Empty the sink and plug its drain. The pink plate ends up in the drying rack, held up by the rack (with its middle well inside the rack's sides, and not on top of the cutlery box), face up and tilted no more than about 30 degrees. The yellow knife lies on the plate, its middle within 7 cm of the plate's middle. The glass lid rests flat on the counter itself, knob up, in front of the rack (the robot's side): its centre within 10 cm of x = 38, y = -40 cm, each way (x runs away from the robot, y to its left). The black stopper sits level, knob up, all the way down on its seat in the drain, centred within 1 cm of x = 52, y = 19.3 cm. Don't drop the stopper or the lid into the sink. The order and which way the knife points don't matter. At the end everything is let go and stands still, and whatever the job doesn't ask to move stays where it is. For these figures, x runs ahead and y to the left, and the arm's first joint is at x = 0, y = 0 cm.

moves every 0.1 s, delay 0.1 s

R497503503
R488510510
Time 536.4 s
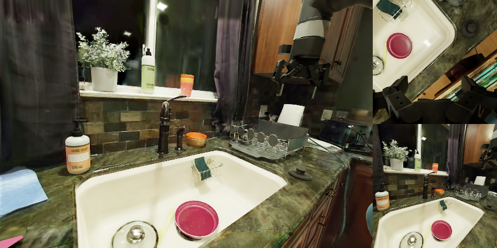C511 R586498368500600505599500489085

R473523520
R453540530
R432559535501501500500
R411580534
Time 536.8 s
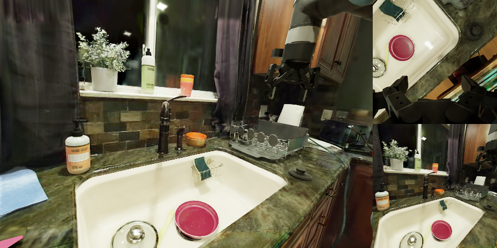C511 R579503374500600505599500489085

R425568525
R412583516
R401597503500501501500
R419581497
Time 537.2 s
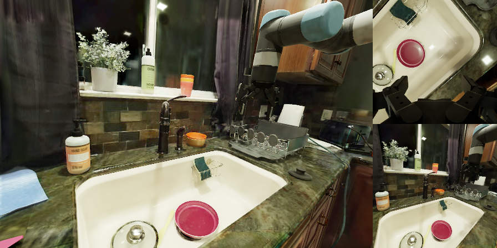C511 R559521381500600506599501489085

R408596484
R433573483
R424589469500501501500
R419602454
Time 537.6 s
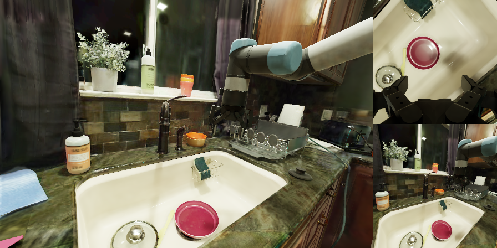C511 R538541379499600507599502488085

R435585458
R434594445501501501500
R440595437
R455575448
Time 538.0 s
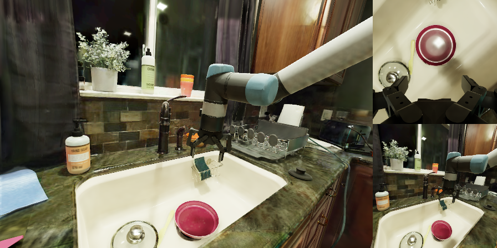C511 R521562369497600508599504487085

R460574444
R469566448
R477554455500501500500
R486539467
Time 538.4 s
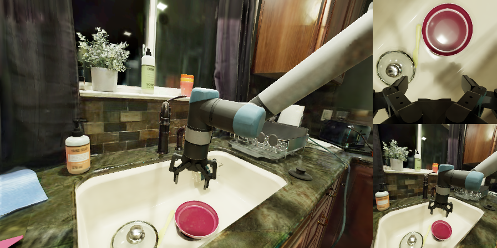C511 R510580355497600508599504487085

R493525478
R498515487
R501509493
R502506496
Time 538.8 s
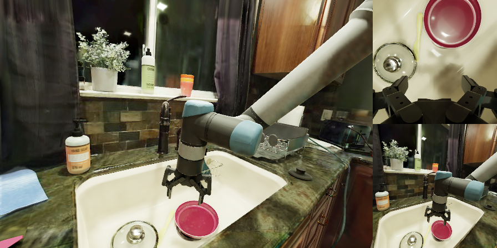C511 R508585351497600509599505486085

R503503499
R502500500
R501498502
R501498502
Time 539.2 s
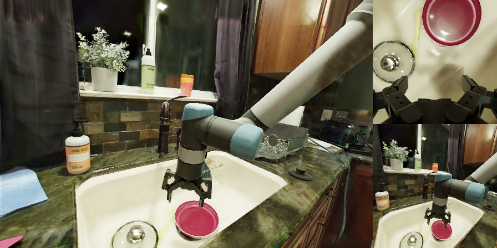C511 R508586351497600508599504486085

R500497502
R500497502
R499497502
R499497502
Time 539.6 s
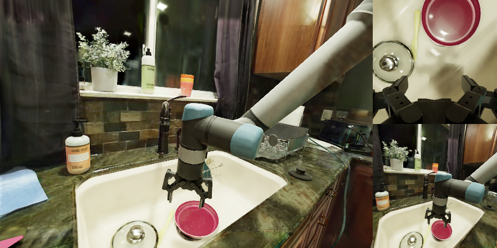C511 R509586351498600508599504486085

R499498501
R498498501
R499499500
R499499500
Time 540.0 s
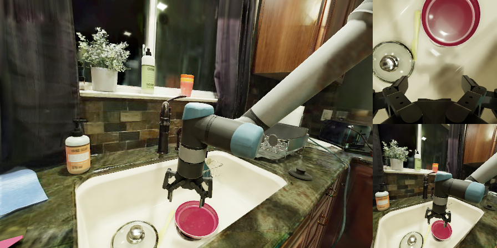C511 R508585351497600508599504486085

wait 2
R488505502
R461520507
R428542509501501502500
R401565508
R415559505
R414568500501501501500
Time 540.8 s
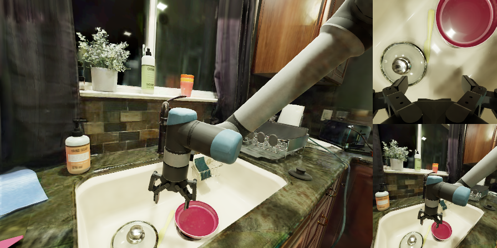C511 R489596354495599509599506485085

R431560497
R451547496
R470533496
R485521496
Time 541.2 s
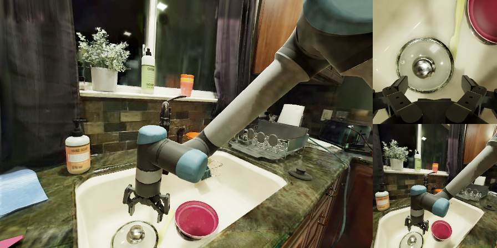C511 R475606354495599510599507485085

R494513497
R498508498
R500506498
R501505498
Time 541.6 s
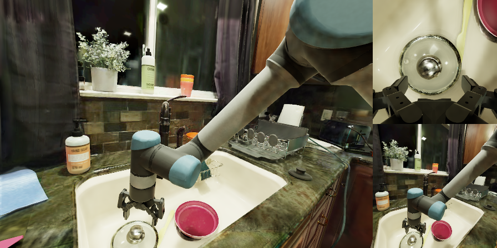C511 R474609354495599510599507485085

R501504499
R501502499
hold
hold
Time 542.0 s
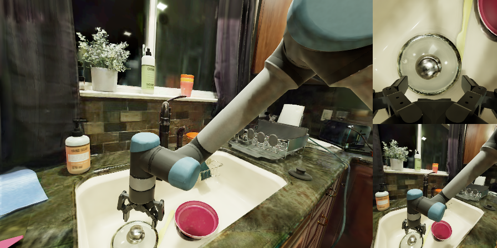C511 R474610353495599510599506485085

hold
hold
R496502503501500500488
R492506506501500499488
R490511507501500499480
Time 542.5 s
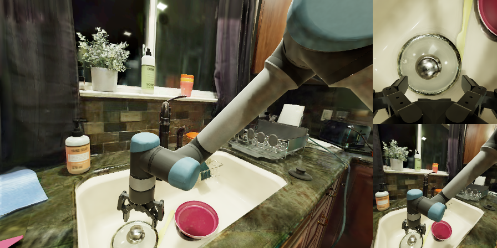C511 R473610354495599510599506485081

R489515508501500498480
R491519507500500499486
R493522506500500499492
R495520504
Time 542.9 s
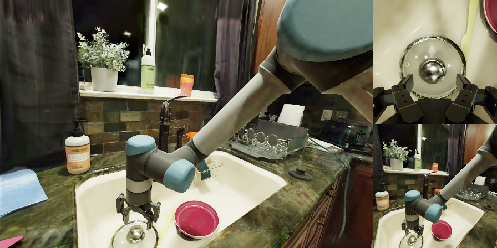C511 R471613355496599511599505485065

R497518504
R498514503
R499510503
R499507502
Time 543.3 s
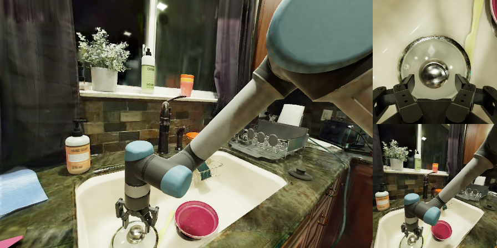C511 R470618356497599511599505485065

R500505502
R500504502
R500503502
R500502502500500500460
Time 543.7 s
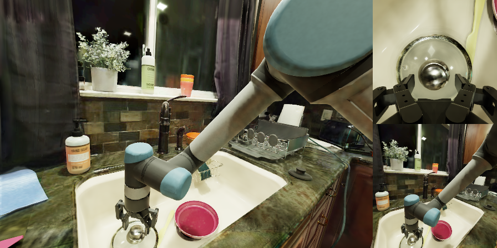C511 R470618356497599511599505485065

R500501502500500500460
R500501502500500500460
R500500502
R500500502500501500460
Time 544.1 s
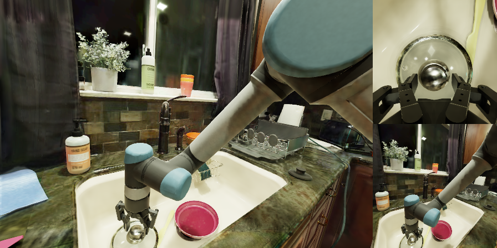C511 R470619356497599511599505485040

R500500501500501500460
R500500500500500500461
R500500500500500500461
hold
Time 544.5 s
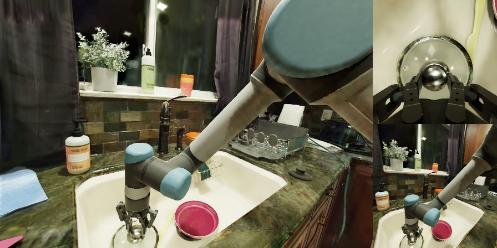C511 R470618357497599511599505485039

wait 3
R501494500
R501488500
R505484499
R508480498
R513481496
R517483495
R520486494
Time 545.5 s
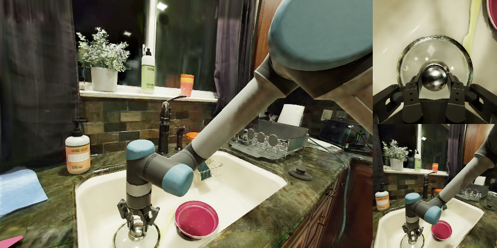C511 R472615356497599510599504485039

R522488494
R522489494
R522489495
R517490496
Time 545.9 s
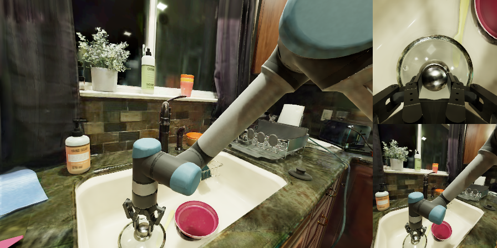C511 R478613354497599510599504485039

R516491496
R515491496
R514492496
R514492496
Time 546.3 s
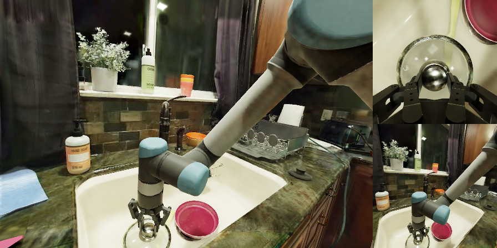C511 R482612353498599510599504485039

R513492497
R512492497
R511493497
R510493497
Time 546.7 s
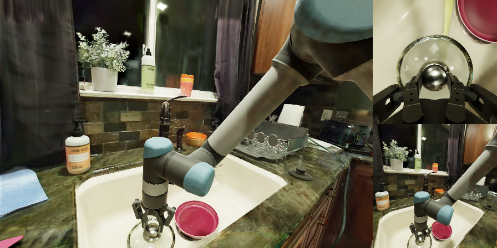C511 R485612352498599510599504485039

R509493497
R508493498
R507493498
R507494498
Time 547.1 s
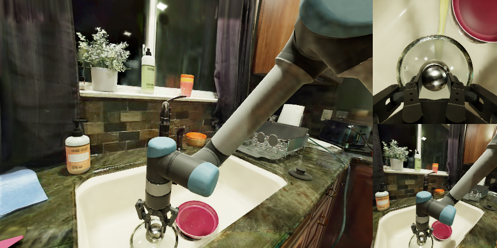C511 R488611352498599510599504485039

R506494498
R505494498
R504494499
R504494499
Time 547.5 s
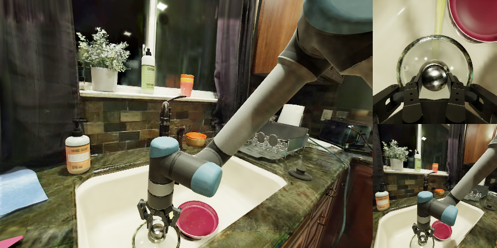C511 R489611351498599510599504485039

R504495499
R504495499
R504495499
R503495499
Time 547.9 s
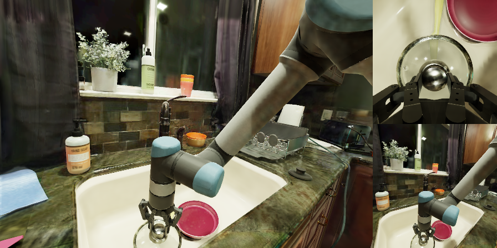C511 R490610351498599510599504485039

R503494499
R503494499
R503494499
R503495499
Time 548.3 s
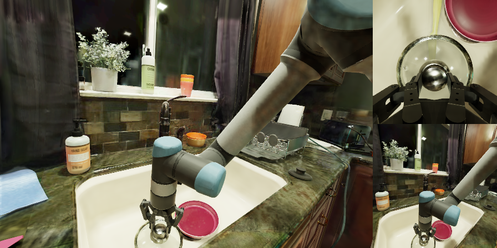C511 R491610351497599510599504485039

R503495499
R503495499
R502495499
R501495499
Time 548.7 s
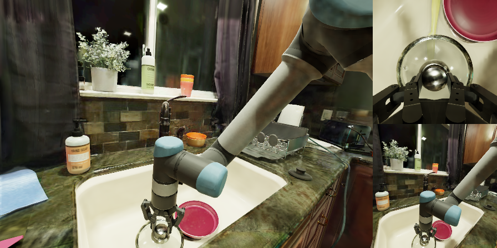C511 R492610351497599510599504485039

R500495499
R500495500
R500496500
R500497500
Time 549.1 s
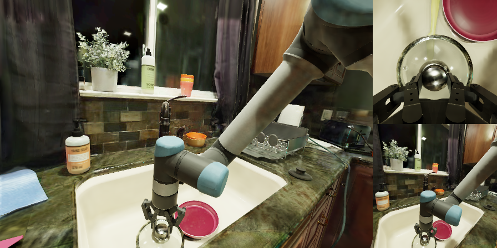C511 R492609351497599511599505485039

hold
hold
hold
hold
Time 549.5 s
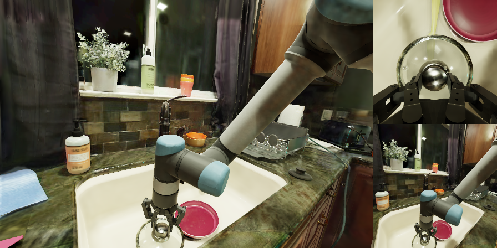C511 R492609351497599511599505485039

hold
R502498504
R510490517
R523477535
R540461556
R561446576499500499490
R584432591
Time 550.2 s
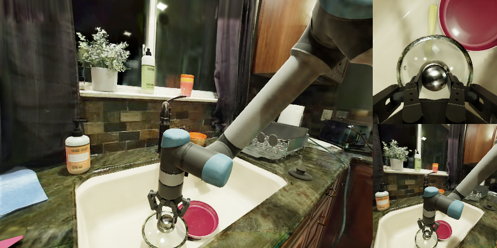C511 R498602360497599511599505485039

R572444573
R590438576
R609432575499500498490
R591446558
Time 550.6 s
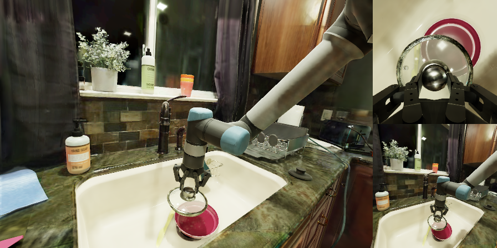C511 R518587380497599510599504485039

R613439558
R586456539
R608449537
R628445530
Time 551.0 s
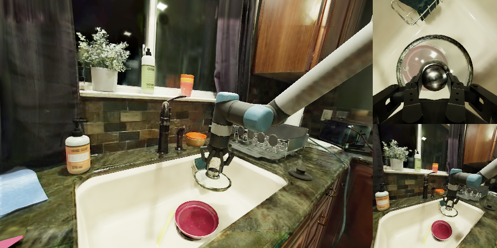C511 R542573393498600510599503485039

R607456521
R623453512
R630455499
R604465495
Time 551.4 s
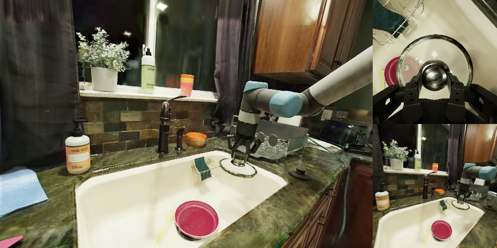C511 R575560398498600510599503485039

R610467484
R609471473500500499490
R610475462
R605480454501500499490
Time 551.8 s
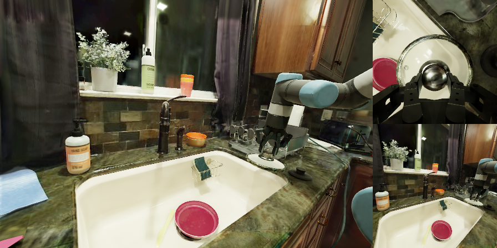C511 R602552393499599510599503485039

R593486449
R577493450
R561498454501500499490
R545501462
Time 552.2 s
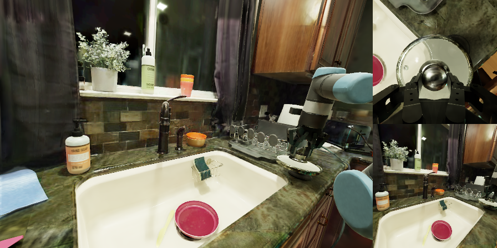C511 R622549381500599511599502485039

R531502472
R518503481
R510502489
R504502494
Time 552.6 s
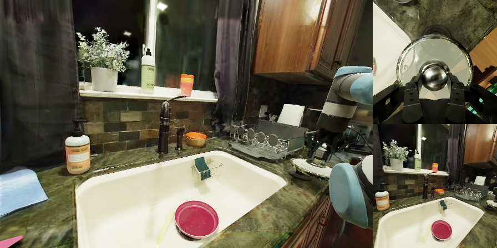C511 R628549376500599512599501485039

R502502497
R500502498
R500502498
R500501499
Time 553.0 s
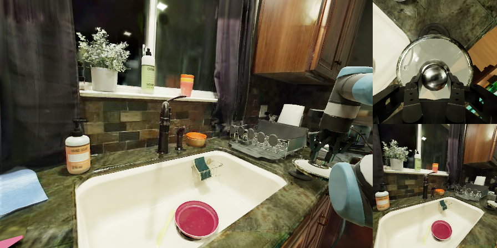C511 R628549375500599512599502485039

R500501499
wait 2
R503498505
R512495519
R527491539
R544489562
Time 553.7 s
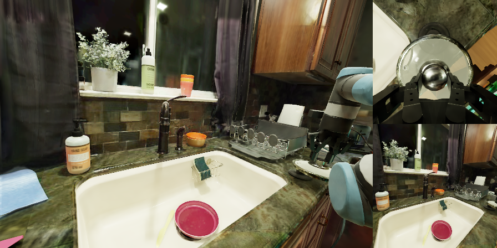C511 R631549378500599511599502485039

R562490583501500499490
R577497597
R564500579
R570508581
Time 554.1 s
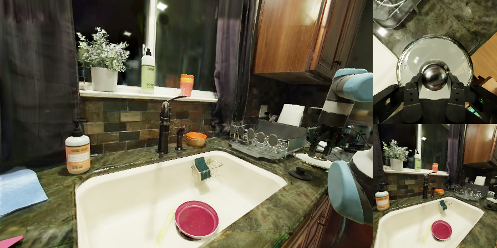C511 R646548398500599511599502485039

R570515577501500498490
R569519573
R559518560
R542514542
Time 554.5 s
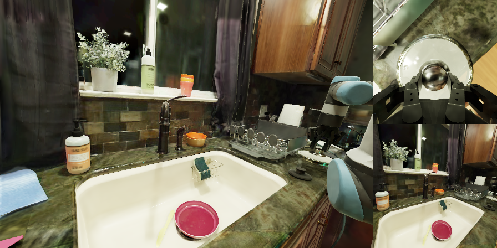C511 R660551412501599511599501485039

R527508526
R515504515
R508501509
R505499506
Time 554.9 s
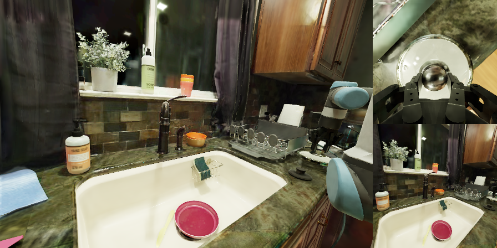C511 R666554418501599511599501485039

R503499504
R503498503
R502498502
hold
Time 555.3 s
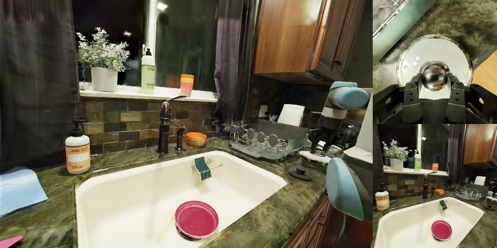C511 R666554419502599512599500485039

hold
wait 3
R498505501
R496509503
R495513504
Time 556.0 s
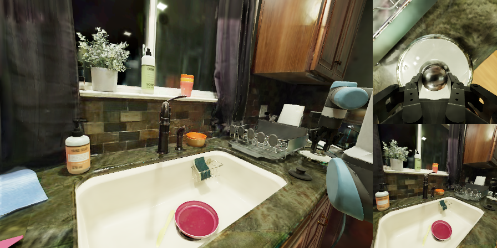C511 R667553419502599512599500485039

R494516505
R494519504
R494520504
R495521502
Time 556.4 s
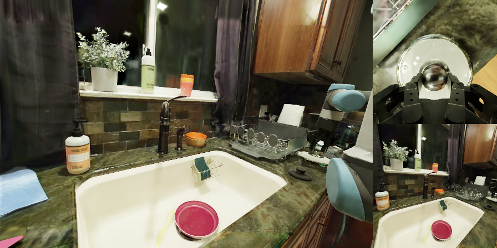C511 R666557421502599512599500485039

R496522501
R496520500
R497518499
R497515499
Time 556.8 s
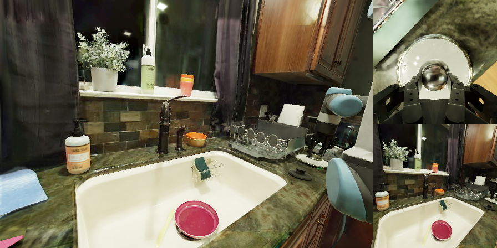C511 R666561421502599512599500485039

R497512498
R497510498
R497508498
R497506498
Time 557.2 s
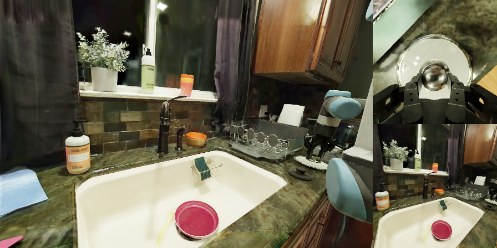C511 R666563421502599512599500485039

R497505498
R497504498500500500518
R498504498500500500518
R498503499500500500518
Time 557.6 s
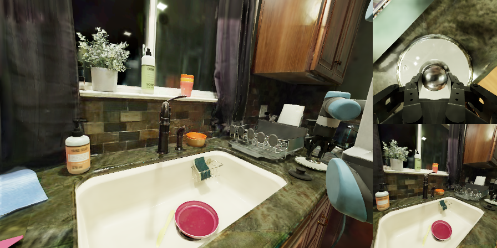C511 R665564421502599512599500485039

R499502499500500500518
R499501499499500501518
hold
hold
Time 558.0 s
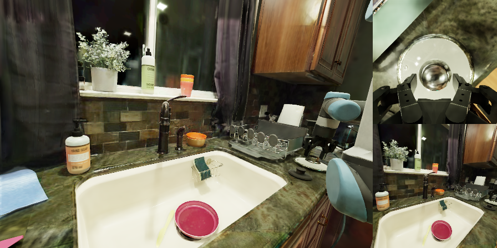C511 R665565421502599512599500485057

hold
R501498502
R502498502
R502498502
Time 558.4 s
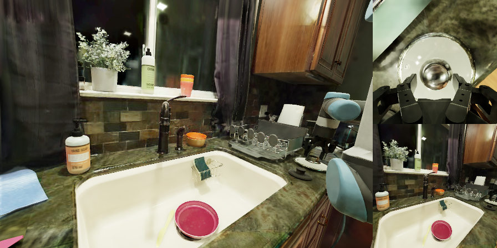C511 R664565421501599511599500485058

R502499501
hold
R500495500
R500490500
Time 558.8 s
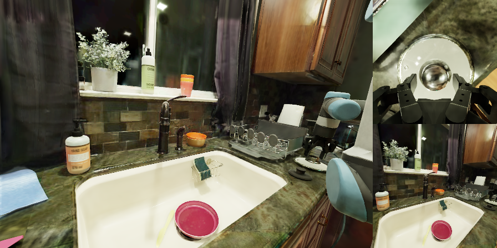C511 R665564421501599512599500485058

R499485500
R499481500
R499478499
R499477499
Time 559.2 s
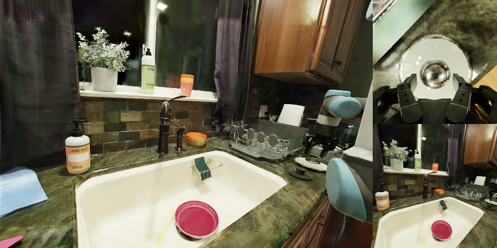C511 R665561421501599511599501485058

R499476499
R499476499
R499481500
R499486500
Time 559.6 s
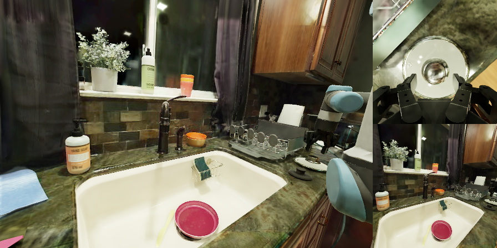C511 R665556421501599511599501485058

R499491500
R499495500
R499496500
R499498500
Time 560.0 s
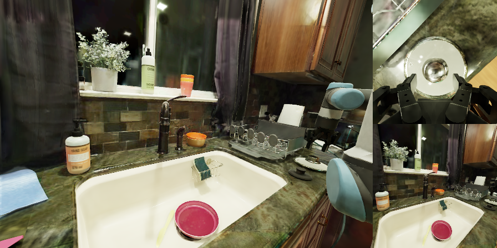C511 R665554421501599511599501485058

hold
hold
hold
hold
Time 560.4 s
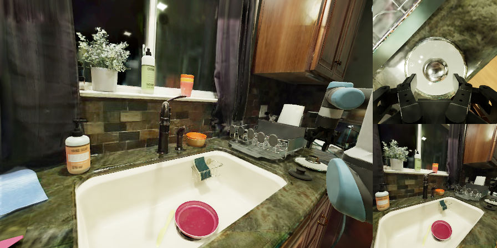C511 R664554421501599512599500485058

hold
R495501499500497499500
R480501495500490499500
R457501489499479499500
R432502480498467499500
R409503469497454499500
R391505456497444499500
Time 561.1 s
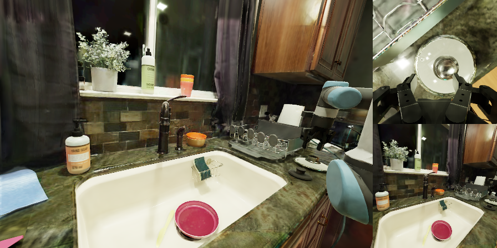C511 R650554418500599511600499510058

R382507444497436499500
R407506452497449499500
R408508444497447499500
R412509438497446499500
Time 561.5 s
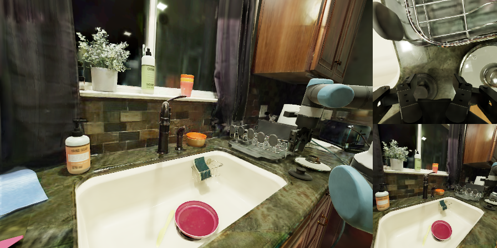C511 R625555406497600508584498554058

R413511431497443499500
R420511429498444500500
R433511434498451500500
R451509447498462500500
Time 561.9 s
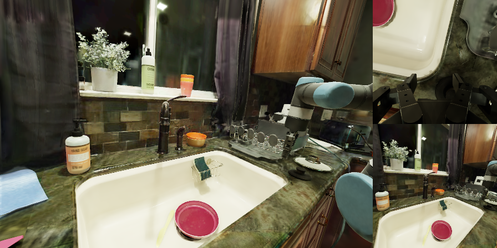C511 R605557391494600505552499585058

R469507464499475500500
R482505478499485500500
R491504487499492500500
R495503493499496500500
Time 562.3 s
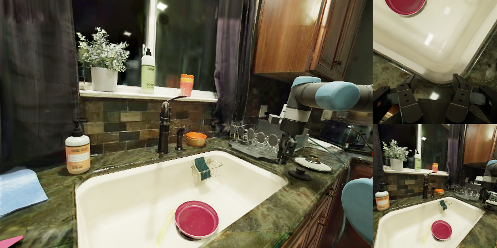C511 R600558385494600503538499592058

R498503495
R499502497
R500502497
R500501498
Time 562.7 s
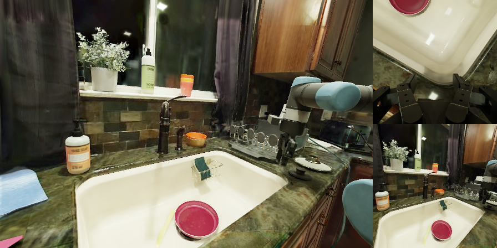C511 R599558384494600503536500593058

hold
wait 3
R497500504500499500500
R489501511500492500500
R474503521501483499500
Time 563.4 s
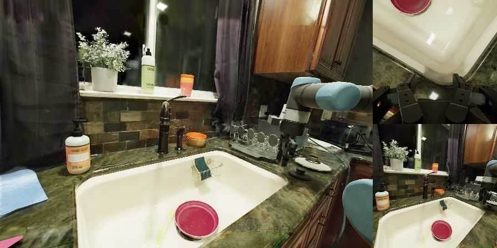C511 R599558384494600502536500593058

R455507534501471499500
R433514544501459498500
R409524550502448498500
R385538550502440497500
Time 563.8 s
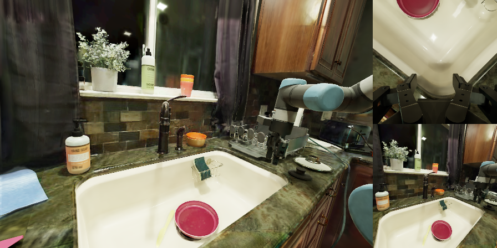C511 R584561393495600500505500600058

R404534538502451498500
R388547531502447498500
R373560519502443498500
R396551512501455498500
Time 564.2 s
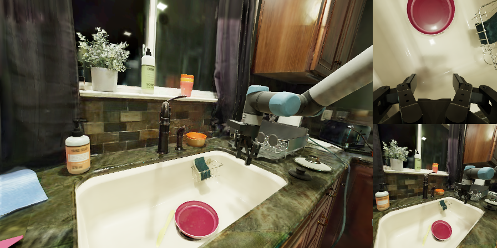C511 R558572402496600500461499592058

R379565501501449498500
R410551497501463499500
R395565485501457499500
R386577472502453499500
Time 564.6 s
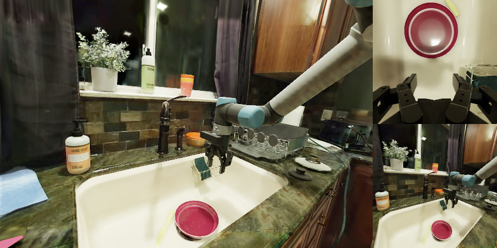C511 R533586401498600499430499572058

R407565474501462499500
R403573463502459499500
R410573457501461499500
R418570455501464499500
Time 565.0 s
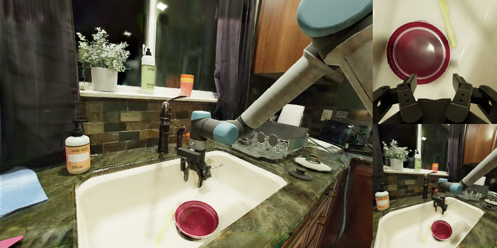C511 R510603393499600499410500544058

R434559461501471499500
R455541472501480499500
R473526483501488499500
R486514492501494500500
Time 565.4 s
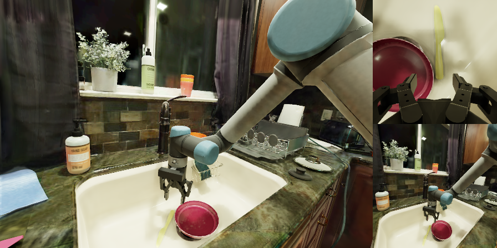C511 R498613386500600499404500526058

R493508497501497500500
R496504499
R497503501
R498502501
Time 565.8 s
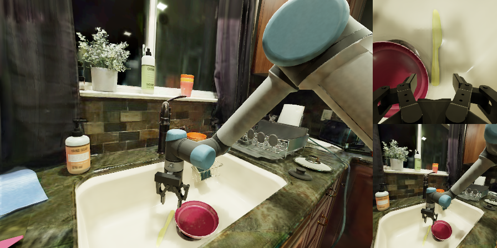C511 R496615385500600500403500524058

R499501501
hold
hold
hold
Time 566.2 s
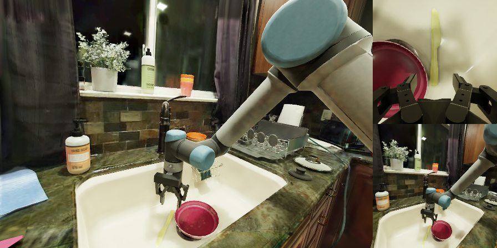C511 R496615385500600500403500524058

hold
R499503496499500500494
R498507492500501500494
R498510488500501500488
R497513486500501500488
R497514484500501500485
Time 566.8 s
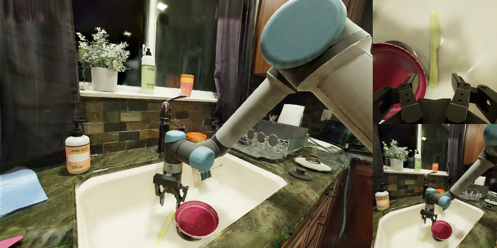C511 R495617383500600500403500524052

R498515483499501500487
R498516483499501499484
R498518483499501499487
R499519485499501499490
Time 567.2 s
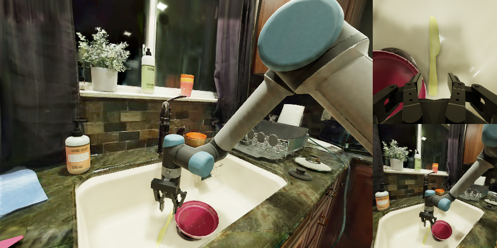C511 R494620380500600500403500525039

R499521488500501500492
R500522491
R501523493
R502521495
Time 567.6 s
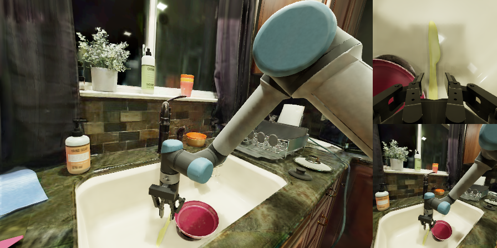C511 R493625378500600500403499526032

R502518496
R502514497
R502511498
R502508498
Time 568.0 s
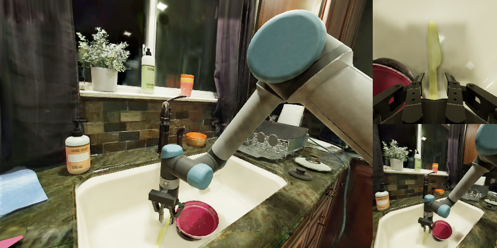C511 R494629377500600500403500526032

R501506499
R501504499
R501503499
R500502499499500500468
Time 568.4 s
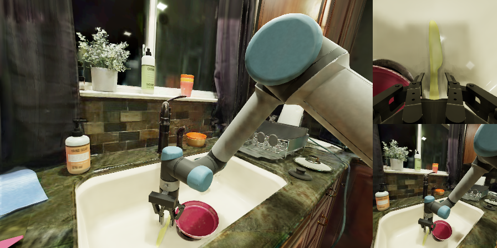C511 R494630377500600500403500526032

R500501499500500500468
R500501500500500500468
hold
R500500500500500500478
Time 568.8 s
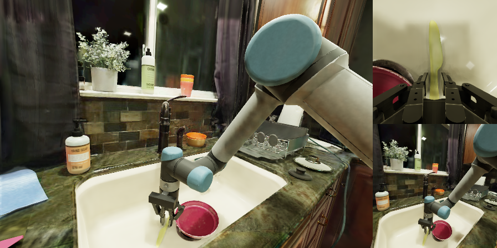C511 R494630377500600500403500526012

R500500500500500499488
R500500500500500499488
R500500500500500499488
hold
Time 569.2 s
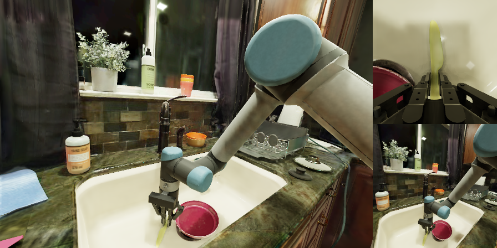C511 R494630377500600500403500526012

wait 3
R499499500
R497498501
R496497501
R496495501
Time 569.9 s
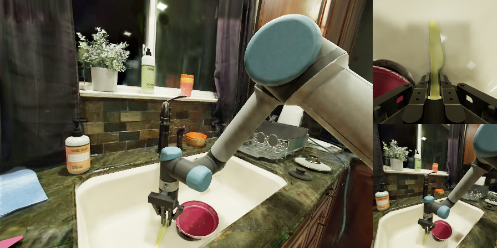C511 R494630377501600500403501526012

R497490501
R498485500
R498480501
R498475501
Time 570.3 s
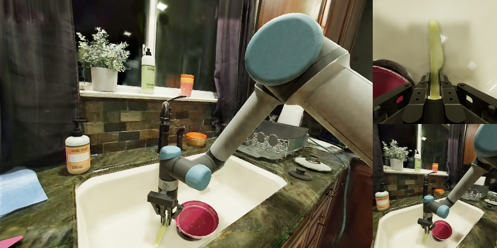C511 R493628377501600500403501526012

R499473501
R501472501
R501478501
R501484501
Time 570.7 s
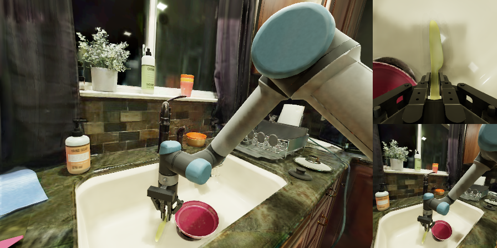C511 R493623377501600500403501526012

R501489501
R501493501
R501494501
R501496501
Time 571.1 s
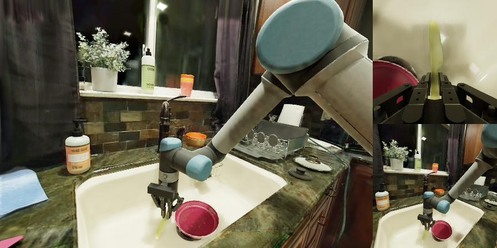C511 R493621377501600500403501526012

R500497501
hold
hold
hold
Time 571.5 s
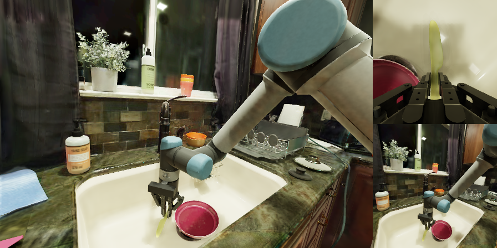C511 R493620377501600500403500526012

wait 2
R502501501500499500490
R509501504500495500490
R519501509500490500490
R531500513500484500490
R541499518500479501490
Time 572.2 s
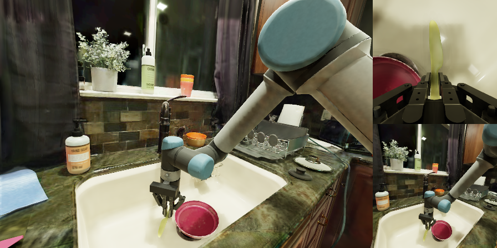C511 R496620378501600500402501521012

R550498520500475501490
R556497521500472501490
R559497520500470500490
R558496517500470500490
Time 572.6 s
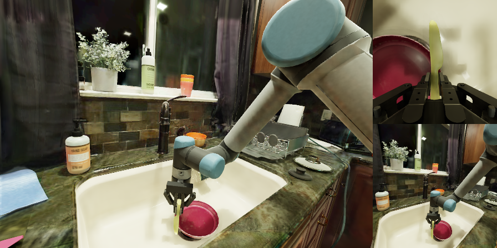C511 R508620383500600500400500500012

R554497514500472500490
R547497511500476500490
R535497508500482500490
R523498505500489500490
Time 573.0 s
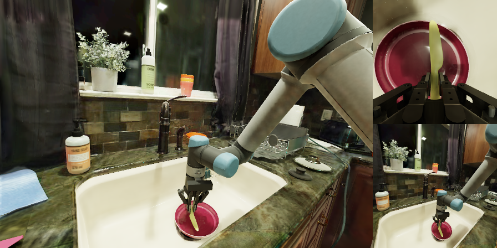C511 R521619386500600500403500477012

R513498503500494500490
R507499502500497500490
R503499501
hold
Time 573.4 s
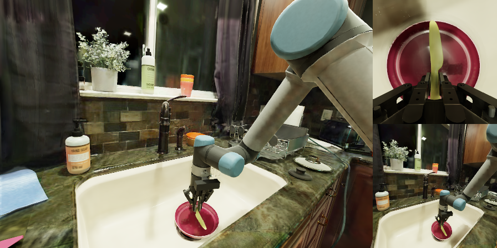C511 R524619387501600499404500472012

hold
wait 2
R500505500
R500510500
R500515500
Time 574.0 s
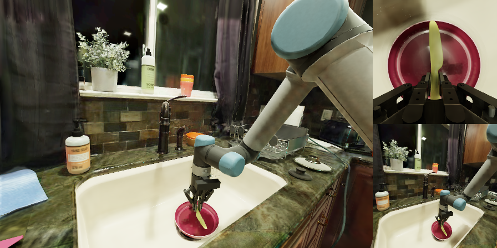C511 R524619387500600500404500472012

R501520499
R501522499
R500523499
R500520499
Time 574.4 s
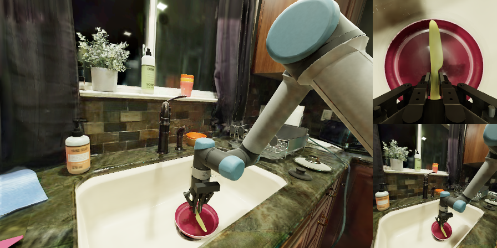C511 R524623387500600500404500472012

R500517500
R500513500
R500510500
R500507500500500500514
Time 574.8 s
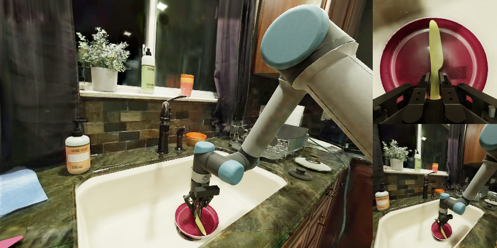C511 R524626387500600500404500472012

R499505500500500500513
R499504500500500500513
R500504500500500500513
R500504500500500500510
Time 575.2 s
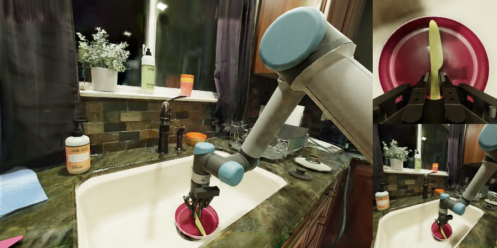C511 R524627387500600500404500472025

R500503500
hold
hold
hold
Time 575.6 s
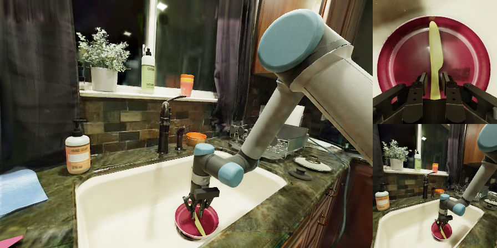C511 R524627387500600500404500472025

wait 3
R499493499
R499487499
R497483498
R495480496
R493481493501497497500
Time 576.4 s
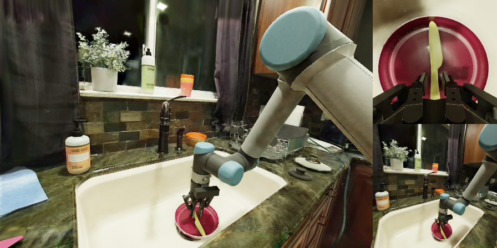C511 R524625387500600500404500472025

R490483490502494495500
R487487488503492494500
R485490487504491493500
R483493486504491493500
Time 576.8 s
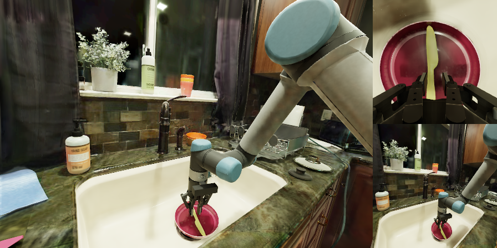C511 R521622384505600502406505467025

R482495486505491493500
R482496485505491492500
R482497485505491492500
R482498485504491492500
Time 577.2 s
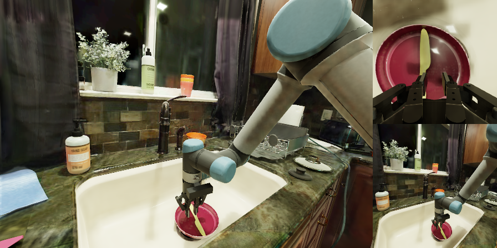C511 R517621381510599507409512460025

R483499485504491492500
R487500488503493494500
R487500488503493494500
R488501489502494495500
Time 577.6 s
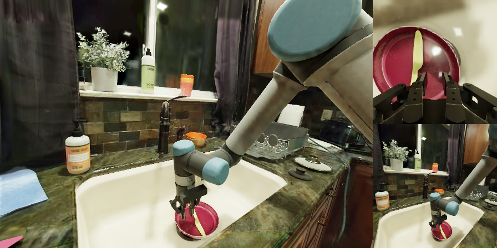C511 R513620378515598510412518456025

R489501490502494495500
R490501490502495495500
R490501490502495495500
R491500491502495496500
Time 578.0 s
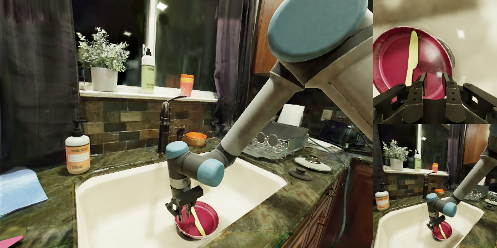C511 R510620376518597513415522452025

R492500491502495496500
R492500492502496496500
R493501492502496496500
R494501493501496497500
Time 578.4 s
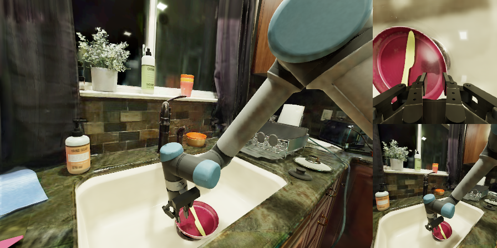C511 R508620374520597515417525450025

R494501494501497497500
R495501494501497497500
R495501495501497497500
R496501495501497498500
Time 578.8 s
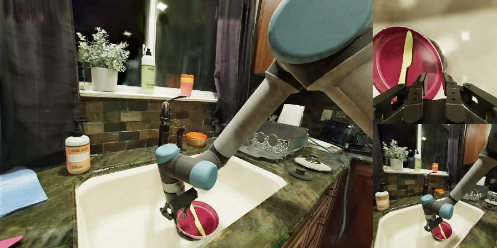C511 R507620373522596516420528448025

R497501496501498498500
R497501496
R497501496501498498500
R497501496
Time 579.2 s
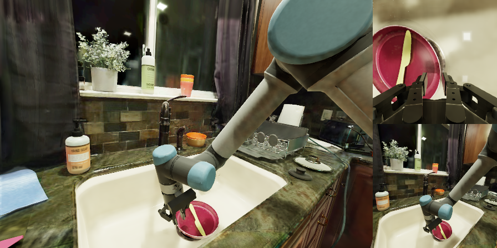C511 R506620372523596517420529447025

R497501496
R497501496500498498500
R498501496
R498501496500498498500
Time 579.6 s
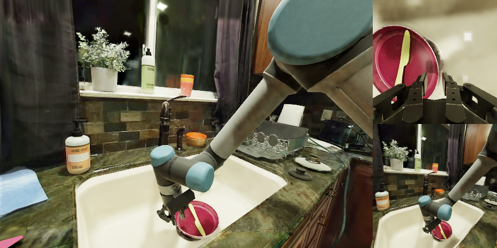C511 R505620372524595518421530446025

R498501496
R498501496501498498500
R497501496
R498500497
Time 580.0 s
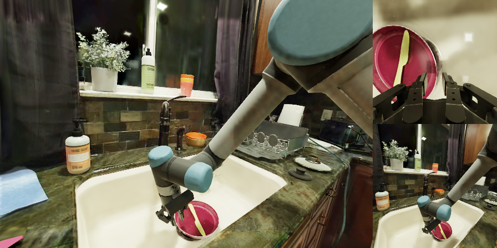C511 R504620371525595519423531445025

R499500498
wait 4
R501505500
R502510501499500500500
R503514503
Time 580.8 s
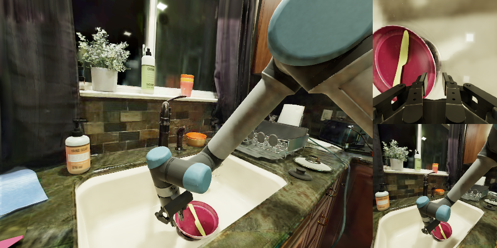C511 R504621371526595519423532444025

R503516504
R504517505
R504518505
R504516505
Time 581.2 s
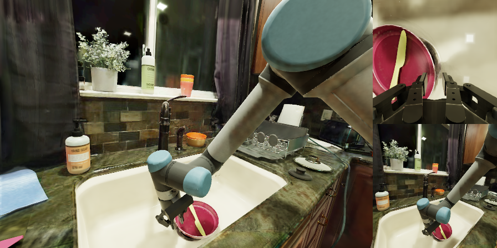C511 R505625371526595519423532444025

R504514504
R503511504
R503509503
R502507502
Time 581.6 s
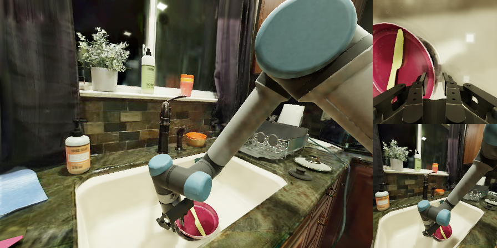C511 R506628372525595519423532444025

R502505502
R502503502
R501502502
R501502502499500500475
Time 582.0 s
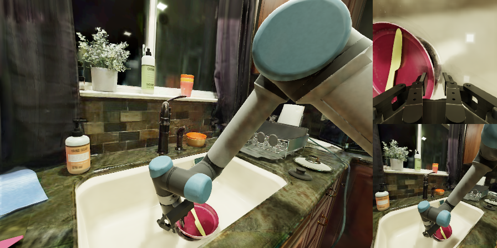C511 R506629372525595519423532444025

R501501501499500500475
R501501501499500500475
hold
R500500500500500500484
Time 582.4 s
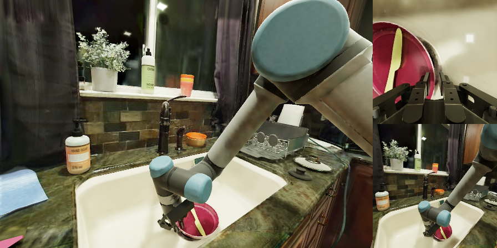C511 R506629372525595518423531444003

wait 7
R500494500
R500488500
R502483499
R504478499
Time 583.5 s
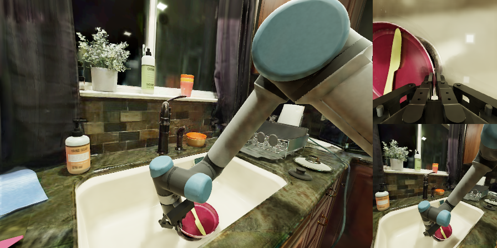C511 R506628372526595518423531444004

R507477498
R510476497
R513478496
R515479495
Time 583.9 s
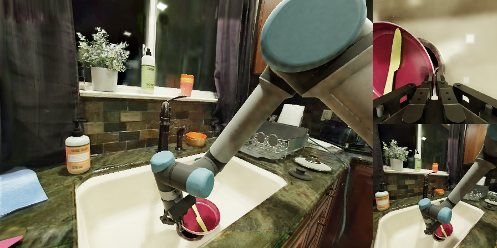C511 R508623371526595518424531444004

R517480495
R518480494
R518480495
R518480495
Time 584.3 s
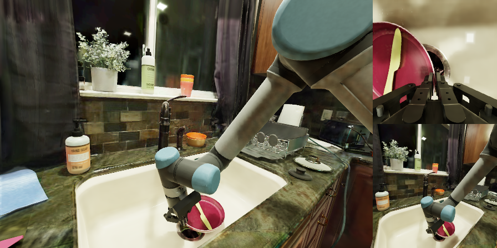C511 R512619370526595518424532444004

R518480495
R518480495
R518480495
R518481495
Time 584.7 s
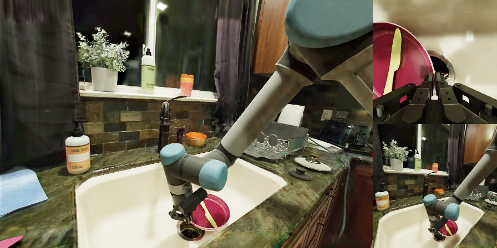C511 R516615368526595518424532444004

R514485496
R509489498
R505492499
R503494500
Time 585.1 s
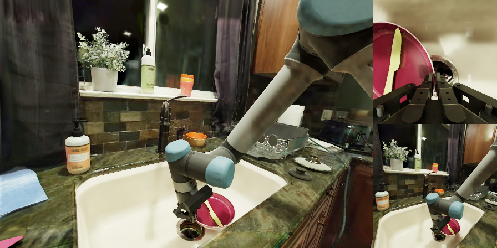C511 R519613367526595518424532444004

R502496501
R501496501
R501497501
R500498501
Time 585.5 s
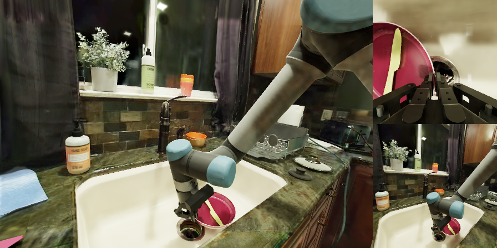C511 R519612367526595518424531444004

hold
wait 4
R502494504
R507477516
R517451533
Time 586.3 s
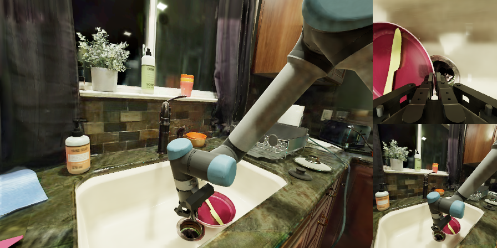C511 R519611368525595518423531444004

R532421550
R550392563499500501496
R545409552
R561394554
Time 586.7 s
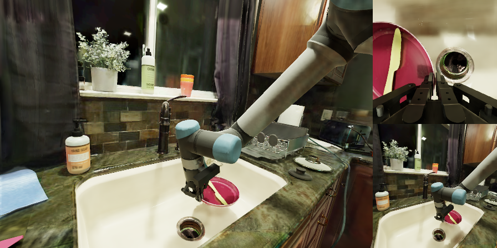C511 R528588382524595518423530444004

R577383550
R565405538
R579395533
R589392524
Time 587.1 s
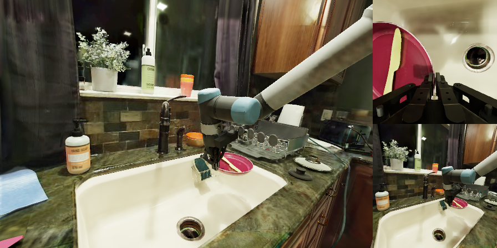C511 R543566391524595518423530444004

R573415516
R580413509
R578419500500500499496
R574427495
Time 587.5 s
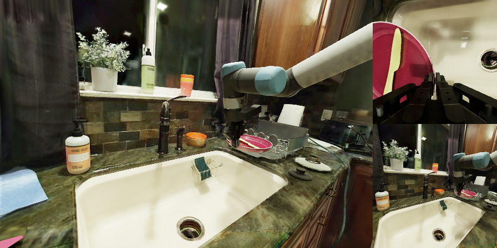C511 R562544395524595518423530444004

R561442492
R542461493
R525478494
R514489496
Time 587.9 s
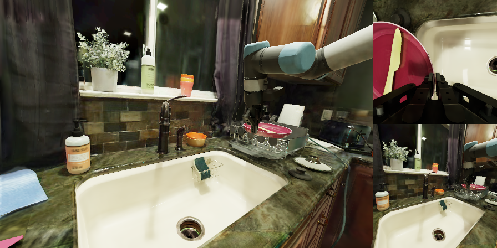C511 R575530394524595518423530444004

R507496497
R504499498
R502500499
hold
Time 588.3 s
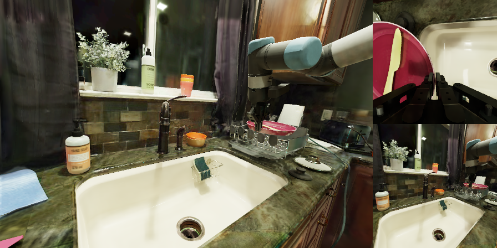C511 R577529393524595518423531444004

hold
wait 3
R502500510
R510499535496500502496
R525499572491500505496
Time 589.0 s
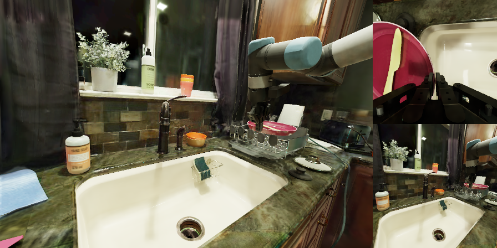C511 R577529394525595517423530444004

R547500612487500510496
R543500600488501509496
R568504621488501512496
R555504592491501510496
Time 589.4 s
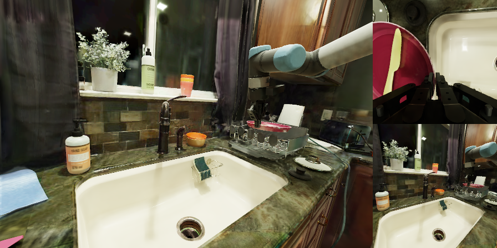C511 R587529417519598508421520441004

R580508607491500513496
R564507581494500510496
R585510591495500513496
R594513588496500513496
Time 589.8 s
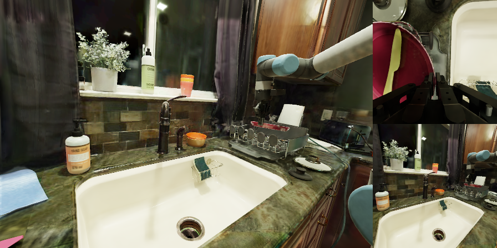C511 R604531439509600501420508441004

R577511569497500511496
R567510555498500509496
R545506535499500506496
R527504521500500504496
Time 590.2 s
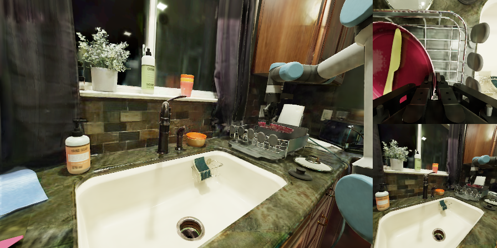C511 R622533455501600498420500441004

R515502512
R507501507
R503501505
R501500504
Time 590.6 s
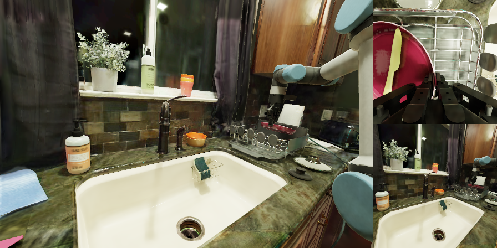C511 R626534457499600498420498441004

R500500503
hold
hold
hold
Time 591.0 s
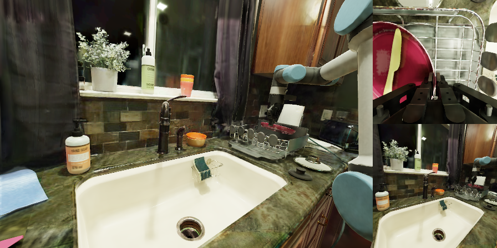C511 R626534458498600499420498441004

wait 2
R500505500
R500510499
R500515499
R500520499
R500522498
R500524498
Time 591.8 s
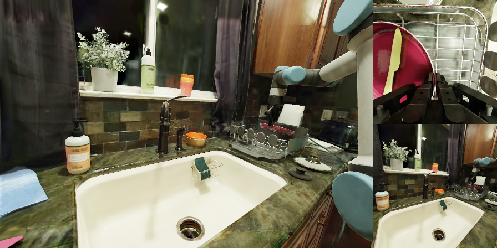C511 R626537458498600499420498441004

R500524498
R500525498
R500522498
R500519498
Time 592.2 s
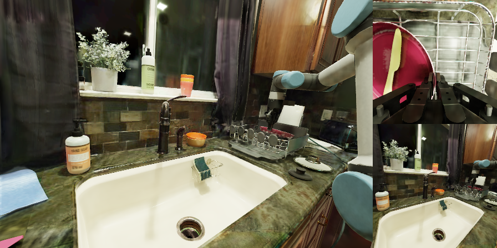C511 R626542458498600499420498441004

R500515498
R500512498
R500510497
R500508497
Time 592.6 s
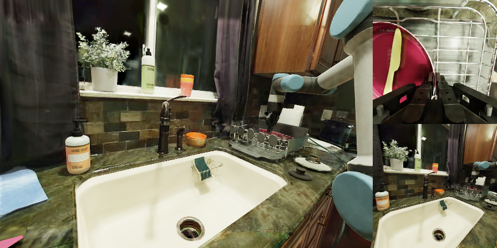C511 R626545459498600499420498441004

R500507497
R500505497
R500504498499501500517
R500504498499501500517
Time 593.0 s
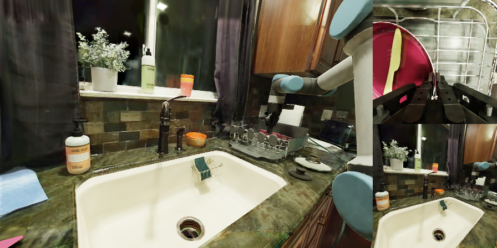C511 R626546458498600499420498441004

R500503498499500500517
R500503498499500500517
R500502498499500500511
R500502498
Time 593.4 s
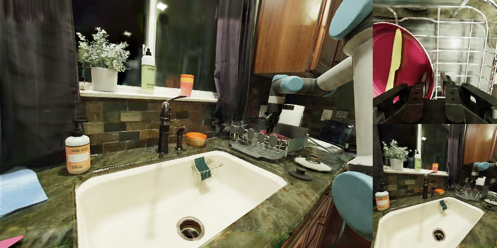C511 R626546458498600499419498441021

hold
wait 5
R500493501
R500488501
R500482501
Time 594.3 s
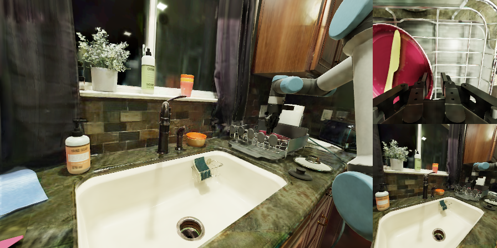C511 R626547458498600498419497441021

R500477501
R500473501
R501471501
R502470500
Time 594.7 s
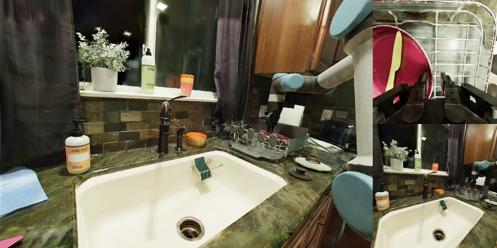C511 R626543457498600497419497441021

R503470498
R504471495502500500508
R506472492502500500508
R507474490502500500514
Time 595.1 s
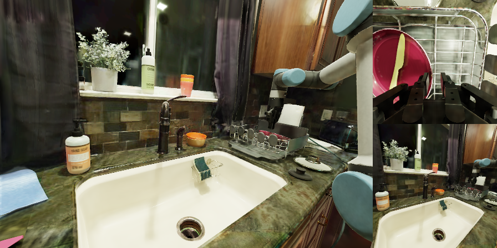C511 R627537456498600497419497441021

R507475488502500500514
R508476487501500500515
R508477486501500500511
R508478485501500500513
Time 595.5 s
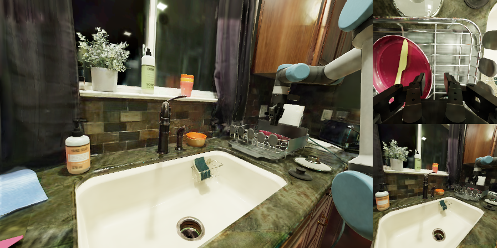C511 R628532453498600498419497441034

R508478485501500500511
R508478484501500500513
R508479484501500500511
R508479484501500500513
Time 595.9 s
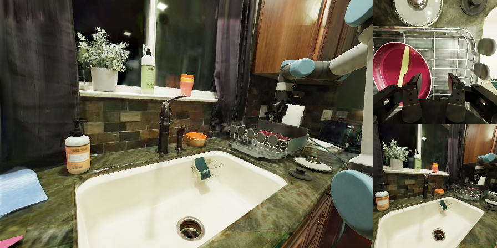C511 R630528450498600498419497441045

R507479484501500500511
R506483488501500500508
R504487492500500500505
R502491495
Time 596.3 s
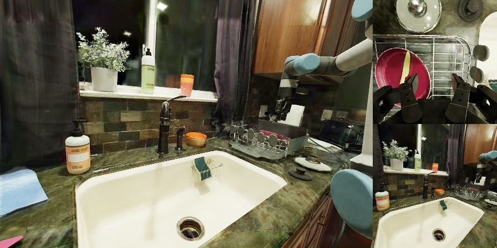C511 R632524447498600498419498441055

R501494497
R501494499
R501494500
R501494501
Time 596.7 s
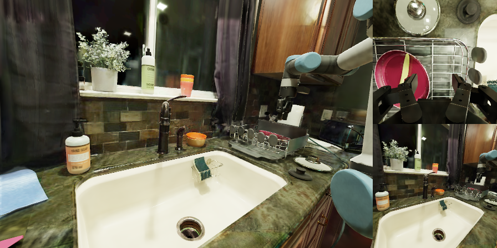C511 R632524446498600497419497441056

R500495501
R500497501
hold
hold
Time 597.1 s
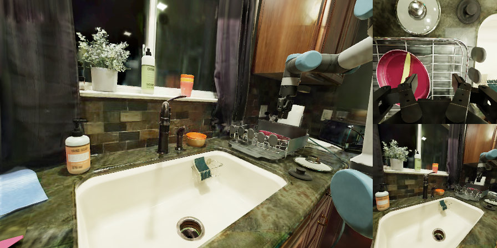C511 R632523446498600498419497441056

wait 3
R501503497
R503510487
R507519471
R510531452501500499500
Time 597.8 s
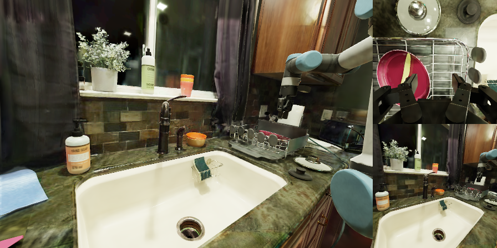C511 R632523445498600498419498441056

R512543433
R512554417
R510562405
R507568398
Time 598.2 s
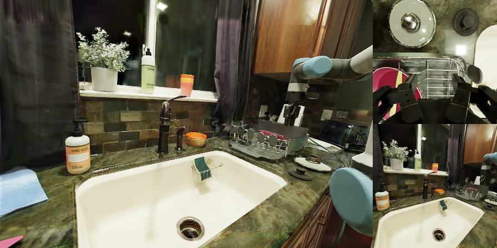C511 R635535426499600499419499441056

R503569397
R500567402500500499500
R497559415
R496546434
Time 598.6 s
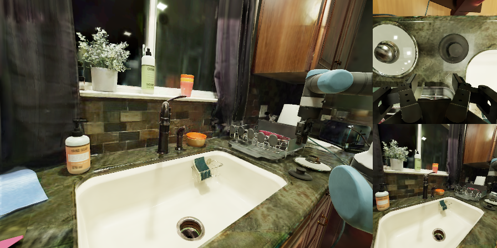C511 R636549405500600500419500441056

R496531456
R497519473
R498511485
R499506492
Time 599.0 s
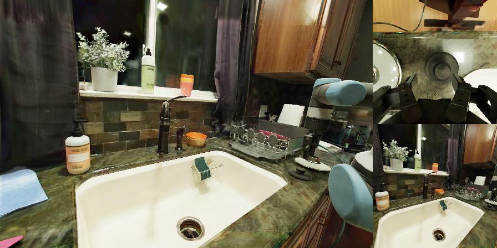C511 R635556395500600500419500441056

R500504495
R500503497
R500502499
hold
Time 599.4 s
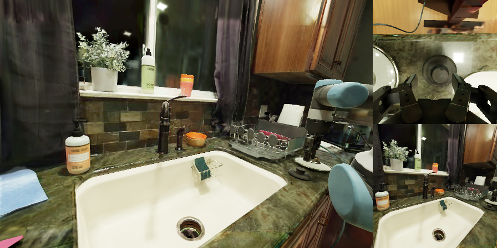C511 R635557394500600500419500441056

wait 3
R497504502
R494509502
R491514503
R488518503
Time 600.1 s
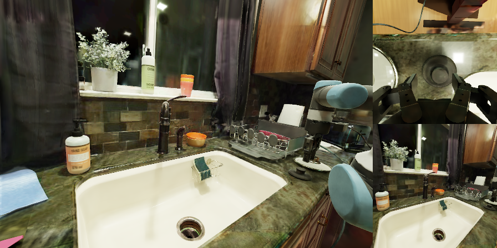C511 R634558394500600500419500441056

R488521502
R489522502
R491523501
R493524500
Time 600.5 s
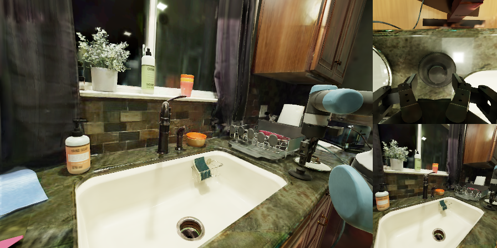C511 R632563395500600500419500441056

R495521500
R497518499
R498514499
R499511499
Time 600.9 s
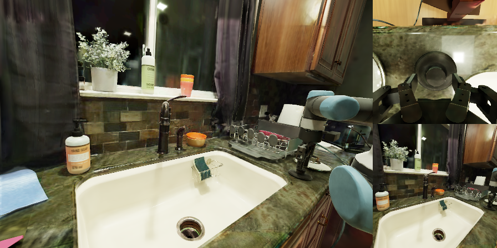C511 R631568395500600500419500441056

R499508499
R499506499
R499505499
R499503499
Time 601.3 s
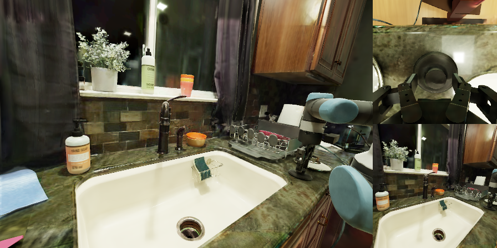C511 R631569395500600500419500441056

R499503499500499500460
R499502499500499500460
R499501499500499500460
hold
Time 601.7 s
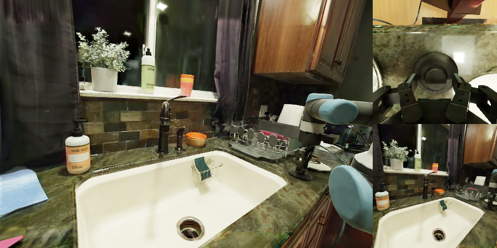C511 R631569395500600500419500441046

R499501499500500500460
R499500499500500500469
R499500499500500500469
R499500499500500500469
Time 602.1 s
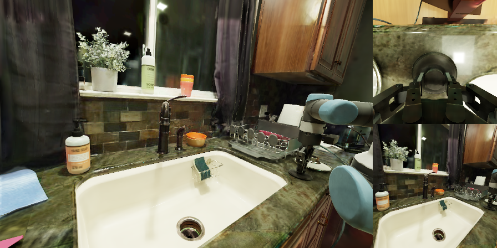C511 R631570395500600500420500441031

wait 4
R499495499
R499489499
R498484499
R498480500
R496477500
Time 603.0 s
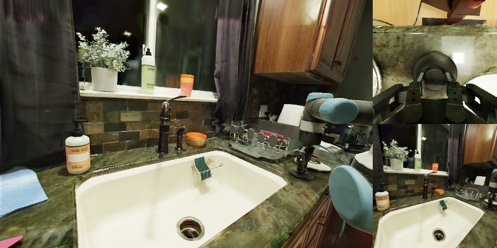C511 R630568394500600499420500441031

R494477500
R490477500
R488478499
R486479499
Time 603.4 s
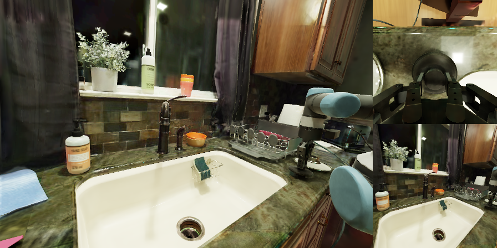C511 R628563394500600499420500440031

R485480499
R484480499
R484480499
R484481498
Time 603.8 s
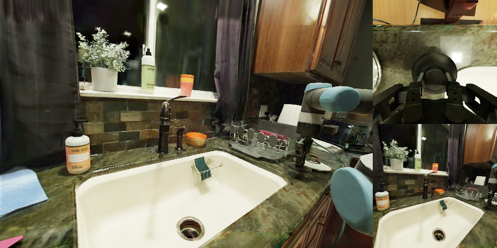C511 R625559393500600499420500440031

R484481498
R484481498
R484481498
R484480498
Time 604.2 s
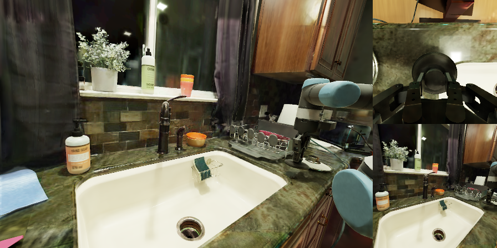C511 R621556392500600499420500440031

R484480498
R483480498
R483480498
R487484499
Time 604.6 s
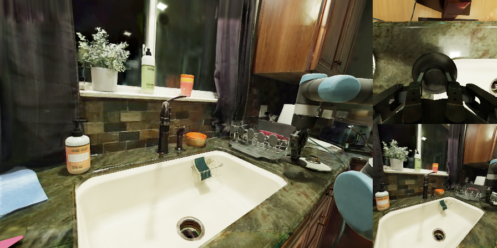C511 R617552391500600499420500440031

R491488500
R495491501
R498494502
R499495502
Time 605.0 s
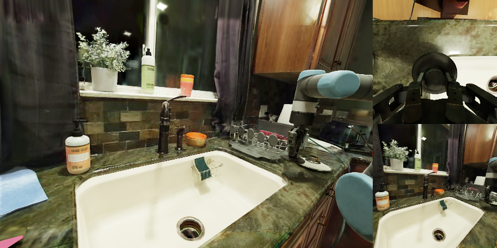C511 R615550391500600499420500441031

R500497502
R501499501
hold
hold
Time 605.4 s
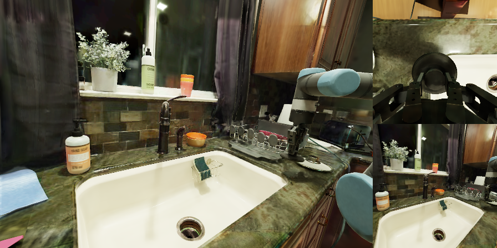C511 R614549392500600500420500441031

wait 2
R497503502
R486509509
R468518519
R445530529
R419544535
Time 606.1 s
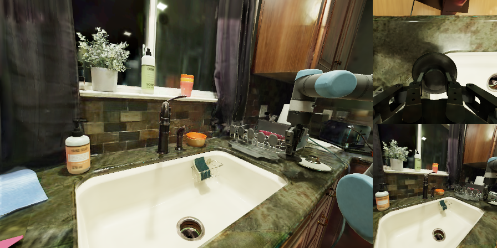C511 R608552396500600500419500441031

R392561536
R408552527
R390565518
R374579505
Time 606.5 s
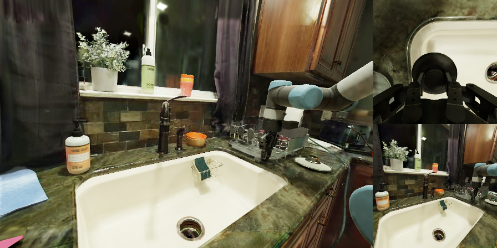C511 R585566403500600500419500441031

R396566499
R380581485
R411562484
R397577469
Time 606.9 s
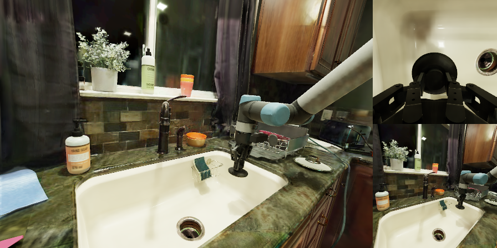C511 R561581403500600500419500441031

R423559473
R410574457
R406583444
R424569451
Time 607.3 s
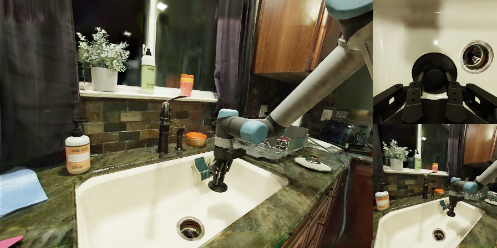C511 R538599394500600500419500441031

R426572443
R437566444
R450555451
R466540464
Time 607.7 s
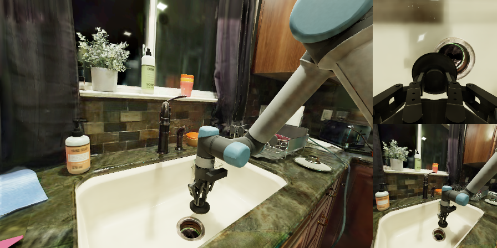C511 R523613383500600500419500441031

R480525477
R489514487
R495508493
R498504496
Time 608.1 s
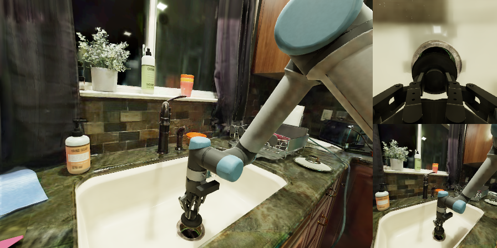C511 R518619378500600500419500441031

R500501499
hold
R501498502
R502498502
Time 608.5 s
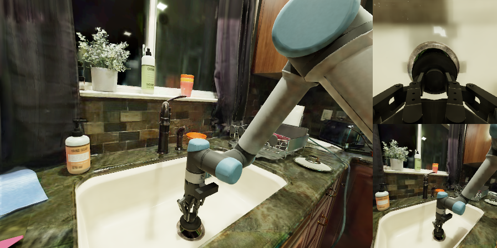C511 R518620377501600500420500441031

R501498502
R501498502
R501498502
R500498502
R500498501
hold
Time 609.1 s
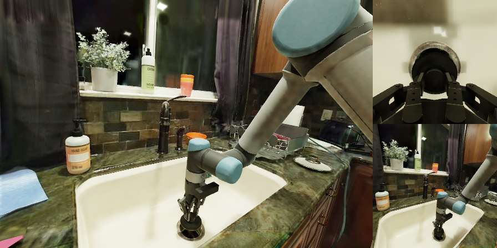C511 R518620377501600500420500441031

hold
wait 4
R500506499
R501511499
R501514499
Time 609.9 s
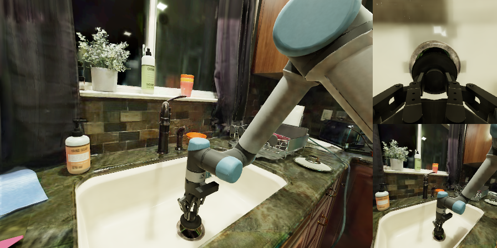C511 R518619378500600500419500441031

R502517499
R502518499
R501518499
R501518499
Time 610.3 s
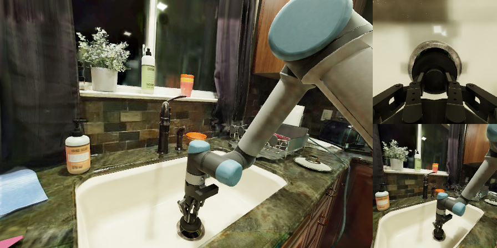C511 R518623378500600500419500441031

R501518499
R501518499
R501518499
R501519499
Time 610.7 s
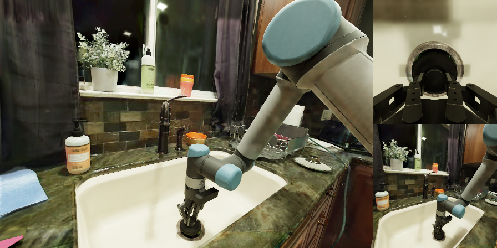C511 R518626377500600500419500441031

R500520500
R500522500
R500523500
R500523500
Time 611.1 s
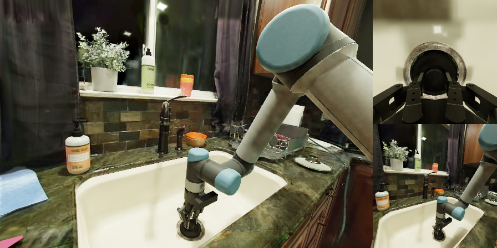C511 R518630377500600500419500441031

R500523500
R500520500
R500517500
R500513500
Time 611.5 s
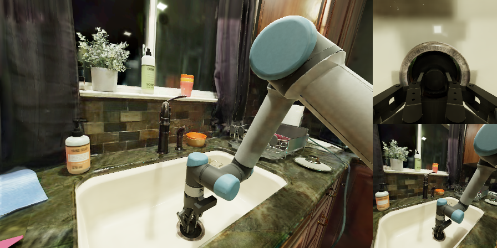C511 R518635377500600500419500441031

R500510499
R500508499500500500514
R501506499500500500507
R501505500500500500507
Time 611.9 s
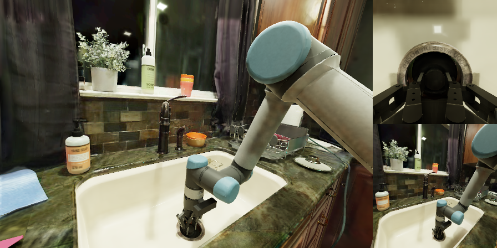C511 R518636377500600500419500441031

R501504500500500500507
R500504499499500500507
R501504499
R501503499
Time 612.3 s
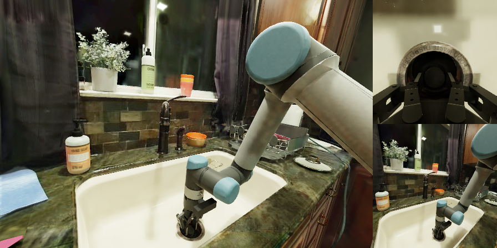C511 R518637378500600500419500441038

R501503499
hold
hold
hold
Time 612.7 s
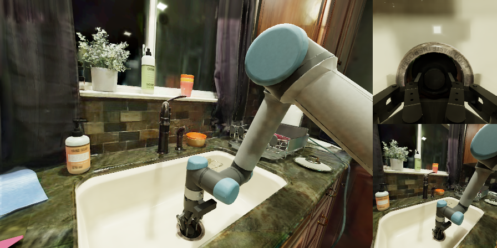C511 R518637377500600499419500441038

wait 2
R500493500
R500487500
R499482501
R499477501
R500475500
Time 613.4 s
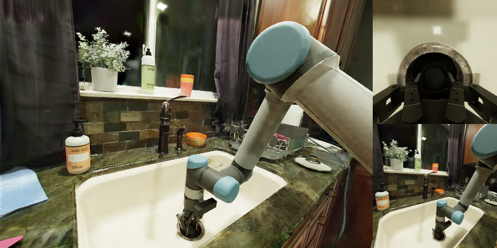C511 R518635377500600499419500441038

R500474500
R500473500
R500473500
R500473500
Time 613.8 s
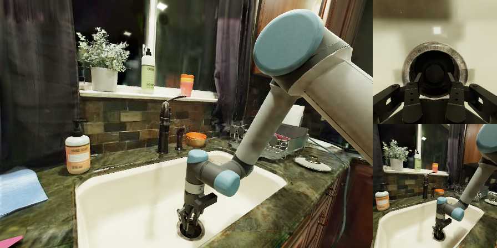C511 R518629377500600499419500441038

R500473500
R500473500501500500513
R500473500501500500513
R500473499501500500521
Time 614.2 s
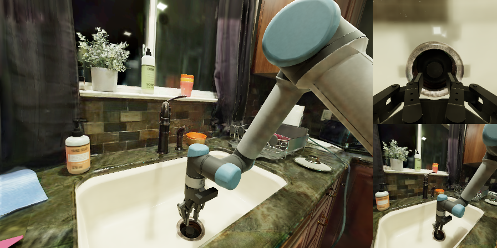C511 R518624378501600499419500441038

R500473499501500500521
R500473499501500500522
R500473499500500500517
R500479499500500500512
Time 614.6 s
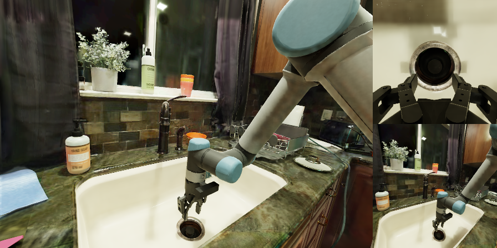C511 R518617378501600500419500441062

R500485499500500501509
R500490499
R500493499
R501495499
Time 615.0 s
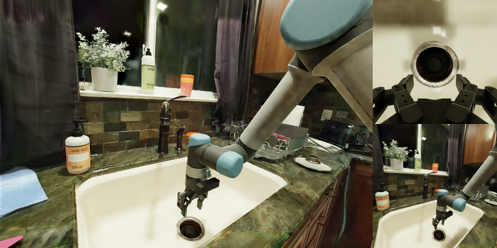C511 R518615378500600499419500441068

R501496499
R501497499
R500498500
hold
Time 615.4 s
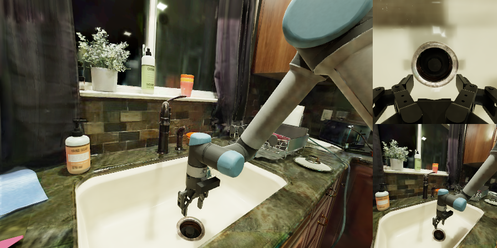C511 R518614377500600499419500441068

hold
hold
hold
hold
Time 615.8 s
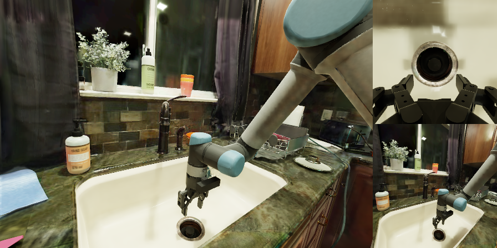C511 R518614377500600500419500441068

hold
hold
hold
hold
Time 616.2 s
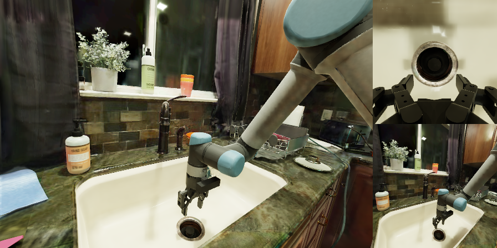C511 R518614377500600500419500441068

hold
hold
hold
hold
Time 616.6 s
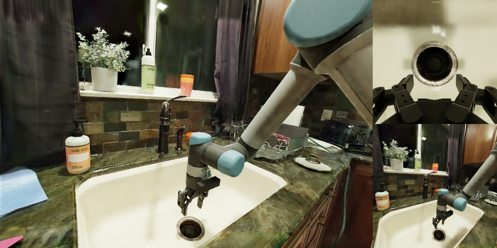C511 R518614377500600500419500441068

done
